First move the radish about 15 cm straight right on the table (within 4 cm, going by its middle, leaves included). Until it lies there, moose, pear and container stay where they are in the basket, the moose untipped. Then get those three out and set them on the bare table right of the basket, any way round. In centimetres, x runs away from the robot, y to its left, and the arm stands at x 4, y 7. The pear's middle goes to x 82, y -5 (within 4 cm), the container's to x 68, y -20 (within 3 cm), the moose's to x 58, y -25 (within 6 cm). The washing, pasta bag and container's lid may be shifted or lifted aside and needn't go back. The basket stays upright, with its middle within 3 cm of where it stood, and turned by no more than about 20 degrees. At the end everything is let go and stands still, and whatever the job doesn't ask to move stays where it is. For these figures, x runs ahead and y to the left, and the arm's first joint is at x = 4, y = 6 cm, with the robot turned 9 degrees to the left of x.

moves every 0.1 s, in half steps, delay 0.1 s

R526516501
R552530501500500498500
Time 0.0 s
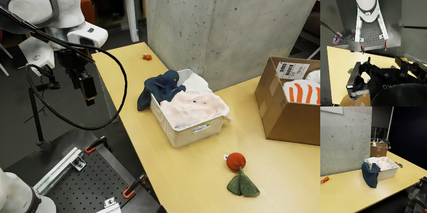C545 R446604361496600493439503579089e371526276

R578544502502500496500
R572542498
R576544498
R582544499500496496500
R590548499502496494500
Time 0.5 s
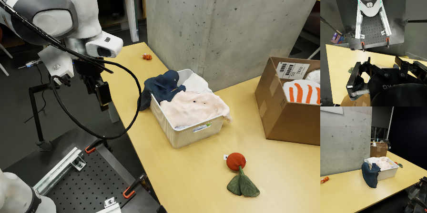C545 R458611362497600494440503580089e376522282

R574538500500496496500
R576540498500496496500
R582540501500496496500
R594542501502496494500
R580532503
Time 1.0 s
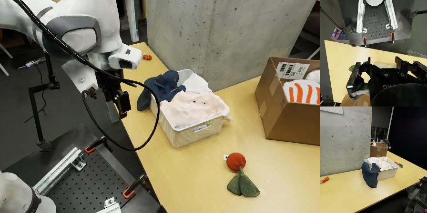C545 R470620362500600496440504580089e384519288

R584534503
R588536503500496496500
R598540504500496494500
R582534503
R584536503
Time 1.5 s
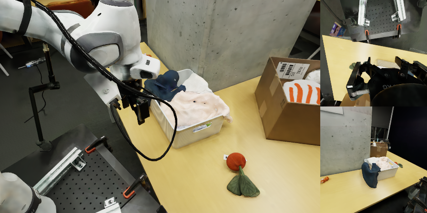C545 R483627362502600497440504580089e393517296

R588538503500496496500
R598542504500496494500
R584534501500496494500
R586536501500496494500
R590538503500496494500
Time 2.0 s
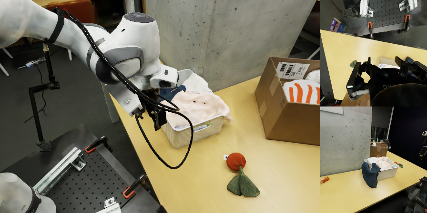C545 R495635362504600498440504580089e405516303

R600542504500496494500
R584534501
R588538501
R592540503500496494500
R600544504500496494500
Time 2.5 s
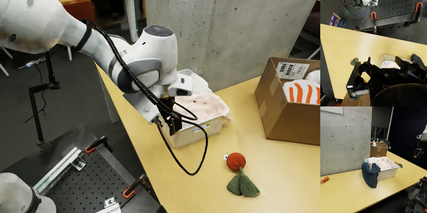C545 R508642363506600498439505579089e416518310

R584536503500496494500
R586538503
R590540503502496494500
R600544504502498494500
R584536503
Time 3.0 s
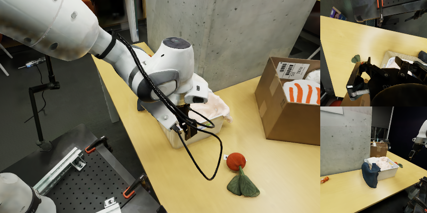C545 R522650363509600498439507579089e427522316

R586540505
R590542509504498496500
R597544512504496494500
R582536509504498496500
R586540509504498496500
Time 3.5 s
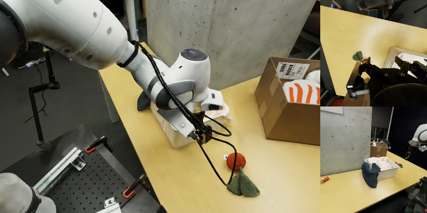C545 R535657363511599499439508579089e438529321

R590542509504498496500
R600544510504498494500
R584538509504498496500
R586540509504498496500
R590542511506498496500
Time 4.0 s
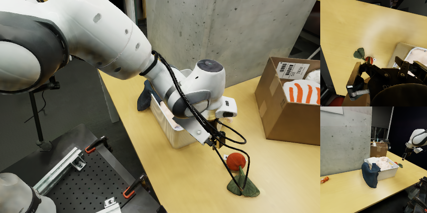C545 R547665363512599499439508579089e448537325

R597544512506498494500
R584538511506498494500
R585542513506498494500
R589544515506498494500
R595544515506498494500
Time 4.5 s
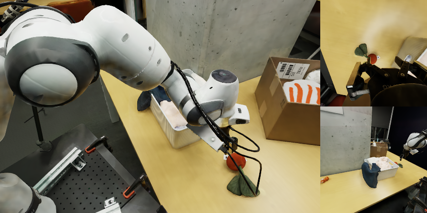C545 R560672363515599500439509579089e457546327

R583538515506498496500
R577536512506498496500
R567530512504496498500
R561524512504496498500
R553520511
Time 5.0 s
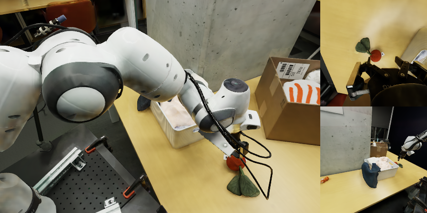C545 R572679364518598501439510578089e464556329

R543516511
R535512510
R530510508504498502500
R526508507
R524508505
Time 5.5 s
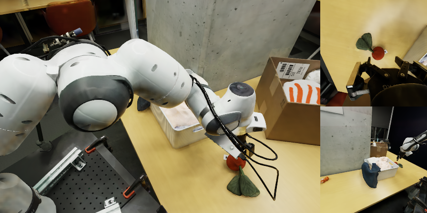C545 R578682364519598502439511578089e467562329

R524508505
R520506505
R514502505
R508500506
R506498506
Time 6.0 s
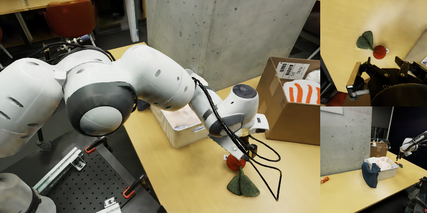C545 R581683364520598502439511578089e469565329

R504496504
R502496504
R502496502
hold
hold
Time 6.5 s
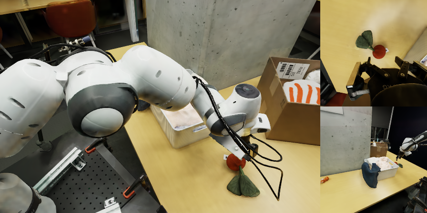C545 R581683365518598503438509578089e469565329

hold
hold
hold
hold
hold
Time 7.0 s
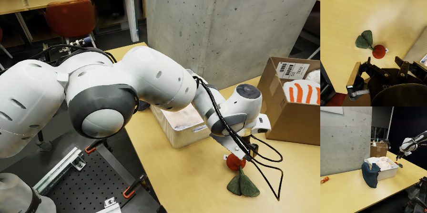C545 R581683365518598503438509578089e470566329

hold
R506528502501494486500
R512558505501486474500
R510560505502486472500
R508578504500484470500
R510582505498482468500
R510566505498484470500
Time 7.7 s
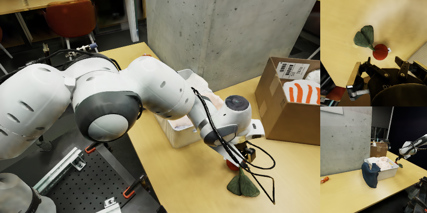C545 R584694366530595507434515574089e471571330

R514562505497488478500
R516552503497490484500
R522542505497492488500
R526526505497494490500
R528522506497496490500
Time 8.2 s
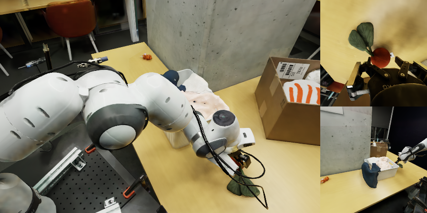C545 R585705367536593509432520571089e473580331

R528520504497496490500
R526522501496496492500
R522522501496496492500
R520520501496496492500
R520518501496496494500
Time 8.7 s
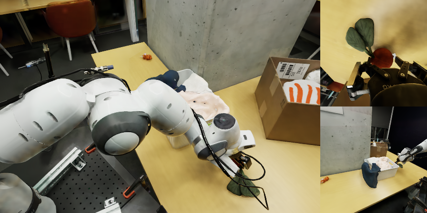C545 R587709368537593509432520571089e474585331

R520516501496496494500
R518514499496496494500
R514510499496496494460
R510506499496496496460
R508502498496496496460
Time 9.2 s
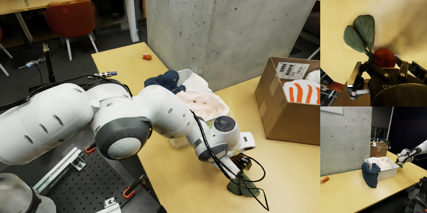C545 R589712368538592509432521571076e475589331

R508498498496496496460
R504502498496496496460
R502504498496496496460
R502502498496498498460
R502502498
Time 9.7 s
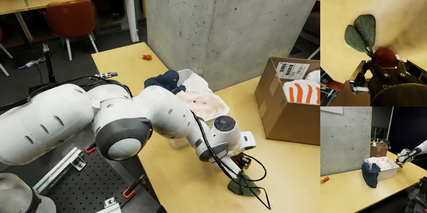C545 R589711368538592509431522569067e475589331

R502502496
R502502496
hold
hold
hold
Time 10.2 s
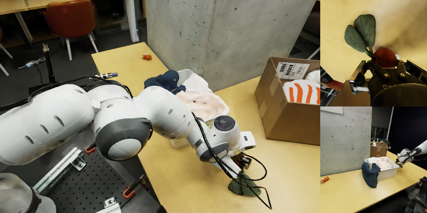C545 R590712368539592508431523569067e475589331

hold
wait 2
R509460486
R518420473
R531420450
R540426432
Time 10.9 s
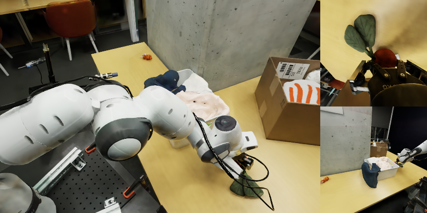C545 R593707365541591507433525570067e475589329

R539446420
R523466443502496506490
R525476449502496506490
R529480452504494506490
R539482446504494506490
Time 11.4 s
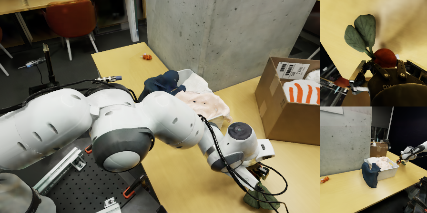C545 R601702350542591506434526571067e478587322

R534484458504494506490
R537498456504494504490
R536508464504494504490
R536514468504494504490
R534514474504496504490
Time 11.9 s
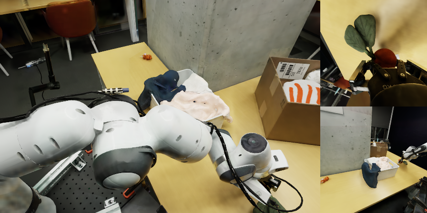C545 R607704339541591506434525570067e479592316

R527516486504496502490
R520516497504496502490
R514514507504494502490
R512510509504494504490
R510506507504494504490
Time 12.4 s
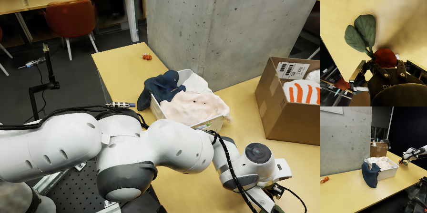C545 R609710336541591506434525570067e480600314

R510504505504496504490
R510504503504496502490
R508504502504496502490
R504502502504496504521
R502502502504496504521
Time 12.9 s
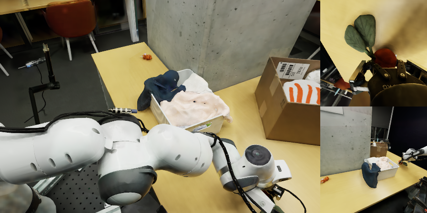C545 R611711336542591506434526570067e480604314

R498502502504496506521
R498500502504496506514
R502492504504496504505
R504486504504496504500
R504486504504496504500
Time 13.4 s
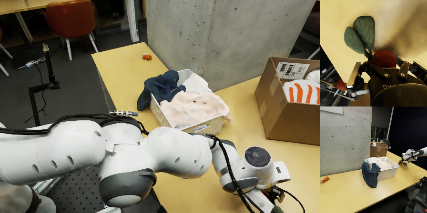C545 R610713336541591507433525570089e480606314

R502490502
R498496502
hold
R496502504
R496502504
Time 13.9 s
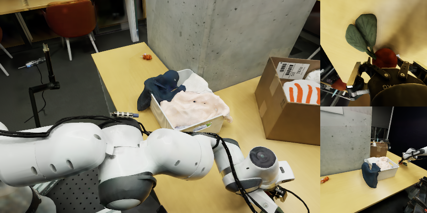C545 R611711336539592508432523569089e480606313

R496502502
hold
hold
hold
hold
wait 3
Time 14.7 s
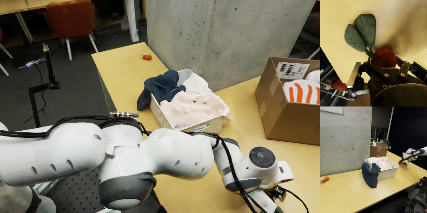C545 R610712337539592508432523569089e480605313

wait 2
R502450498
R502402498
R498360500
R492334500
R468332506
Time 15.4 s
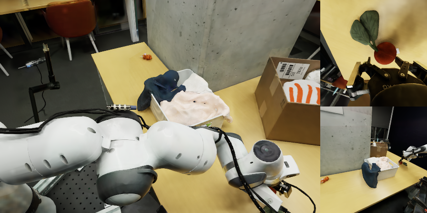C545 R613697338541591509432524569089e479595313

R443342515500504508500
R410366533499506514500
R385384548499506518500
R377416553499506518500
R377440549499508518500
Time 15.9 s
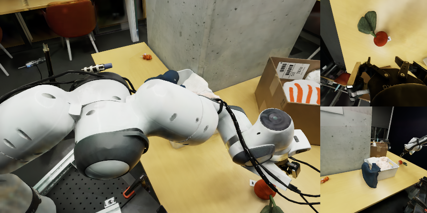C545 R605672345538592510432521570089e475570315

R383456541499508516500
R410472525499508512500
R416472525499506510500
R418470529499506510500
R416464539499506510500
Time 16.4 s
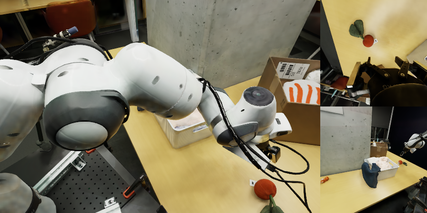C545 R589667353532594509432516572089e467555318

R432468534500506508500
R428464538500506508500
R426464540500506508500
R417462543499506510500
R432466534500506508500
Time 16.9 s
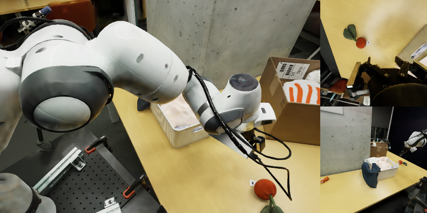C545 R577662361528596509433513573089e460547321

R432464536500506508500
R428464538500506508500
R421462546499506510500
R436466538500504508500
R435466542500504508500
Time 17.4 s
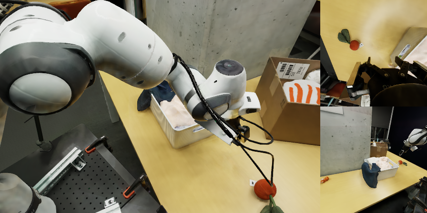C545 R565658369523597509434509575089e454541323

R435466546500506508500
R429466554500506508500
R441470545500504506500
R443472553502504506500
R443476559502506506500
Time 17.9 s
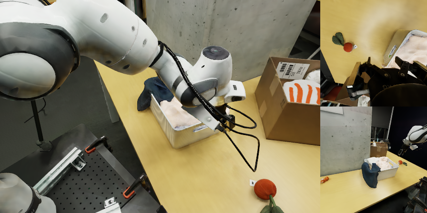C545 R554654378520598509435506576089e448536325

R440478569502506506500
R451480559502506504500
R454484565502506504481
R458486570502506504481
R455488580502506504484
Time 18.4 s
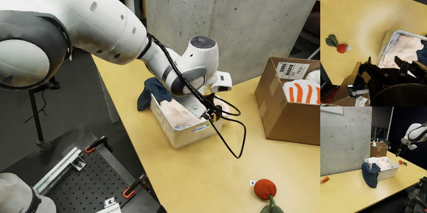C545 R544653389517598510437503578076e444535327

R466488566502506504494
R472494575502506502500
R479498581502506502500
R483502589502506502500
R491502580
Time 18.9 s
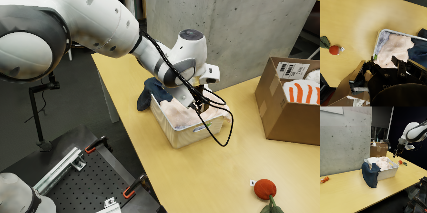C545 R536653401516598512440500580069e443535331

R500508576502504500500
R508512569
R514512563500504500500
R517512561
R517510555500504500500
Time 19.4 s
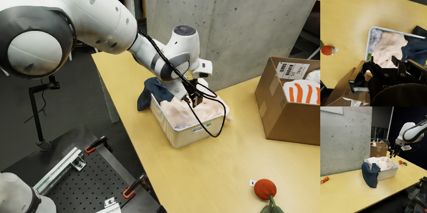C545 R533655411515598513441499581069e443537335

R517508549
R516506543
R516504541
R514504539
R514504539500502498500
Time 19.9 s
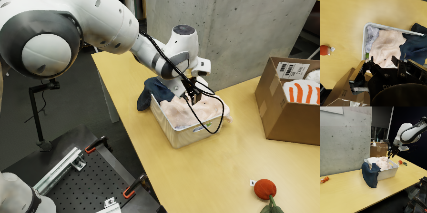C545 R533656415515598513442498581069e444539337

R514502535
R516502529
R517500525
R517498523
R517498523
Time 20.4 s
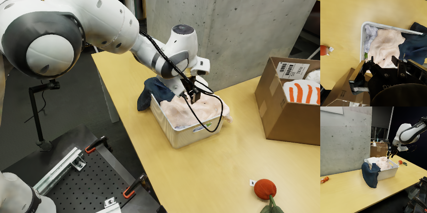C545 R533657417515598513442498581069e444540338

R517498523
R515500519
R513500513
R508500506
R504500500
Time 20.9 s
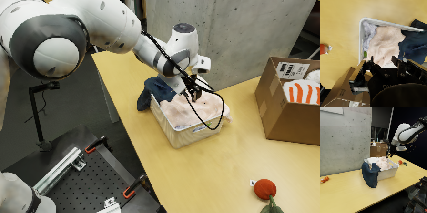C545 R535657420516598513442498582069e445542339

hold
R498498496
R498498496
R498498496
R498498496
R498498496
R498498496
R498498496
R498498496
R498498498
R498498498
R496498498
R496498498
R496498498
R496498498
R496498498
R508526498500502500500
R520554499
R528568502500504500500
R534580506
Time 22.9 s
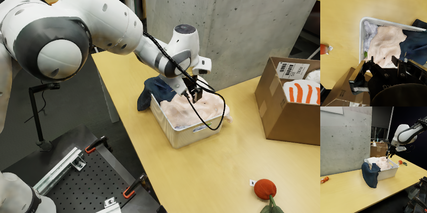C545 R535660418515598512443499582069e447544340

R539578516
R541570522504502496500
R539556524504502494500
R537548524504502494500
R535540524504502494500
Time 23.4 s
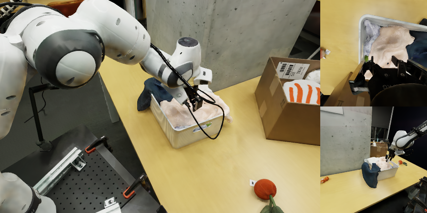C545 R537671418513599511444498583069e451549342

R533536522504502494500
R531534520504502492500
R531534520504502492500
R529534520504502492500
R529534518504500494500
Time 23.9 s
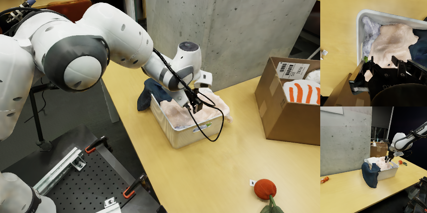C545 R538675419513599511444498583069e452552343

R529528518502500494460
R527526516502500494460
R527524516502500494460
R527528512502502494460
R530528504502502494460
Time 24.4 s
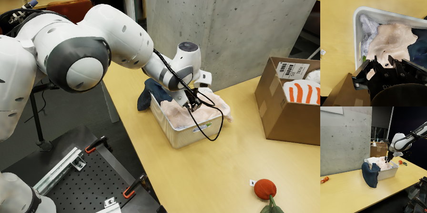C545 R537674421513598512443497582037e452553344

R532530498500502494463
R534532494500502494473
R535534492500504494482
R535534492500504494490
R535534492500504494490
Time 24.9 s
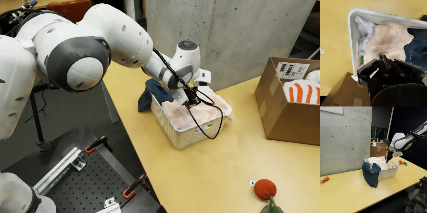C545 R537674422513598513443497582010e452553344

R535534492500504494490
R535534492500504494490
R535534492500504494490
R535534492500504494490
R535534492500504494490
R535534492500504494490
R535534492500504494490
R535534492500504494490
R535534492500504494490
R535534492500504494490
R535534492500504494490
R535534492500504494490
R535534492500504494490
R533504492500506492490
R531474492500510492490
R529444492501512490490
R527418492499514488490
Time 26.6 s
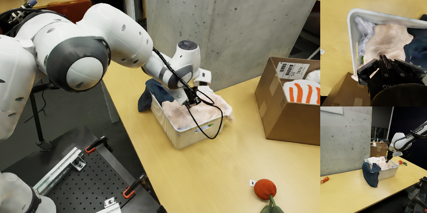C545 R538672422514598513444497583010e451551344

R523396491499514488490
R523384489499516488490
R539384480501516488490
R556388473503514488490
R576400470503512488490
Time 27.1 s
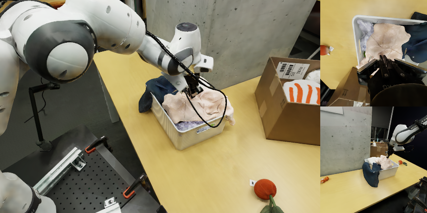C545 R540654422519598512449499586010e447545341

R586412471503508488490
R592420475503506490490
R597422478503504490491
R603420478503502490491
R609416480505502490491
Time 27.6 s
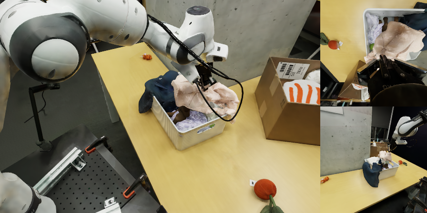C545 R552639416523597512453500589009e447542338

R613416482505502488491
R613420486505502490491
R611428492505500490491
R608432496507498490491
R588456505506498492491
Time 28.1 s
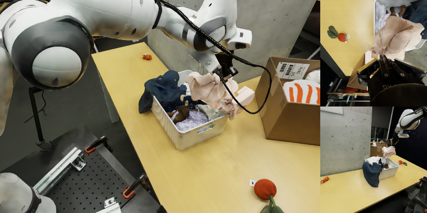C545 R568623409528595512456502590009e450544335

R563478512506498494491
R539500520
R522512527
R516512527
R513510525
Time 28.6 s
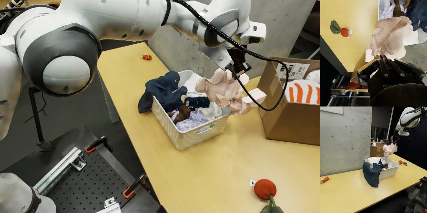C545 R574620408531594513456501590009e453547335

R513506521
R511502515
R508498508
R504496502
R502494498
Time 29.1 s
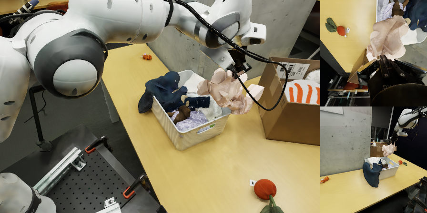C545 R576621411530594515455500589009e455549337

R500496496
R498498496
R496500496
R496502498
R496502498
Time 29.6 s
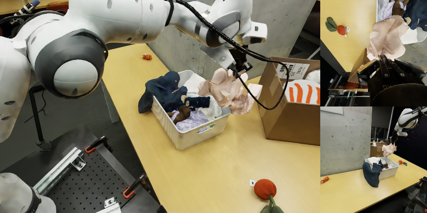C545 R576620411531594515455500589009e455550337

R496502498
R496502498
R496502498
R496502498
R496502498
R496502498
R496500498
hold
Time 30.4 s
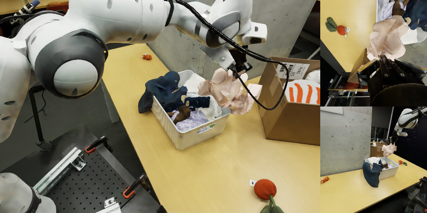C545 R576621411530594515455500589009e455550337

hold
hold
hold
R464466506
R429436512
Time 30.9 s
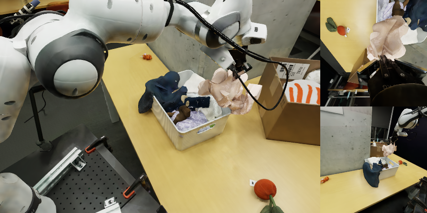C545 R576620411530594515455500589009e453548337

R409424523
R398424528500500500491
R398436526
R427462510
R435480516496498500491
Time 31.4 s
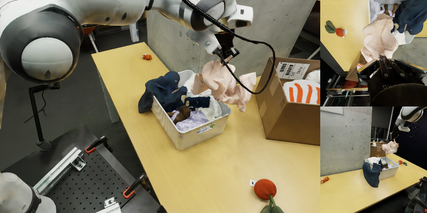C545 R560608418529594518453498588009e445539336

R438492527
R433496544496496498491
R448496537
R447494543498496496491
R447492545498496496491
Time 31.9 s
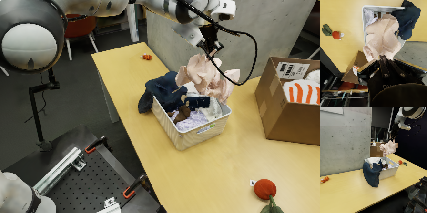C545 R548608425527595518450497587009e440535336

R443492555500496496491
R457492544500496494491
R455492548500496494491
R453492549500496492491
R447492559500496492491
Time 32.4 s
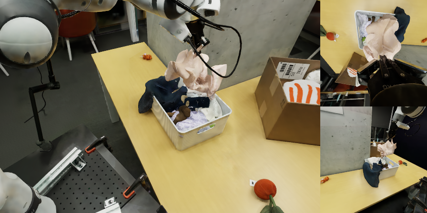C545 R537608434524595520447496584009e436534337

R459492548500496492491
R457492552502496492491
R457492554502496492491
R450492561502496492491
R463490550502498492491
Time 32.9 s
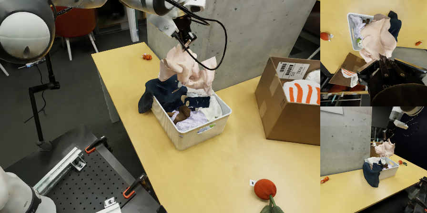C545 R526609443523595521443496582009e433534339

R459490554502496492491
R457492558502496492491
R450492565504496492491
R465492554504498492491
R463494558504496492491
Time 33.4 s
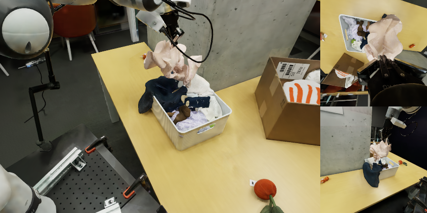C545 R515608453522595523440495580009e431534341

R463494560502496492491
R454496569504496492491
R469496560504496492491
R466496566504496492491
R466498572504496492491
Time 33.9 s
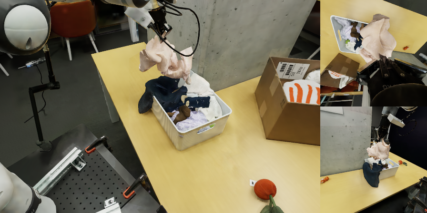C545 R504608461520595524436494577009e428534343

R459498582504496492491
R474496573504498492491
R474496577504498492491
R471496580504496492491
R463496588506496494491
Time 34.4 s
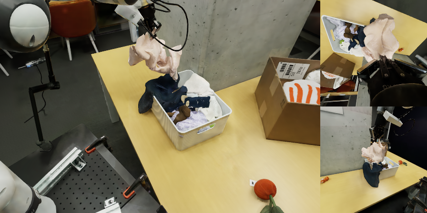C545 R493609470519595526433493574009e426535346

R474496575504498494491
R472496577504498494491
R467496578504496494491
R459496586504496494491
R472496571502498494491
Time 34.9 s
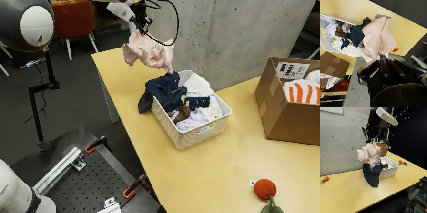C545 R483609480518594529430492571009e425538351

R468500572502498496491
R466502574502498496491
R457502582502496496491
R472500569
R470510570502498496491
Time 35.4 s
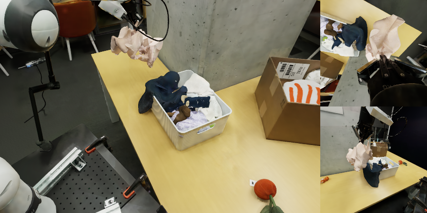C545 R472610491516594531427490567009e423542356

R470520572502498496491
R461528578502498496491
R474524565
R474536563504498494491
R478548561504498494491
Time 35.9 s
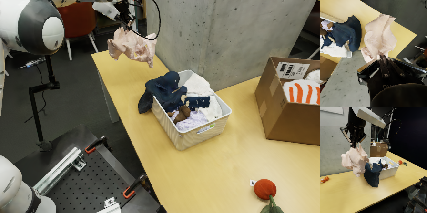C545 R462615499515594532424490564009e421548362

R476558563506498494491
R487544557508500494491
R493554556510500495491
R499562550510498495491
R499576550512498495491
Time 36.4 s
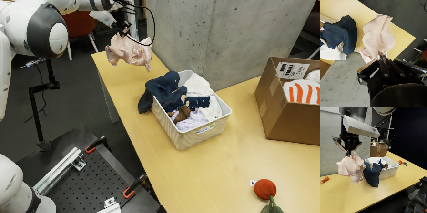C545 R457626504513593533422489562009e421553366

R502560542510498495491
R500568536510498495491
R500574530510498495491
R501584526510498495491
R503566522508500494491
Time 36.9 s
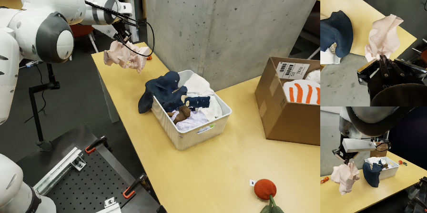C545 R455640508513592536421487560009e421559369

R503570520508500494491
R503572522508500494491
R503582522510498495491
R503566520508500494491
R503572520508500494491
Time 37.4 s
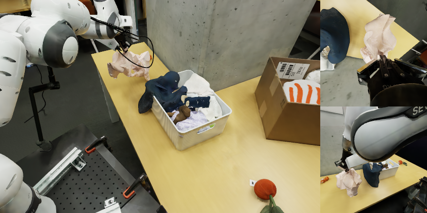C545 R454654509512592538420486558009e422564372

R503578520508500494491
R503584520510498495491
R505570520510500495491
R507564520508500494491
R507554520508500494491
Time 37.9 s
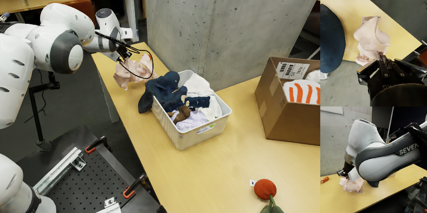C545 R452668509511591540419484557009e423570374

R507546520508500494491
R507540522508500492491
R507534522506500492491
R509528523506500494491
R509524525506500494491
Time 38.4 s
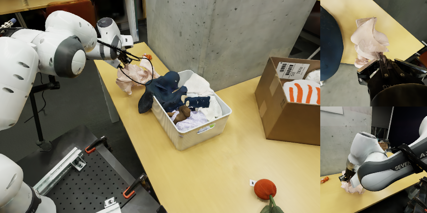C545 R452675509511590541419484556009e423574376

R511522525508500494491
R510522527508500494491
R510524527508500494491
R511518525506500494491
R511512525506500494540
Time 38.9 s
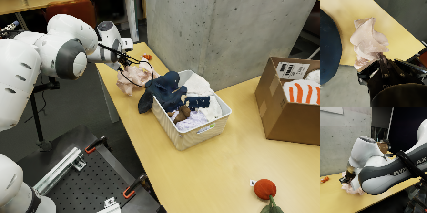C545 R451678509511590542419484556009e423576376

R511506525506500494540
R511504525506500492540
R511504525506500492540
R511504523506500494531
R509506521506500496522
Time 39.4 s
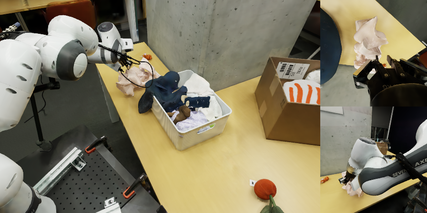C545 R452679510512590543418484555047e423577377

R507504516504500496512
R505502510
R504500506
hold
hold
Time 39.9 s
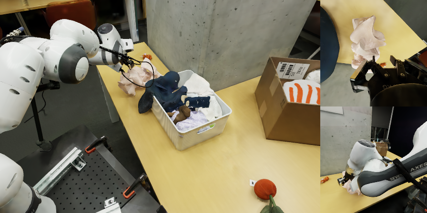C545 R453679513513588545418485555060e423580377

R500498496
R498500494
R498500494
R498500494
R498500494
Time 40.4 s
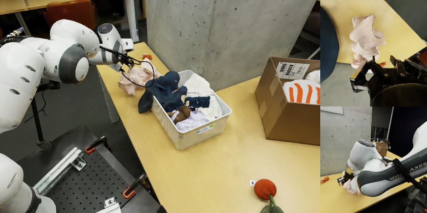C545 R453679513513588545418485555060e423581377

R498500494
R498500494
R498500494
R498500494
R498500494
R498498496
R498498496
R500496498
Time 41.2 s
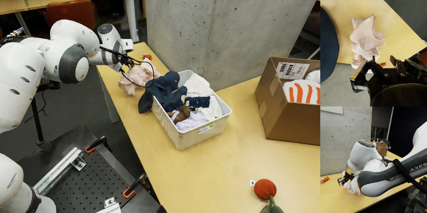C545 R453680512513589545418485555060e423580377

R500496498
R500496498
R500496498
hold
hold
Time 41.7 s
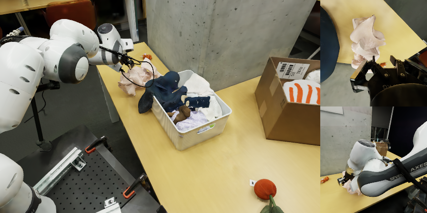C545 R453679512513589544418485555060e423580377

hold
hold
hold
R499458488500502502529
R499414476500502502529
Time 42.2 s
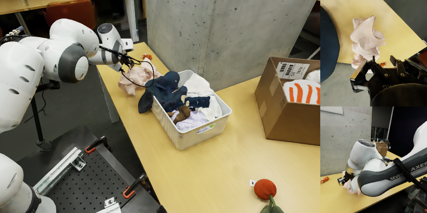C545 R453679512513589544418485555062e423577376

R502376462500502502526
R503354450498500502517
R516360427494504504507
R525374409490506505500
R536414404488508507500
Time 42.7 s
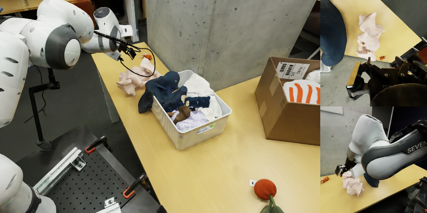C545 R457654506516588545419486557089e423561370

R541446406487510509500
R543472412487510511500
R545490420489510511500
R548498427489508511500
R550500433489508511500
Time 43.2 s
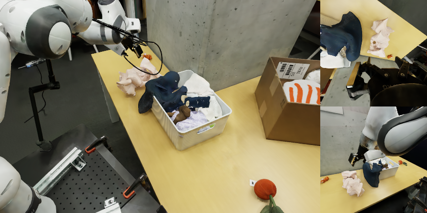C545 R470647490518591537425488565089e426549361

R552500435489508511500
R552498439489508511500
R551496441489506511500
R551494441489506509500
R553494443491506510500
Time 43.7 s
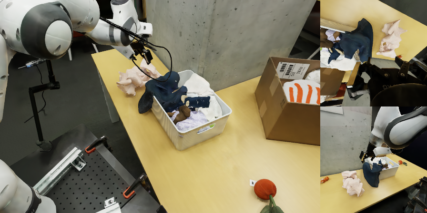C545 R484647477518594529432490573089e430545356

R553494443491506510500
R555496443491508510500
R557496443491508510500
R557496445491508510500
R557494447491506510500
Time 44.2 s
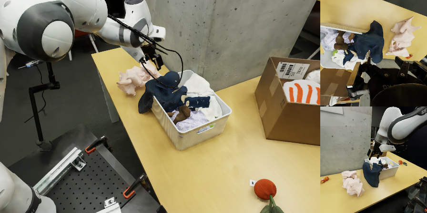C545 R497647463517596522439493579089e433543352

R557494447491506510500
R559494449491506510500
R559494453491506510500
R561494455491506510500
R562492460493506510500
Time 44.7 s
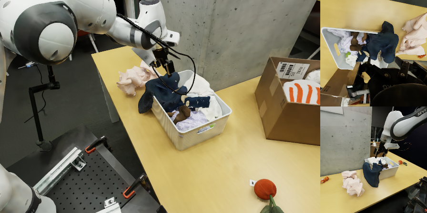C545 R510648449516598513446498584089e436542348

R564496462493506510500
R564498464495506510500
R566504464495506510500
R562516465495504510500
R560528467497502510500
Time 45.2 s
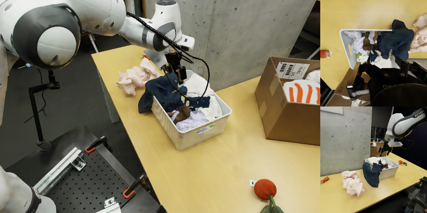C545 R523647435515599506454502589089e440543346

R556536473497500510500
R543534490499498510500
R534536500502496508500
R526534507502496508500
R522534509504494506500
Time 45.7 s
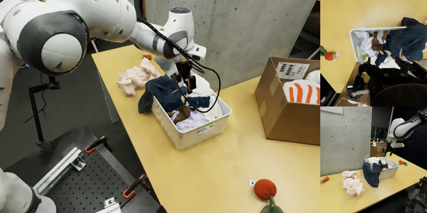C545 R530652425512599502457503590089e444544344

R519532511504494506500
R519528515506494506500
R517524517506494504500
R517522519506494504500
R517522521506494504500
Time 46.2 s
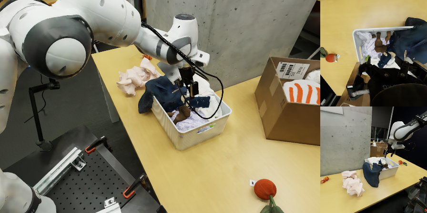C545 R532656422511599501458504590089e445546344

R517522521506494504500
R517522523508494502500
R514518527508494502500
R512516531508492502500
R510512533508492502500
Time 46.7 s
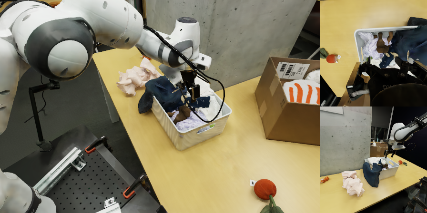C545 R533658420510599500458504591089e446546344

R510512535508492502500
R510510535508494502500
R510510535508494502500
R512510533508494500500
R510508527506496500500
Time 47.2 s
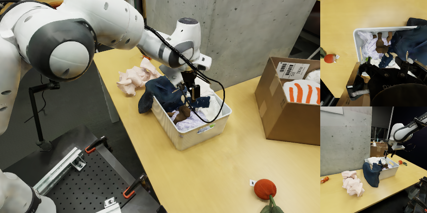C545 R534659421509600502456502590089e447547344

R507504518
R503500510
R502496504
R500496498
R498496496
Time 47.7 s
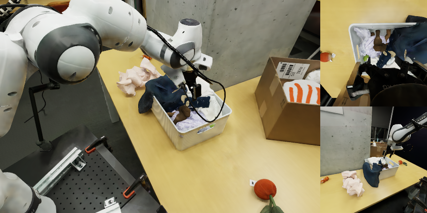C545 R535659424509599504455500589089e448549345

R496498494
R494498496
R494498496
R494498496
R494498496
R494498496
R494498496
R494498496
R496498494
R496498494
R494498496
R496498496
R496498496
R496498496
R498498496
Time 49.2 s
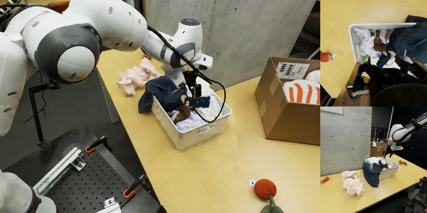C545 R535659424509600504455500589089e448549345

hold
hold
hold
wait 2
R498530500495498510500
R496560500489496517500
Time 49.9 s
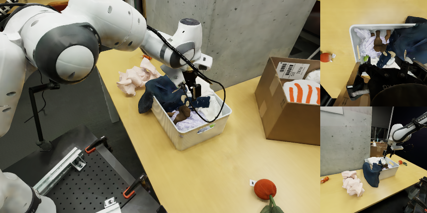C545 R534659423508600503455501589089e449550345

R500572506489496521500
R509592519491494524500
R517602525493494524500
R520592527497496520500
R522586527499496512500
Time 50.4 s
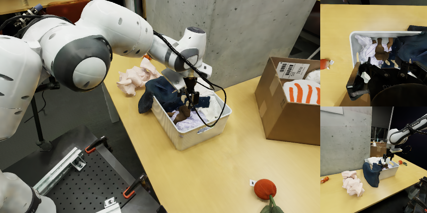C545 R530672421494600494452503588089e453558348

R521574525502498508500
R517564523
R515546521
R515540519
R515536519
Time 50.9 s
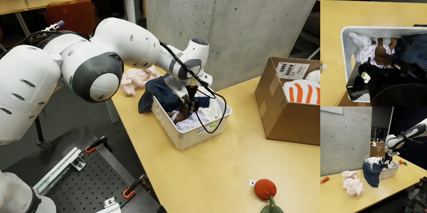C545 R531682421491599492452502587089e456567351

R513534517
R513534517
R513536519
R515536519
R517536519506500498500
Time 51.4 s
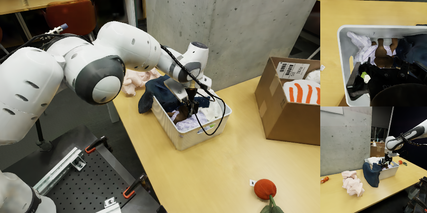C545 R530685421490599491452502587089e457569352

R517532521506500498460
R519526521506500498460
R521522523508500496460
R521518523508500496460
R521518519506500496460
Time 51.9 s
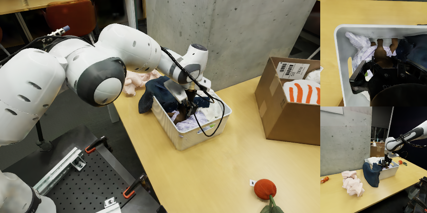C545 R530686421489599492452502587057e457570352

R519520517506500498460
R519520517506500498460
R517520515506500498460
R515518513
R513518513
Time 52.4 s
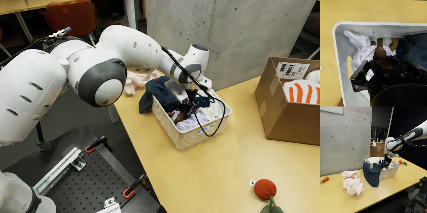C545 R531687422489599493451501587057e458571352

R513518513
R513518511
R513518511
R511518511
R511518511
R511518511
R511518511
R511518511
R511518511
R511518511
R514492509
R516464505
R516428503
R516392501
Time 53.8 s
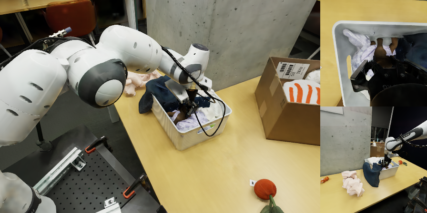C545 R531686422489599493451501587057e457570351

R514352499
R512324499
R510354501502502496460
R504352502502502498460
R498354498500502500460
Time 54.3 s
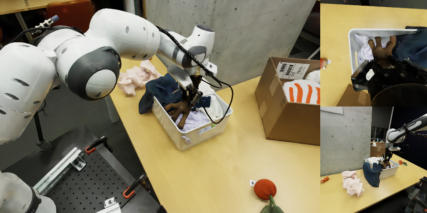C545 R534663423491600495451500587053e455561348

R495356478500498500460
R496352464502496498490
R500386436506490494490
R499422410509486490490
R496458392511484489490
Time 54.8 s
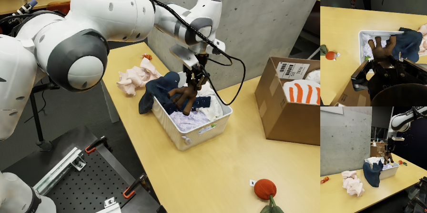C545 R538639419495600498447499585053e451550342

R495484386513482487490
R489496385515482485490
R486498387517482483460
R477498415513486489463
R475496414513486487470
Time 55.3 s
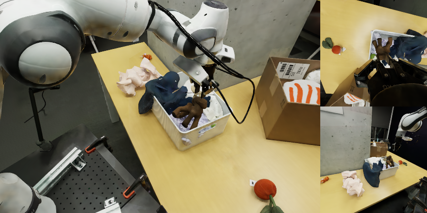C545 R543639400504600507439497579021e446538332

R500500500500500500479
R500500500500500500489
R501500514
R499502510
R500502506
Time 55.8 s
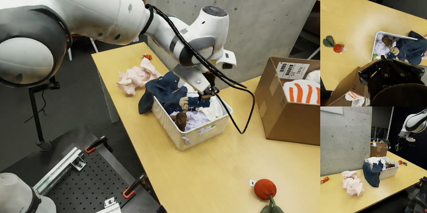C545 R543639397506599509437497578000e444535328

R500500506
R500500504
hold
hold
hold
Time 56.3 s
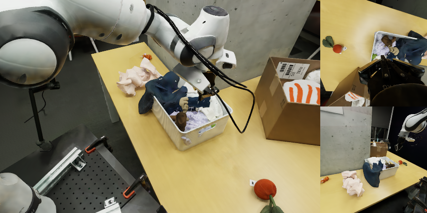C545 R543639398505600508438496578000e445536329

hold
hold
hold
R490514503498484498540
R479528509498470498540
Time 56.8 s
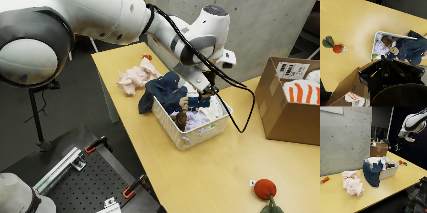C545 R542639398505600508437496578003e445536329

R469542512500456498540
R465550512500450496540
R465554512502448494540
R467552510502446492539
R467552510504446492530
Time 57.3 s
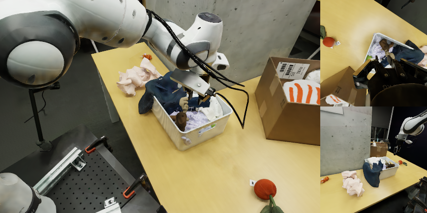C545 R536647402501600508419496558049e446537330

R469550508504446492521
R480536503504460492511
R482532503504464492500
R484528503504466492500
R482528503504466492500
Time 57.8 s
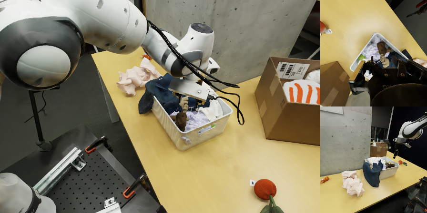C545 R531654404500600509407496536070e447538331

R488522501504474492500
R490520499504476492500
R492518500504478492500
R492516500504478492500
R492518500504478494500
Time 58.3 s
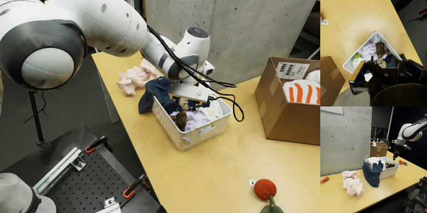C545 R529658406499600509403497524070e448539331

R490518501504478494500
R492518502504478494500
R494514500504484492500
R498508498504488492500
R500504496504492492500
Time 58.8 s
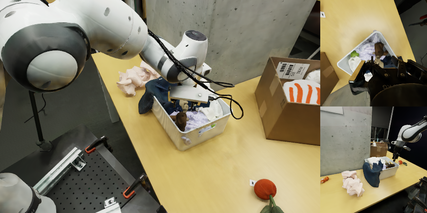C545 R527660406498600509401497515070e448540331

R500502494504494494500
R500502494504494494500
R500502494504494494500
R500500494502496494500
R498498496
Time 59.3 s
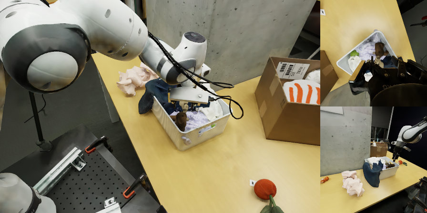C545 R527661406500599511401498513070e448539331

R496494496
R496490498
R496490498
R498492498
hold
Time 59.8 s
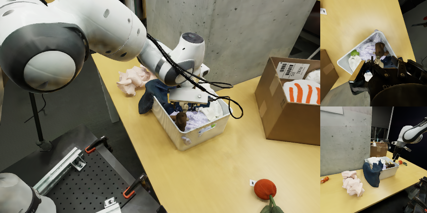C545 R527660406501599511401500512070e448539330

hold
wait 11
R502524502
R504548506
R504568508
R507580514
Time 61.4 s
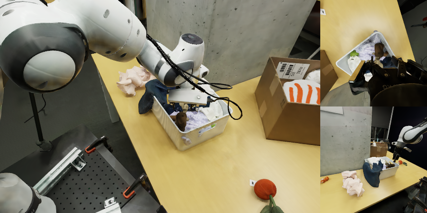C545 R526664405500599510401499512070e449540331

R511580517
R513572519
R515558521
R517536519
R517528519
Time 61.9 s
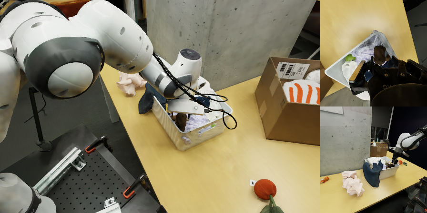C545 R525677406499599510401498512070e453545333

R517524517
R515524517
R513526515
R511528515
R511528515
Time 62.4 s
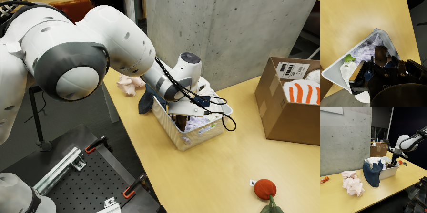C545 R526680407499599510401498512070e455548334

R511528515
R511522515
R511514513
R511510513502500496460
R511506511502500496460
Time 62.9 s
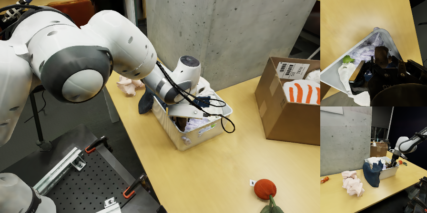C545 R526682407499599510401498512067e456549335

R511506511502500496460
R511504511500500496460
R510506509500500498460
R508508506500500498460
R506508506500502498460
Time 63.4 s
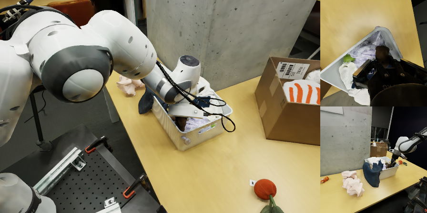C545 R527682408500599511401499512041e456550336

R506506504500502500460
R504506502
R502506500
R500504498
R500504498
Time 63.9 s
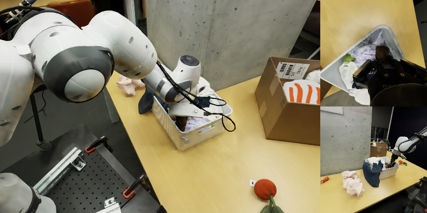C545 R528683409501599511401499512041e456550336

R500504498
R500504498
R500504498
R500504498
R500504496
R500504496
R500504496
R500504496
R502478498
R506452500
R508416500
R506384500
R504346496
R500322496
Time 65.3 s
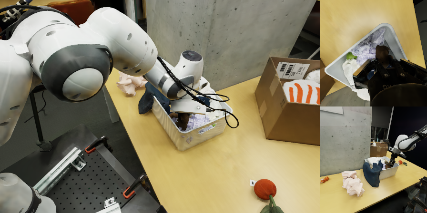C545 R530675410502599510401500513041e454548335

R494354496
R490352491
R487352485
R489358453502500508490
R492360427502500508490
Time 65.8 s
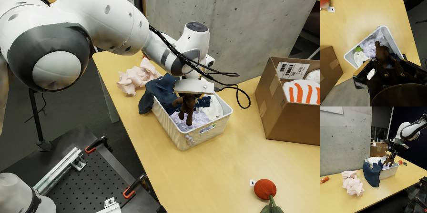C545 R534650410505599510401504513041e448539331

R492396403501498510490
R490430393501496510490
R482462395503496510490
R471480420503496510490
R466484432503496510490
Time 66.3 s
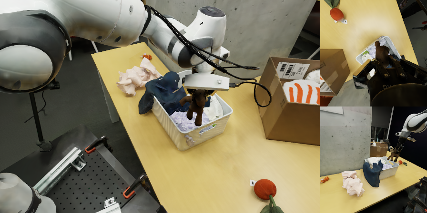C545 R541639394505599510401503515041e445534324

R465482442504494508490
R467478446504494508490
R467476450504496506490
R466476456504496506490
R466476462504496506490
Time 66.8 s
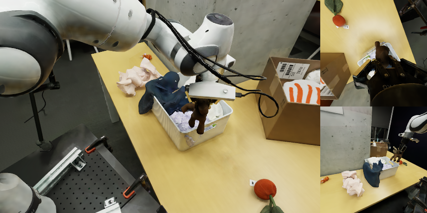C545 R542640386503600509401502514041e444532321

R466478468504496506490
R466478470504496506490
R466478470504496506490
R466478470506496506490
R463478476506496506490
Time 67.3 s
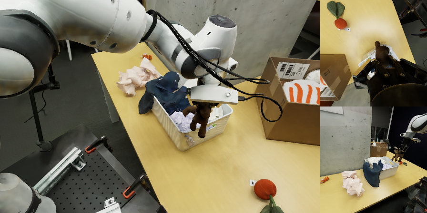C545 R543640382503600509401502514041e444532320

R463478480506496506490
R463478486504496506490
R463478490504496504490
R463478490504496504490
R463478490504496504490
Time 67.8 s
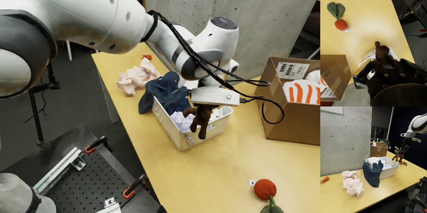C545 R542639381503600509401502514041e443531319

R467478490504496504490
R476480491
R484488493
R492494498
hold
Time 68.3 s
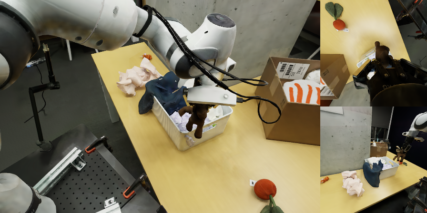C545 R538636379501599511401500512041e439528318

R502504506
R504506506
R506504504
R506504504
R508504502
R508504502
R508504504
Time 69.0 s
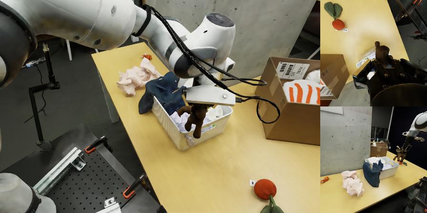C545 R537636379501599511401500512041e439528318

R508502504
R508500504
R508498504
R506498502
hold
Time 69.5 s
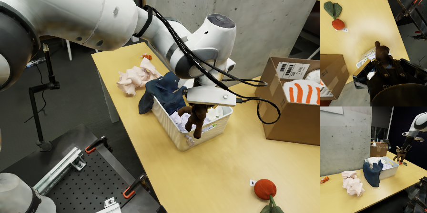C545 R538637380501599511401499512041e440529318

hold
hold
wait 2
R504508470500492496490
R509516442500484492490
R513524417501476486490
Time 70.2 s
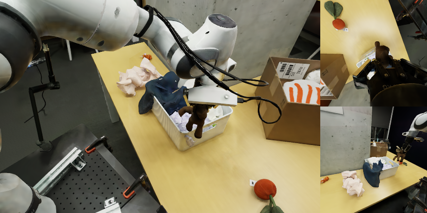C545 R539637378501599511400500509041e440529317

R514528403501474482490
R510528398501472480490
R504522398501470478490
R502518398501470478490
R500514400501470478490
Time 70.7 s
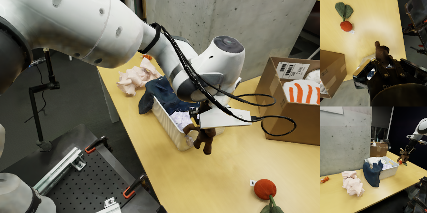C545 R544644361507599512401508491041e440528312

R498514400501472478490
R498514400501472478490
R498516400501470476490
R500516400501470476490
R500516400501470476490
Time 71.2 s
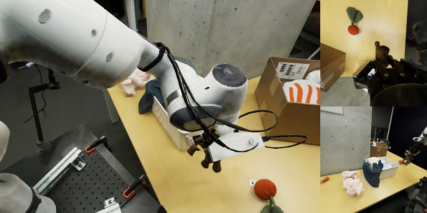C545 R548648343514598515405518473041e439527307

R500516402501472478490
R499514404499472478490
R499516406499472478490
R501518408499470478490
R503520410499472478490
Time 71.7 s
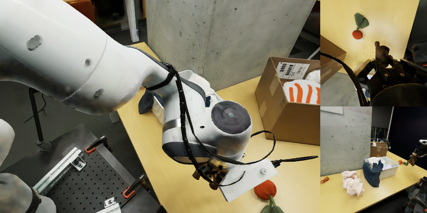C545 R550653325521596520414527457041e440527302

R505536416499476480490
R506552422497480482490
R506566428497482484490
R505580442497488488490
R505590454497492490490
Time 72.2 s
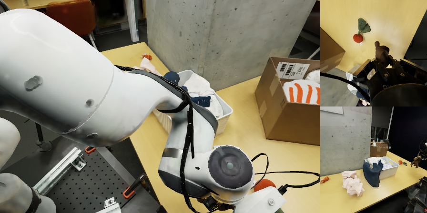C545 R551661310525594524423534447041e444530295

R506592462498496492490
R507566478498498494490e539536456
R511558485498500494490e535536454
R513550487496500494490
R513548487496500494490
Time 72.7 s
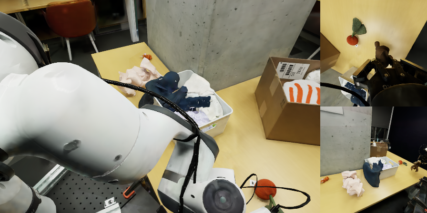C545 R551675306526593525424536445040e451536288

R511544489496502494490
R510538493496500494490
R508530494496500494490e518524471
R508524494494498494490e514522471
R506522494496500496490
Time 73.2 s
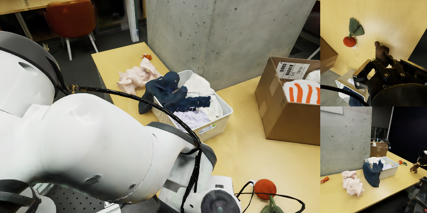C545 R552682305526593525425536445040e456541284

R506520494
R506520498496502496490
R506516500496502494490
R506512500496502494490
R506506500496502494490
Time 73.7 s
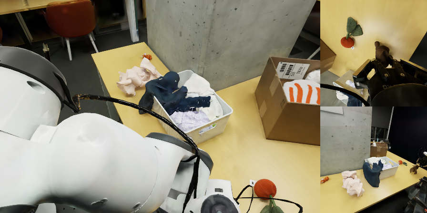C545 R552685304526593525424536445040e457543281

R504504500496502496540
R502504498496502496540
R502504498496500496540
R502504498496500496532
R500504500496500496523
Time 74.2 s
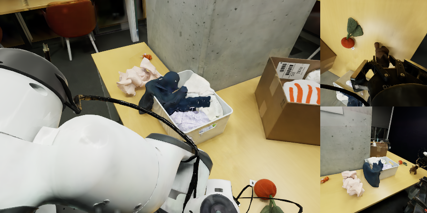C545 R553685304527593525425536445066e458544281

R498502500498502498514
R496500500
R494498500
R494498500
R494498500
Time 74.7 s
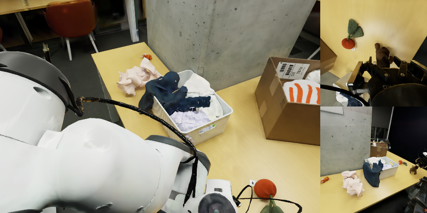C545 R553686304528593524425537445081e458545281

R494496500
R496496500
R496496500
R498494500
R498494500
R498494500
R498496500
R498496500
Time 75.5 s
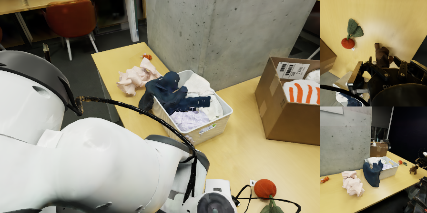C545 R553686304528593524425537445081e458544281

hold
hold
hold
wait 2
R492456494500498500508
R485410487500498500508
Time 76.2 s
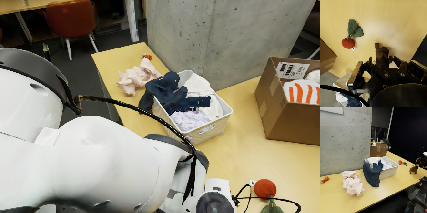C545 R553685304529593523425537445082e455542282

R475368483500500502506
R463342480
R459354518498502508500e393410544
R459378560497504510500e410426561
R465426592495504512500
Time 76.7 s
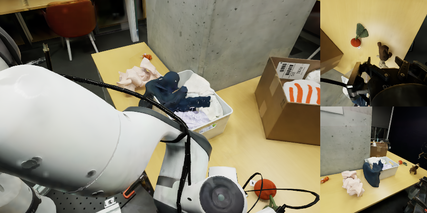C545 R551661305529593522424536446089e444531286

R474464603493504512500
R484488599493504512500
R492502564495504510500
R497504556495504510500
R503502558495504510500
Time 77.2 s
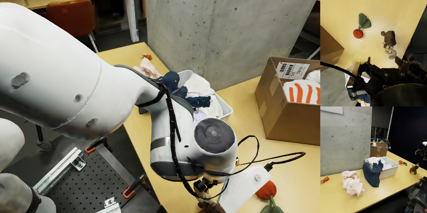C545 R546656324524595519421531446089e439527296

R508498573495504510500
R513496561496504508500
R514496567496504508500
R516498569495504510500
R515500581495504510500
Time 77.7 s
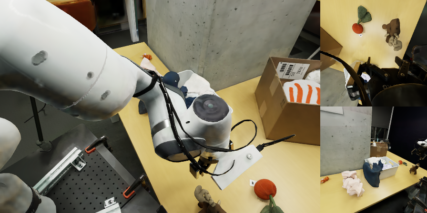C545 R545655337521597515419526448089e440527301

R518504565498502508500
R520508569496502508500
R522510571495504510500
R523512583495504512500
R524512569497502510500
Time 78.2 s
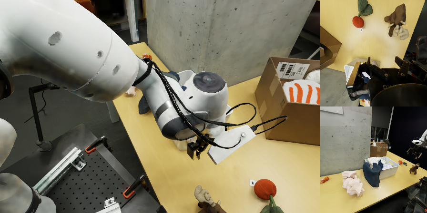C545 R544654351518598512417521449089e441528306

R526512574495502510500
R526514576495504510500
R525514586493504510500
R524514569495502510500
R526514574495502510500
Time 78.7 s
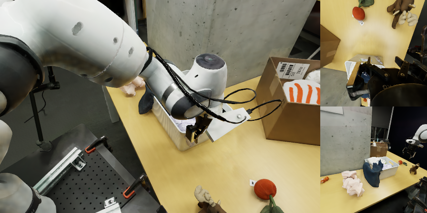C545 R544653366514599509415517450089e445531311

R526514576495504510500
R527514586493504510500
R526516572494504508500
R524520575493504510500
R524524577493504510500
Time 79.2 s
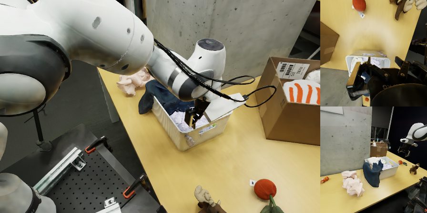C545 R544653380510599506413512452089e449535317

R525526588493504512500
R526526570496502508500
R524536573496502508500
R520546573493502510500
R518552577493502510500
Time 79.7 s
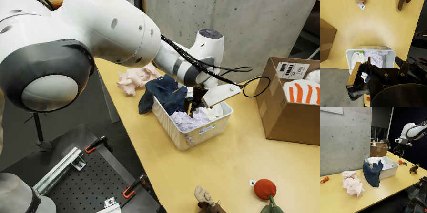C545 R543655394506600503412507454089e454541323

R518550567495502510500
R519552557496500508500
R521552545496500508500
R520550535496500506500
R518546531496500506500
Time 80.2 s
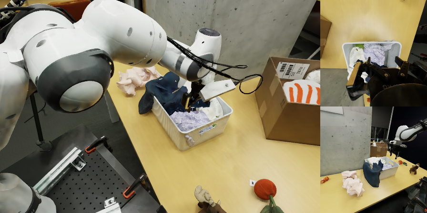C545 R542661405502600502411503454089e458548330

R516542527496500504500
R517536523496500504500
R517534519
R515532515
R515532515
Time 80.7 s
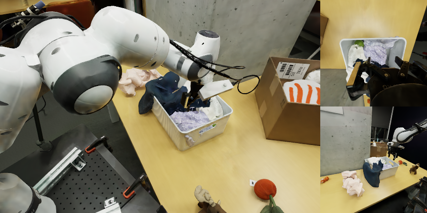C545 R542664409501600501411502454089e460553333

R515532513496500504500
R515528511496500504500
R516526507
R516522503
R516520499
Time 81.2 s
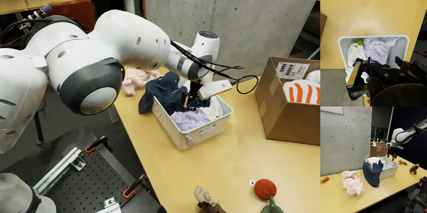C545 R542666411501600501411501455089e461555334

R514520497
R514520497
R514518501
R512512503
R508504504
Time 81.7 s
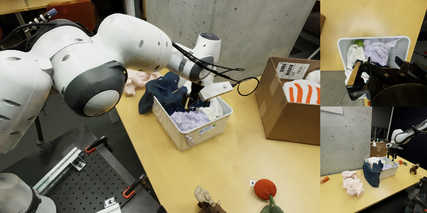C545 R543669411500600499411499455089e462557335

R504498502
R500494500
R498494498
R498496498
R496498496
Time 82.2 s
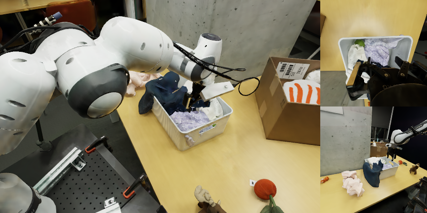C545 R544669411500600499411500455089e462559336

R496498496
R496498496
R496498496
R496498496
R496498498
R496498498
R496498498
R496498498
R496498498
R496498498
R496498498
R496498498
hold
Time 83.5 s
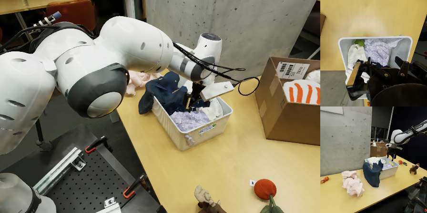C545 R544669411500600499411499454089e462559336

hold
hold
hold
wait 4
R500530500
R500560500
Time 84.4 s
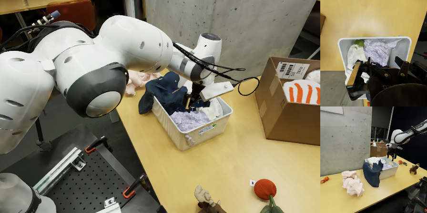C545 R543669411500600499411499454089e462559336

R502580500
R506600504
R510608507
R511598511
R513588513
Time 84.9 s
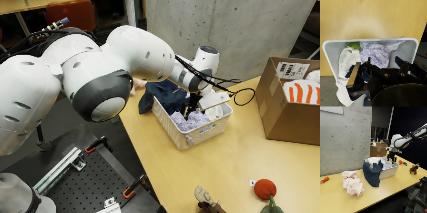C545 R541683408497600498411497455089e464563336

R515574515
R519562517502498494500
R521546517500498494500
R523540519500498494500
R525536519500498492500
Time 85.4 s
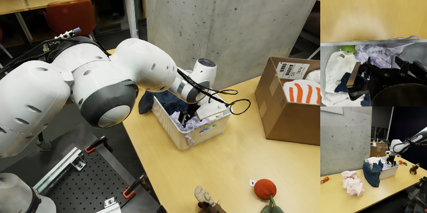C545 R540692407496600499411496455089e466568337

R525536519500498492500
R525538519500498492500
R523538519500498492500
R525538519502498492500
R523538519502498494500
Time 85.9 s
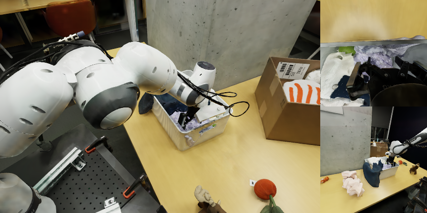C545 R540695408497600499411496455089e467570338

R523532517500498494500
R523526517500498494500
R523524517500498494500
R521524517500498494500
R521524517500498494460
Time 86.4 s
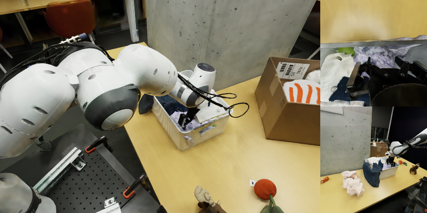C545 R541696408497600499411496455089e467571338

R521524517500498494460
R519522515500498494460
R511524513500500496460
R506526508500500498460
R502526508500500498460
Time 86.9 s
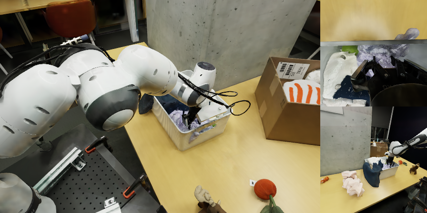C545 R544696409500600499411499454046e467572339

R498528506500500500460
R494528504500500502463
R492528502500502502467
R492528502500502502467
R494528502500502502467
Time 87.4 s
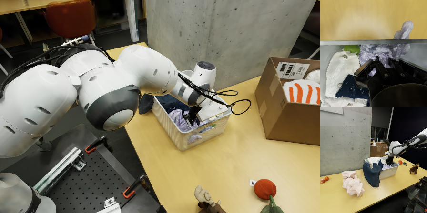C545 R544696410500600499411500454033e467573339

R494528502
R494528502
R494528502
R494528502
R494528502
R494528502
R494528502
R494528502
R494528502
R494528502
R494528502
R494528502
R480518497
R469506490
R457494484
R443482479
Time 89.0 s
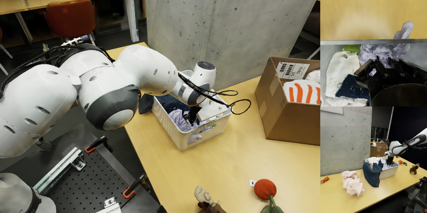C545 R544696410500600500411500454033e467571339

R443470475
R449456473
R463438476
R477422479
R485406483
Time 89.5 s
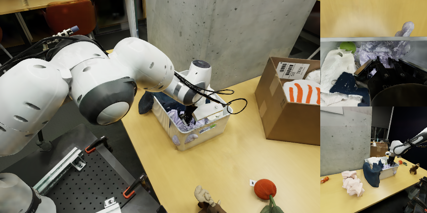C545 R539692408500600499412499453032e465565338

R487396485
R485390485
R483388487
R479412489502502506490
R474438495502502506490
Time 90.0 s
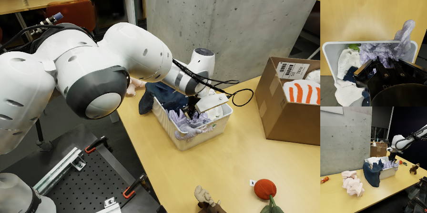C545 R541677406502600498411501454032e462558335

R474460497504500506490
R476472499504500506490
R476474499504500506490
R478472501504500506490
R480474499
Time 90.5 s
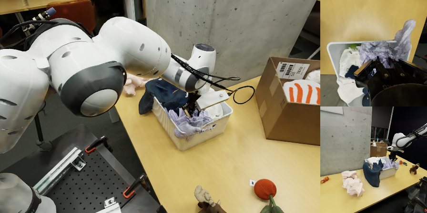C545 R540675405501600498411500454032e461555334

R484478501
R490486501
R492494502
R496502504
R498504504
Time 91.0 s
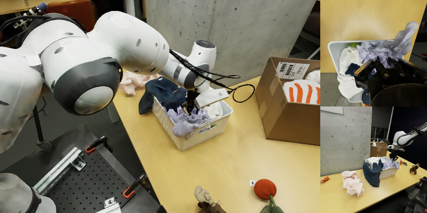C545 R538672405499600499411499454032e460553332

R500506502
R500504502
R500504502
R500504502
R502504502
R502504502
R502504502
R502504502
R502504502
R502504502
R502504502
R502504502
R502504502
R502502502
R504502502
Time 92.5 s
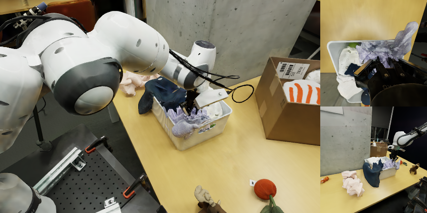C545 R538672405499600499411498454032e460553332

R504500502
R504500502
R500474502
R494448502
R490422499
R486400497
R482386493
R480382491
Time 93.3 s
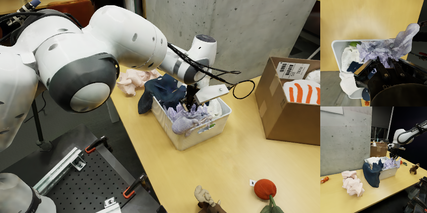C545 R537664407498600499411498454032e458550332

R479386485
R479388479
R487410475
R495430476500504494490
R497454474500504494490
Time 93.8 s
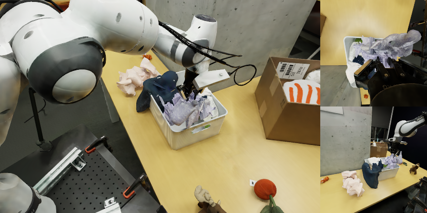C545 R534649408498600500412498453032e453544330

R498480470
R498494470
R500496470
R501494476
R503490486
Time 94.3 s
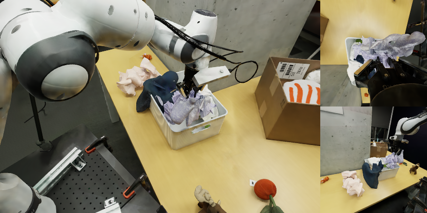C545 R533647405498600499411498454032e451541329

R502492496
R504496502
R504500504
R504504504
R504504504
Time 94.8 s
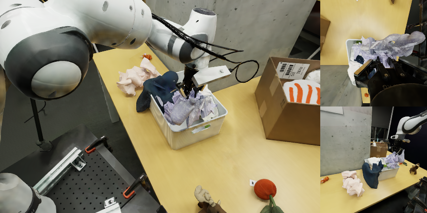C545 R533646404499600500411499454032e450539327

R504504502
R504502502
R504502502
R504502502
R504502502
R504502502
R504502502
R504502502
R504502502
R504502502
R504502502
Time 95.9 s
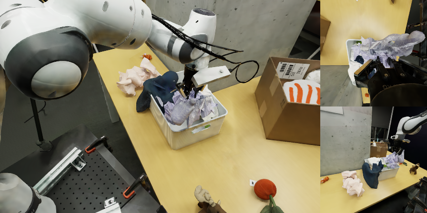C545 R533646404500600500411500455031e450539328

R504502502
R504502504
R504500504
R504500502
hold
hold
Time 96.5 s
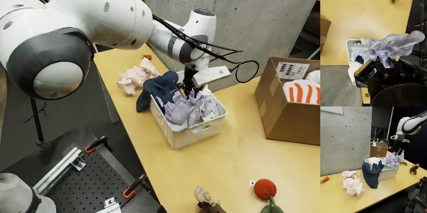C545 R533646405500600500411500454031e451540328

hold
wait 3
R496488470
R493478444
R491468415
R484468423
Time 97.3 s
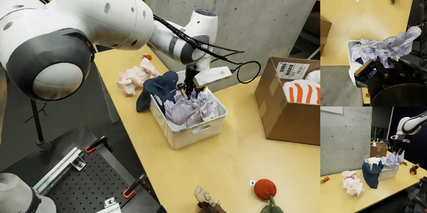C545 R535645401500600499410500455031e450539326

R473468414
R461472410
R454476401
R456480423
R455486419
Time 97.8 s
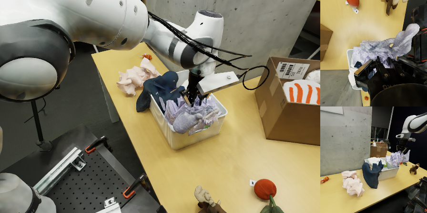C545 R535641386501600497410499455031e445533320

R451492415504498502490
R447496405506498502490
R454496423506498502490
R455496419
R453498415
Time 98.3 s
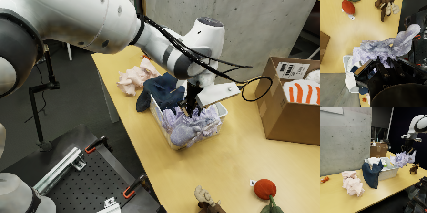C545 R532641373500600498411499455031e439528315

R447502403
R448516397
R448528397
R449536407
R454554423
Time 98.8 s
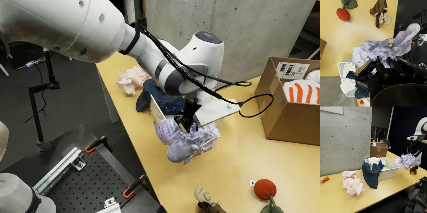C545 R528646357499600497411498455031e435525311

R459568440
R463572454
R470582468
R477590479
R485592485
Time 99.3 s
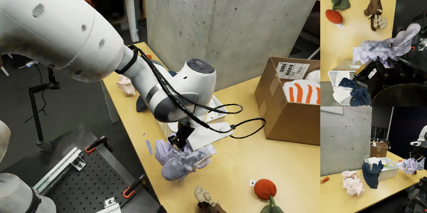C545 R524659350499600499411499455031e437526309

R489596487
R493596490
R492590492
R492568494
R492556496
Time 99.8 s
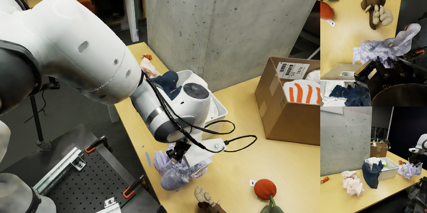C545 R523676348499600500411499454031e446531310

R494544496
R496538496
R498536496
R498532496
R500528496
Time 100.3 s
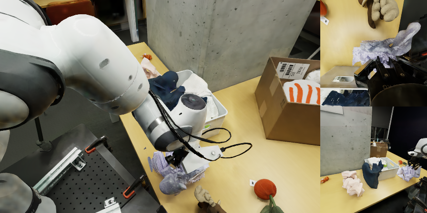C545 R522683348499600500411499454031e450535311

R500524496
R500522496
R500522498
R500520498
R500514498498500498540
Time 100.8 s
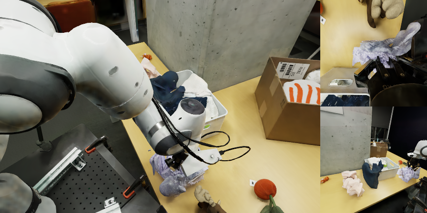C545 R522687348499600500411499454030e453537311

R500508496498500498540
R500504496498502498540
R498502496500502500540
R498502496500502500540
R496502496500500500531
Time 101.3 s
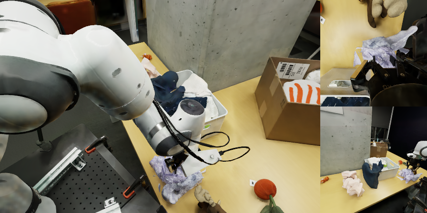C545 R523688348499600499411499454066e453537312

R496502496500500500522
R496502498500500500513
R496502500
R496502500
R496500500
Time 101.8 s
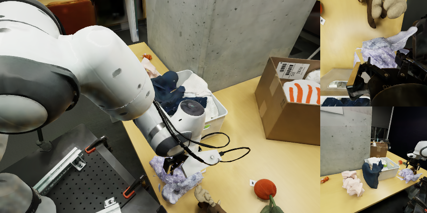C545 R523688348499600499411499454089e453537312

R496500498
R496498498
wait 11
R500452504
R501408510
R501370522
R496348532498502502500
R495360560494504502500
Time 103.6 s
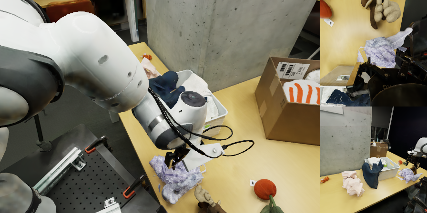C545 R525675351502600500411502455089e447533312

R497380584492508502500
R502426602490510501500
R508464609488512501500
R516492605488512501500
R518508569488510501500
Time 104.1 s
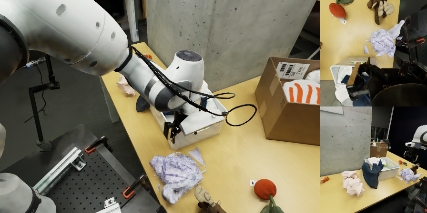C545 R524657367505600495409503459089e438528315

R526520568488510501500
R532526572488512501500
R535526584486512499500
R530524568488510501500
R530524572486510499500
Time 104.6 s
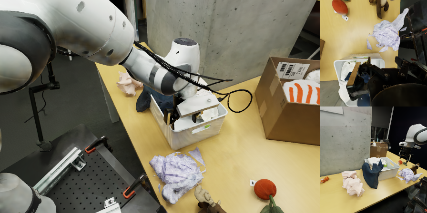C545 R525659381507599491407503464089e443532322

R534524576486512499500
R537524586484512497500
R532524568486510499500
R532526572486510499500
R534528574484512497500
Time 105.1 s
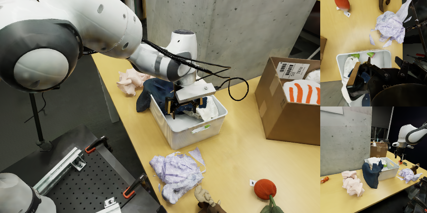C545 R527660395508599486405504469089e447538330

R537526580484512497500
R532526568486510497500
R531526562486510497500
R531526550486510497500
R530522544486510497500
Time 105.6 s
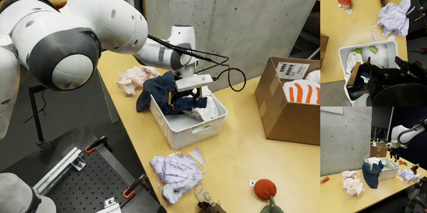C545 R529662407510598481404504473089e450546338

R528522538488508499500
R526520532490508499500
R525520525490508499500
R523520521490506499500
R519518519490506499500
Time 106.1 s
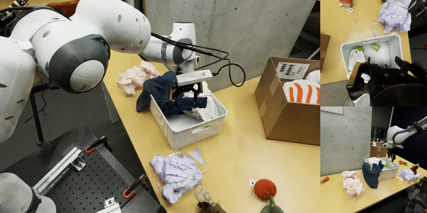C545 R531663413510597479403504476089e452552343

R517518517490506497500
R517518517490506497500
R516518509490506499500
R516516503490504499500
R514516499492504500500
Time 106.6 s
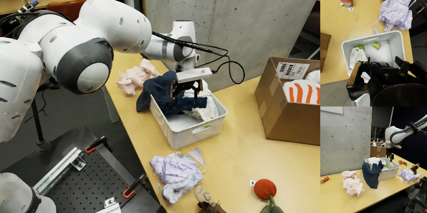C545 R532663417510597478403505477089e453555346

R514516497492504500500
R512516495492504500500
R510514495492504500500
R512512499494504500500
R510506503
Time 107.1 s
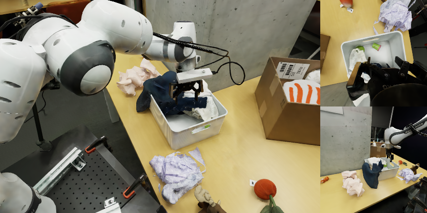C545 R533665416510596474403504478089e454557347

R508500504
R506496502
R502494500
R500496498
hold
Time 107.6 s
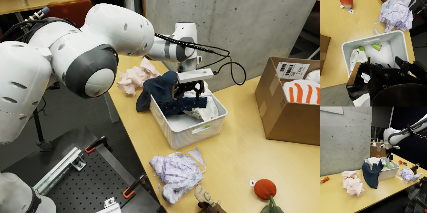C545 R534665417510596474402504479089e454560348

R496500498
R496500498
R496500498
R496500498
R496500498
R496500498
R496500498
R496500498
R496500498
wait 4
R500496500
R506524492500496500500
R515552487
R523580481500492500500
R527572490502492500500
R529584492504492500500
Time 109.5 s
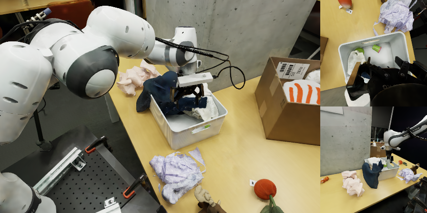C545 R534672413510595472403503478089e455561348

R531590492504492500500
R531598490504492500500
R526578493504492500500
R524582493506494500500
R522586493506494498500
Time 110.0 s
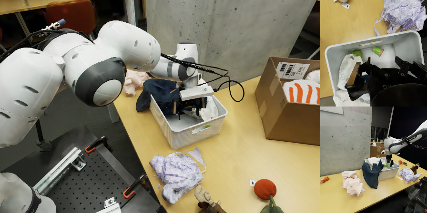C545 R536686409509595472403502476089e458567349

R523596489506494498500
R520578493504496498500
R518578493504496498500
R518572495504496498500
R520568497506496498500
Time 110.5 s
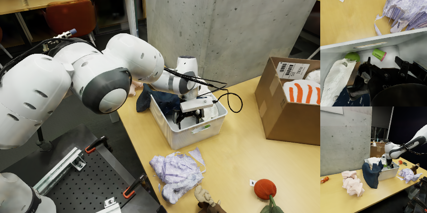C545 R537698406509595472403502474089e461573349

R520564499506498498500
R522558501
R522550503
R522542507
R524538509
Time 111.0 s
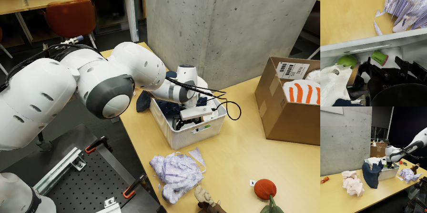C545 R537706403509596472403502474089e462577349

R523536511
R523536511
R524538509
R523534511
R523528511
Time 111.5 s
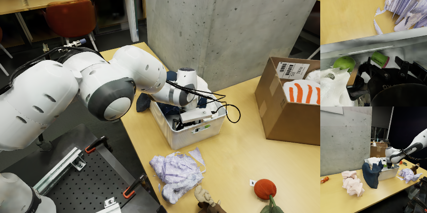C545 R537709402509596472403502474089e463579349

R523522513
R523520513504498496460
R523518515504498496460
R521518513504498498460
R517518511504498498460
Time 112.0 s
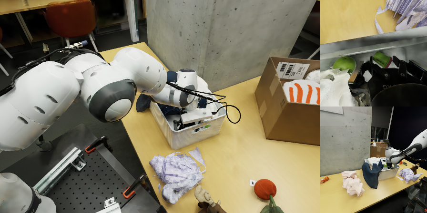C545 R539710403510596473403503474070e463580349

R512518509502498500460
R506518506502498500460
R502518504502498500460
R500518502
R498518502
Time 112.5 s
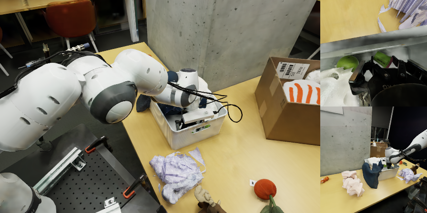C545 R541710404511596474404504474070e463581350

R498518502
R496518502
R496518502
R496518502
R496518502
R496518502
R496518502
R496518502
R496518502
R496518502
R493486510
R491456518
R489412525
R488368533
R484330531
R479356517496500504490
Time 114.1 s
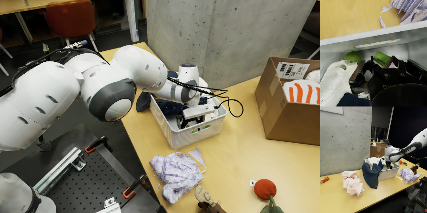C545 R542700409513596476404506473070e462577349

R471352512496502506490
R465354510496502508490
R461342514495502510490
R468330500495502510490
R477326489495502510490
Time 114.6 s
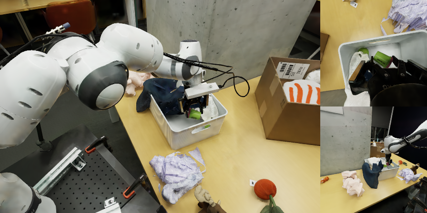C545 R543675414514596475404507473070e459567348

R491368455497502510490
R500412428497502512490
R505452406497502512490
R495476418497502512490
R493482415497500512490
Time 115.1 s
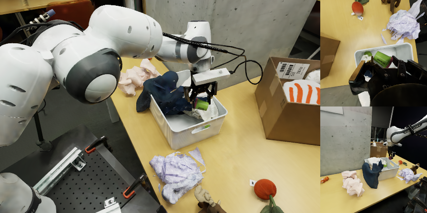C545 R549661404513596474404506473070e458559343

R493480417497500510490
R497476412499500510490
R492474427500500508490
R496474426502500508490
R498474422502500506490
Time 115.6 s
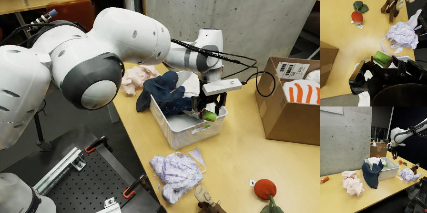C545 R554661391510595471404502474070e460557338

R503476414502500506490
R496476430504500506490
R496476428504500506490
R498476426504500506490
R503476418502500506490
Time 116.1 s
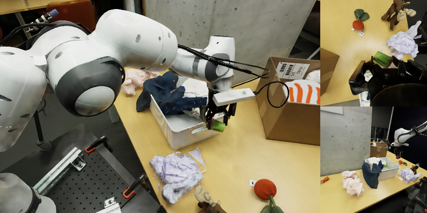C545 R560661377509595470404500473070e462556333

R496478434504500506490
R498480432504500506490
R498482430504500506490
R503482420504500506490
R496482436504500506490
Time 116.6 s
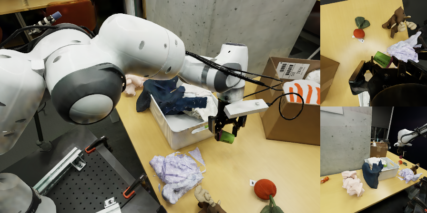C545 R566661363507595469404499473070e464555328

R496494436504500506490
R496504436504500506490
R500516432504500506490
R497512448504500506490
R497530454504500504490
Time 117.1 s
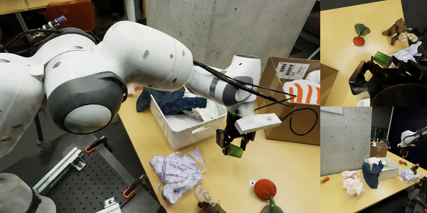C545 R570664349505594468404497473070e466556324

R496548460504500504490
R496562460504500504490
R494550470
R492556473
R491560479
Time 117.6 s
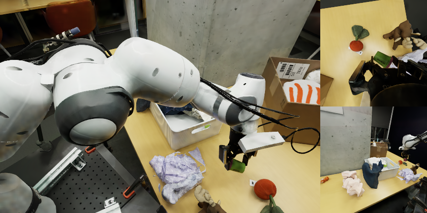C545 R572675341504595468404495474070e469560322

R491570481
R489556485
R489560485
R491562483
R493570482
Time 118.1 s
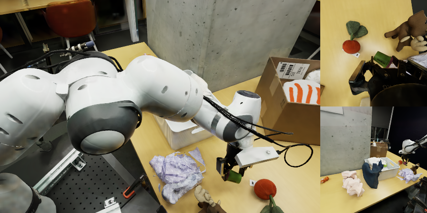C545 R571690338503595469404495473070e472567321

R495554484
R499554488
R503548490
R504544494
R506540494
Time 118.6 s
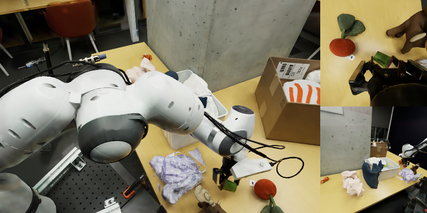C545 R570703335503595470404494472070e475573321

R506522496
R508516498
R508510500
R506508500
R506508500
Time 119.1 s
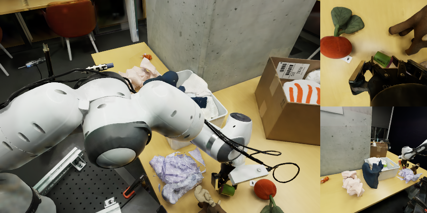C545 R570709335503595470404494472070e476578322

R506508500
R504510500
R502516500
R500518500
R500518500500504498519
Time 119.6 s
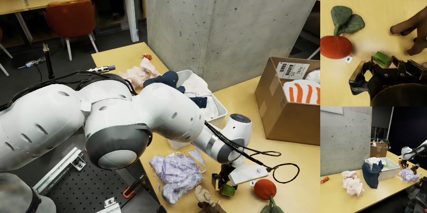C545 R570710335503595470404494472070e476580322

R498518500500504498519
R498518500500502498519
R500512500500502498512
R502500498
R504490500
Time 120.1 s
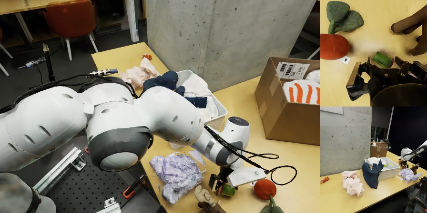C545 R570714335503595470404495472089e477581322

R502488500
R500490500
R496492500
R494494500
R494494500
R494494498
R494494498
R494496498
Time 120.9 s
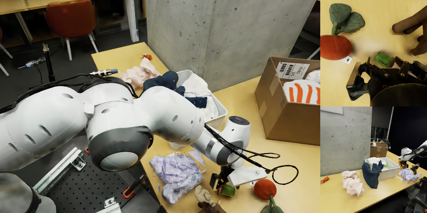C545 R571713335504595470404496473089e477581322

R492496498
R492498498
R492500498
R494500498
R496500500
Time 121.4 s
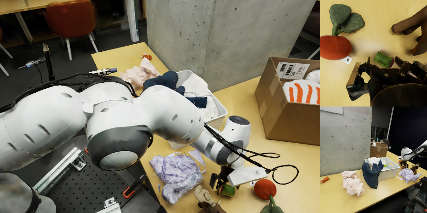C545 R571712335504595470404496473089e477581322

hold
hold
hold
R499458514
R496416528
R491384554504502496500
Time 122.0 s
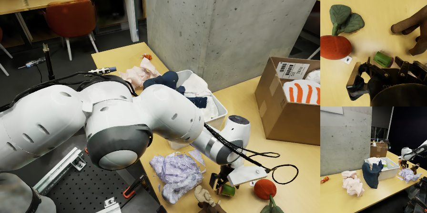C545 R571709336505595470404496473089e475577322

R480366573510504493500
R467372592517506489500
R458384600523508485500
R458394606527508482500
R460402606531506478500
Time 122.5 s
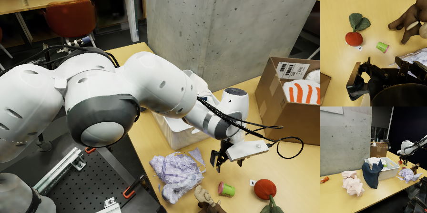C545 R570686352514596477404508475089e468562324

R462406610531506478500
R462408612531506480500
R464422606527506484485
R466436600523506487485
R471450592521506489489
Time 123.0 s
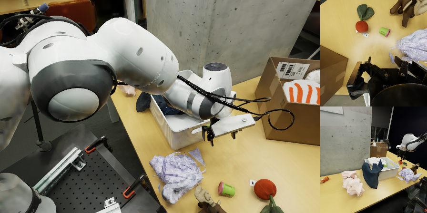C545 R564669372527596490405525479076e460549326

R475462593517504491500
R479470595517504491500
R480474597514502493500
R482480599512502493500
R484486599510502495500
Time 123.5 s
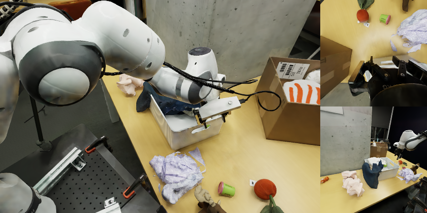C545 R558664389532595496406531483074e455545330

R489490595508502494500
R502492574506502496500
R508496565
R515502555
R517506551
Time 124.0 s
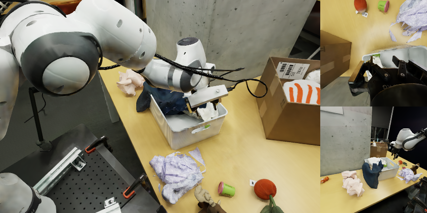C545 R552662402533594500407533485074e452545335

R517510549
R518512543
R520512539
R520510535
R520510533
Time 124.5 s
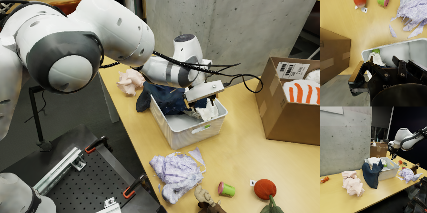C545 R551662408533594500407533485074e452546337

R520510531
R520510531
R521510525
R523510521
R523508515
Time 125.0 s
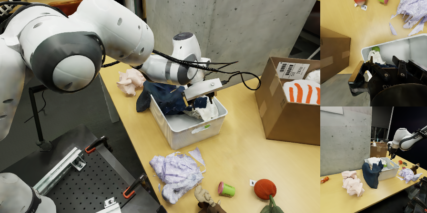C545 R550662411533594500407533485074e452547338

R523508513
R523508513
R523508513
R523506515
R521500515
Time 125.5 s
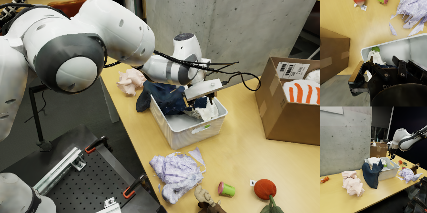C545 R551664411533594499407532485074e453549339

R515494513
R510490509
R504490502
R500494500
R496498498
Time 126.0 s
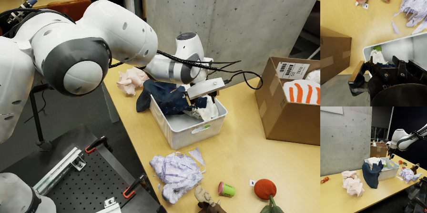C545 R554663413534594499407533486074e454551340

R494500496
R494500496
R494500496
R494500498
R494500498
R494500498
R494500498
R494500498
R496498498
R496496498
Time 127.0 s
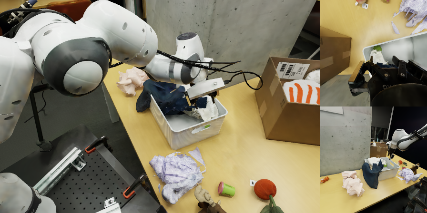C545 R553664412533594499407533486074e454551340

R498496498
R498496498
R508524498
R518552497
R528580498500498498500
R530572504
R539582514
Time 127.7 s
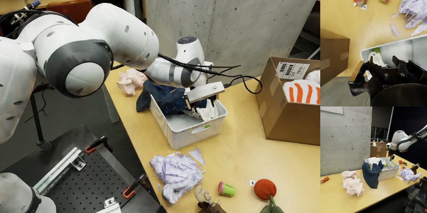C545 R553670409532595498406531485074e455554341

R549586523504498494500
R557594527504498494500
R551578527504498494500
R552584529504496494500
R554588531504498494500
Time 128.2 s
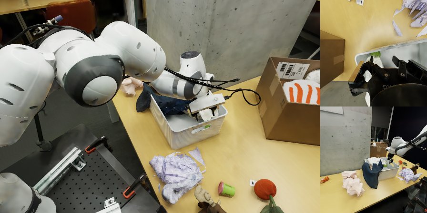C545 R556683409531595497406530485074e460563344

R556594531504498494500
R556598531506498494500
R554594531508498496500
R546574529508498496500
R543564526510500499500
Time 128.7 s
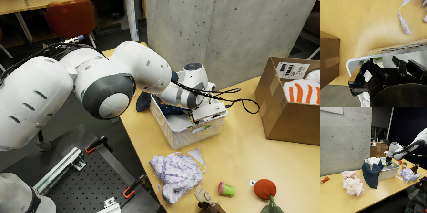C545 R561697411531595498406530484074e464575346

R539554524510500499500
R535548524510500501500
R531542524510500501500
R523540523510502503500
R517538521510504503500
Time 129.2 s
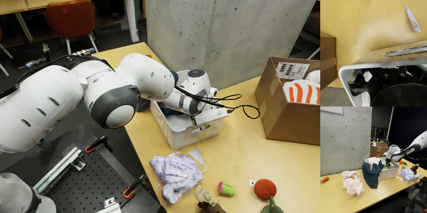C545 R564703412530595499406530485074e466583347

R511538521510504505500
R507544516510506507500
R503548516510506509500
R501546514508504506500
R501544510506502506500
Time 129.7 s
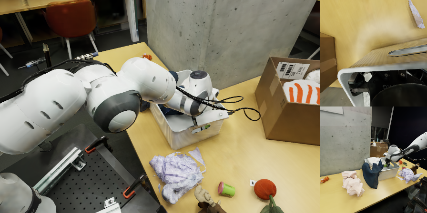C545 R565704414529596502405529488074e467586346

R500542508506502506500
R498542508506502506500
R498542508504502504500
R498542506504502504460
R498542506504502504460
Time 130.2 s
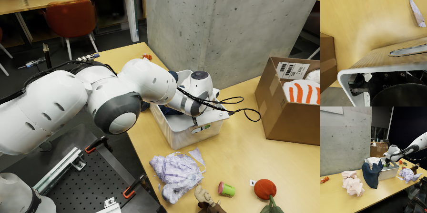C545 R565704414528596503405529489072e467586346

R498542506504502504460
R490550505502502506460
R482556505502500508460
R480558505502500508460
R480558505502500508460
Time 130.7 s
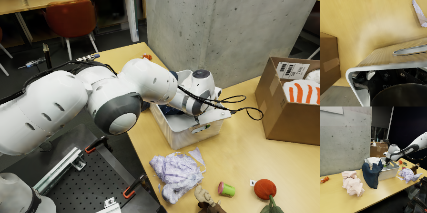C545 R567701414529596503405530489044e467586345

R480560507504502508460
R480564507504502506461
R477568509504502506465
R477570509504502508470
R475572509504502508473
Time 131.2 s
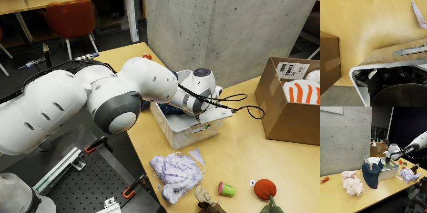C545 R568700414530595503405530489023e467585345

R475574509504502508477
R475576509504502508480
R474578507504504508487e508550498
R476578507504504506500
R478574507504504506500
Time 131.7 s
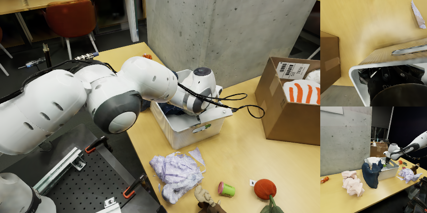C545 R568700414529596503405529488000e467585345

R478574507504504506500
R478572507504504506500
R478572507504504506500
R478572507504504506500
R478572507504504506500
R478572507504504506500
R478572507504504506500
R480572507504504506500
R480572507504504506500
R480572507504504506500
R480572507504504506500
R480572507504504506500
R480572507504504506500
R468542502502502502500
R458514500500500498500
R444478495498498496540
R434444492496498494540
R430404490496500494540
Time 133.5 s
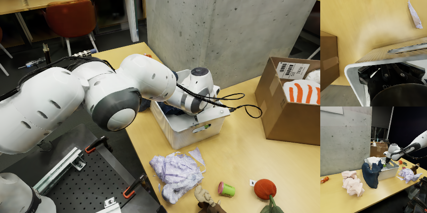C545 R563698415529596502405529486012e465579345

R431370484498502494540
R432352490498502496540
R432350496498502496540
R444396493498502498534
R459444490496504500525
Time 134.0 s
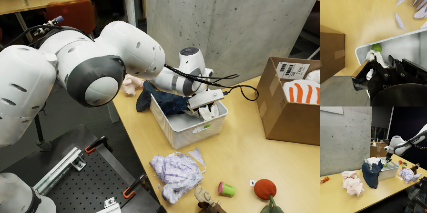C545 R553673417531595503406532485058e458560344

R473486486498504500515
R487508487498504500506
R494514492
R500508496
R504502498
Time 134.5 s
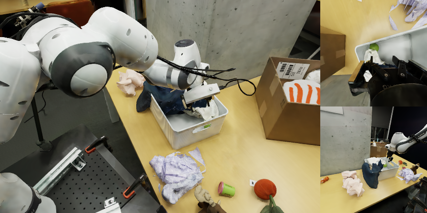C545 R549672415530595501406530486074e455554342

R506500500
R506500502
R504500504
R504500504
R502500506
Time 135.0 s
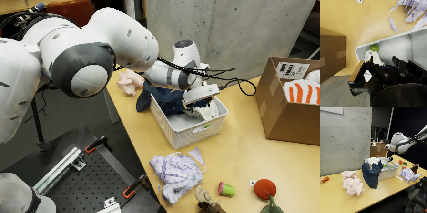C545 R550672415531595501406531487074e455554342

R502500504
R502500504
R504500504
R504502502
hold
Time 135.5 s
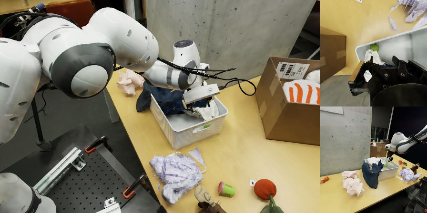C545 R550672415531595501406531487074e456555342

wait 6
R527516492
R551528483500498500500
R555530483
R559550491
R552568503
R537556512
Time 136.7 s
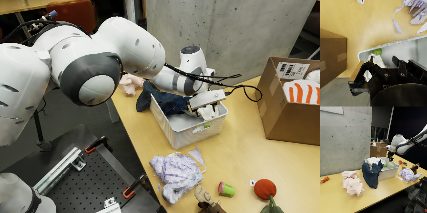C545 R557678411531595501406531487074e460560342

R533566518
R533574520
R529556518
R531566518
R535570518
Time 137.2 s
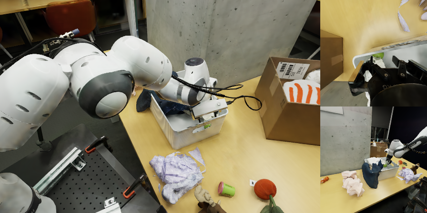C545 R561690413531595501406530487074e464571344

R531554516
R529554516
R529550516502496500500
R525538515
R521536515502498502500
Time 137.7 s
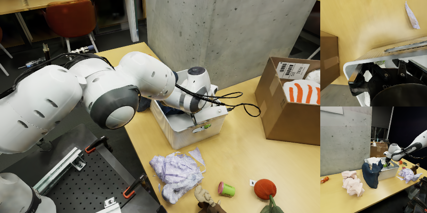C545 R564700414531595502406531487074e466582345

R515534517504498504500
R509532517504498506500
R505528516504500506500
R499526514504500508500
R495524512505502510500
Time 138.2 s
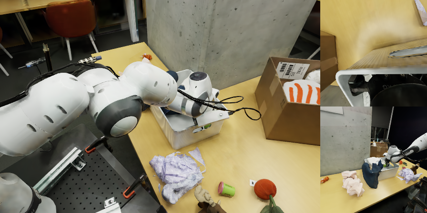C545 R567705415531595503406531487074e468589345

R493524512505502512500
R491524510505504512500
R489524509503504512500
R490520507501502512500
R490518505501502510500
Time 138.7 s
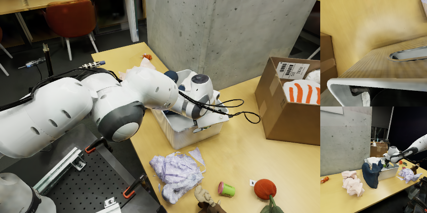C545 R566708416529596506405529490074e468592345

R490516503499500510500
R490514503499500510500
R490514503500500508500
R492512504500500508500
R492510504500500506500
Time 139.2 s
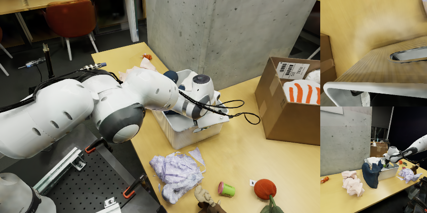C545 R566709416526596506404527490074e468593345

R494510502
R494508502
R494508504
R494508504
R494508504500500502460
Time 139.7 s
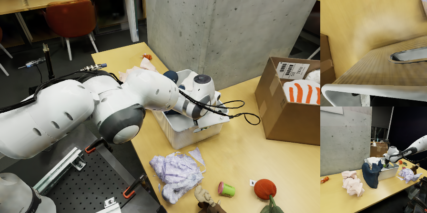C545 R566709416526596506404526490074e468594345

R494508504500500502460
R494508504500500502460
R492508504500500504460
R492508504500500504460
R492508504500500504460
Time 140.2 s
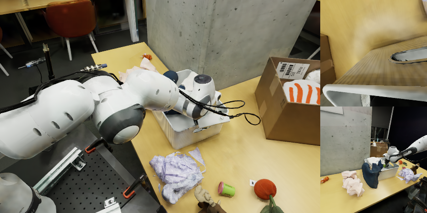C545 R566709416526597506404526491063e468594345

R492508504
R492508502
R492508502
R492508502
R492508502
R490508501
R490508501
R490508501
R490508501
R492508502
R492508502
R492508502
R488502491490490497490
R485496481480482495490
R462494472482484495490
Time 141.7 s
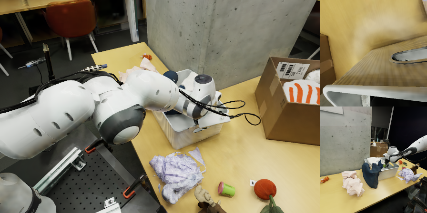C545 R567709416525597506404526488063e468593345

R438490464484488495490
R410484457486492497490
R389478452490496499490
R388476454492498500490
R383466451492498500490
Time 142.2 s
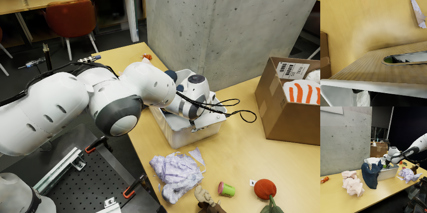C545 R559709413527596503405527483063e466585346

R381454447494500500490
R397450450
R424408456
R452370459
R474336464496502494490
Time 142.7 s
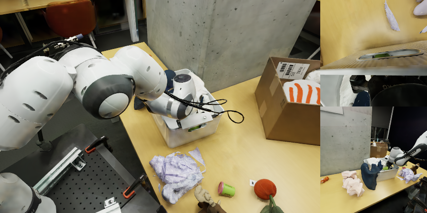C545 R545704410525597501405525481063e462570345

R478364467
R476364465
R472364466
R474352468
R476338469
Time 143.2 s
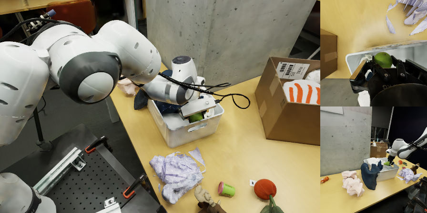C545 R546681410529596501406528482063e456555341

R476332469
R474376468
R472422468
R470464470
R472488472
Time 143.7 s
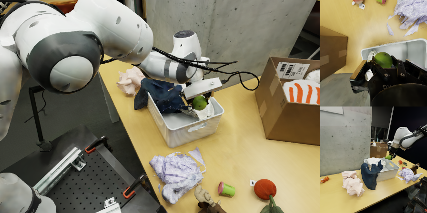C545 R546661410529596501406529482063e451545336

R475492475
R481488479
R485486485
R488488491
R494494496
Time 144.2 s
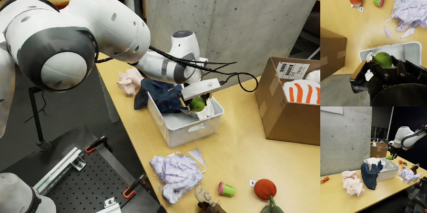C545 R544660407528596500406527482063e450543335

hold
R502504502
R504506502
R504504504
R506504504
R506504504
R506504504
R506504504
R506504504
R506504504
R506502504
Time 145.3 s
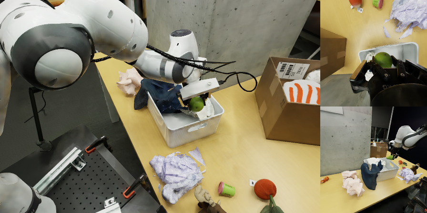C545 R543659406528596499405527482063e449542334

R506502504
R506500504
R504500502
hold
hold
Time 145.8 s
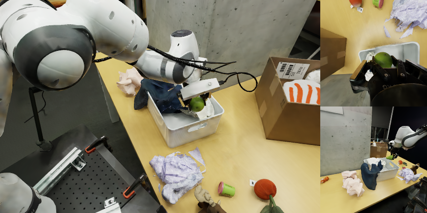C545 R543660406528596500405527482063e450542334

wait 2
R523500481502500500490
R548500465
R565502452504502500490
R577504444506502500490
R579506446506504498490
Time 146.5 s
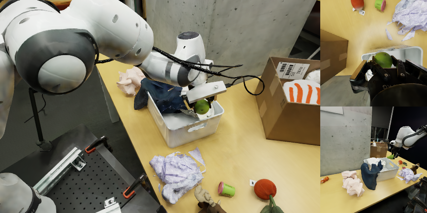C545 R551659400527596500405527483063e452544332

R577506452506502498490
R577506456508502498490
R576508460508502498490
R576508460508502496490
R576522462508502496490
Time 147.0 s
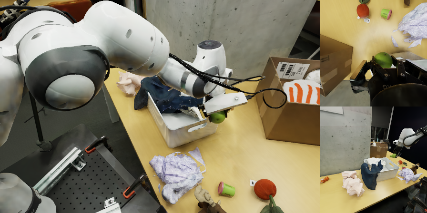C545 R565660388527596501405527486063e458548328

R574536464508502496490
R570544470508500496490
R559564479508500496490
R549578491506500496490
R538584498506500496490
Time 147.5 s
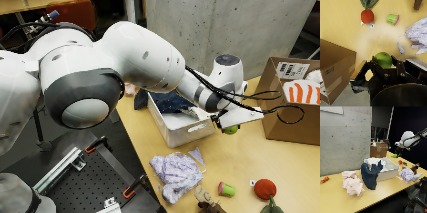C545 R575668379527596503404527488063e465555326

R528592508506500496490
R521594511504498496490
R519592511
R517592511502498494490
R520592509500498492490
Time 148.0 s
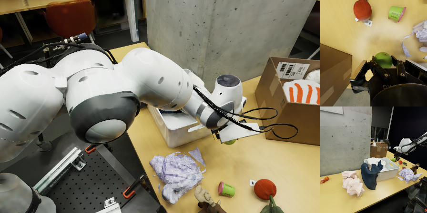C545 R577686380525597505404526489063e470567327

R520590509500498492490
R518584509498498492490
R518574509498498492490
R518560509498498492490
R518546509498498492490
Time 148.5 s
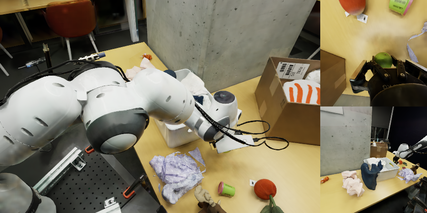C545 R577702380525597505404525489063e474577328

R518534507498498492490
R516528505498498492490
R516522505498498492490
R514520505498498492490
R512520505499498490490
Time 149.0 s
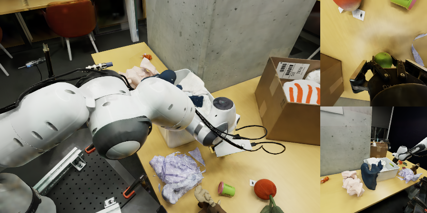C545 R577708380525597506404525490063e475583329

R512520505499498490490
R510520505496498492490
R510514505496498492490
R508514502496500494490
R506514500496500494520
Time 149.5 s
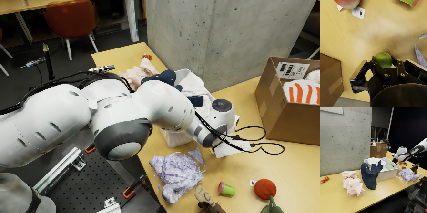C545 R578709381526596506404527489063e475585330

R504514500496500494520
R504514498496500494520
R504510500498500494513
R506504502498500494500
R506498502
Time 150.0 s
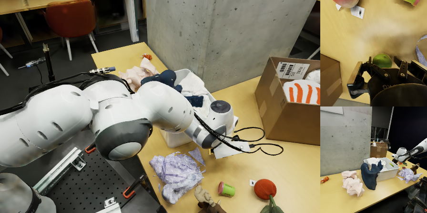C545 R578712381527596505405528489083e475586330

R506494500
R504494500
R500496498
hold
hold
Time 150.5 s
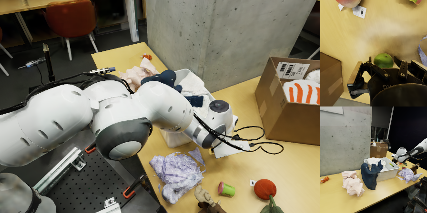C545 R579712381529596505405529489083e475586331

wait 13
R500496500
R500496500
hold
R488460497
R476422495
R469388488
R463368480
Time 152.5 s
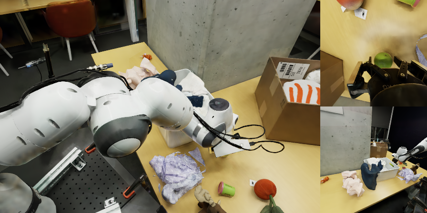C545 R578704381530595505405530489083e473580330

R462362468
R462366460
R463370452
R463374450498498506500
R465376452496498508500
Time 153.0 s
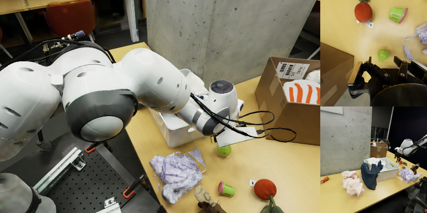C545 R576679375532595506406532491083e467560324

R465376454496496508500
R470412468498496508500
R475450483498496508500
R480484495500496508500
R486504505500498508500
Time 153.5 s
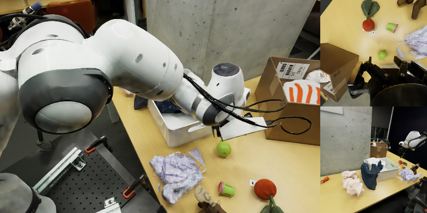C545 R573663368532595504406532490083e461547319

R492508508502498506500
R496504508502498506500
R500500508
R504498506
R508498504
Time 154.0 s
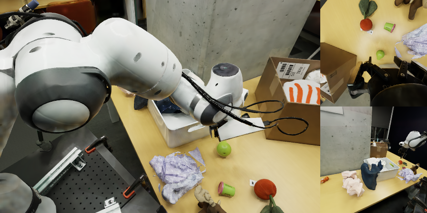C545 R571664369529596505405529489083e461547319

R510496503
R510498503
R508502502
R504504502
R504506502
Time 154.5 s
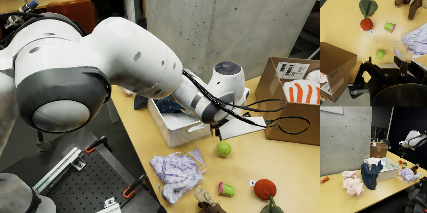C545 R572663369529596505405529489083e461547319

R502506502
R504506502
R502504502
hold
hold
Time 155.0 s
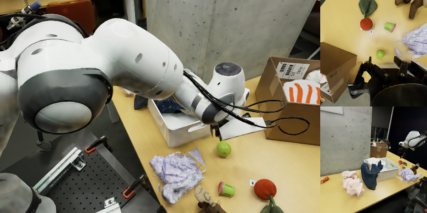C545 R572664369528596505405529489083e461547319

hold
hold
hold
hold
hold
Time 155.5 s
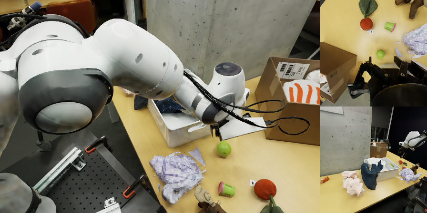C545 R572664369528596505405529489083e461547319

hold
hold
hold
hold
hold
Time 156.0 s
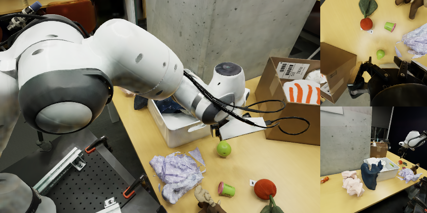C545 R572664369528596505405529489083e461547319

hold
hold
hold
hold
hold
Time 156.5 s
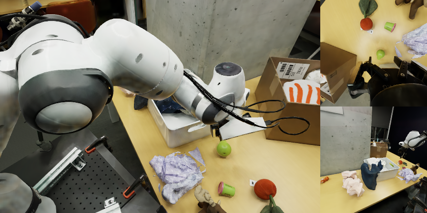C545 R572664369528596505405529489083e461547319

done
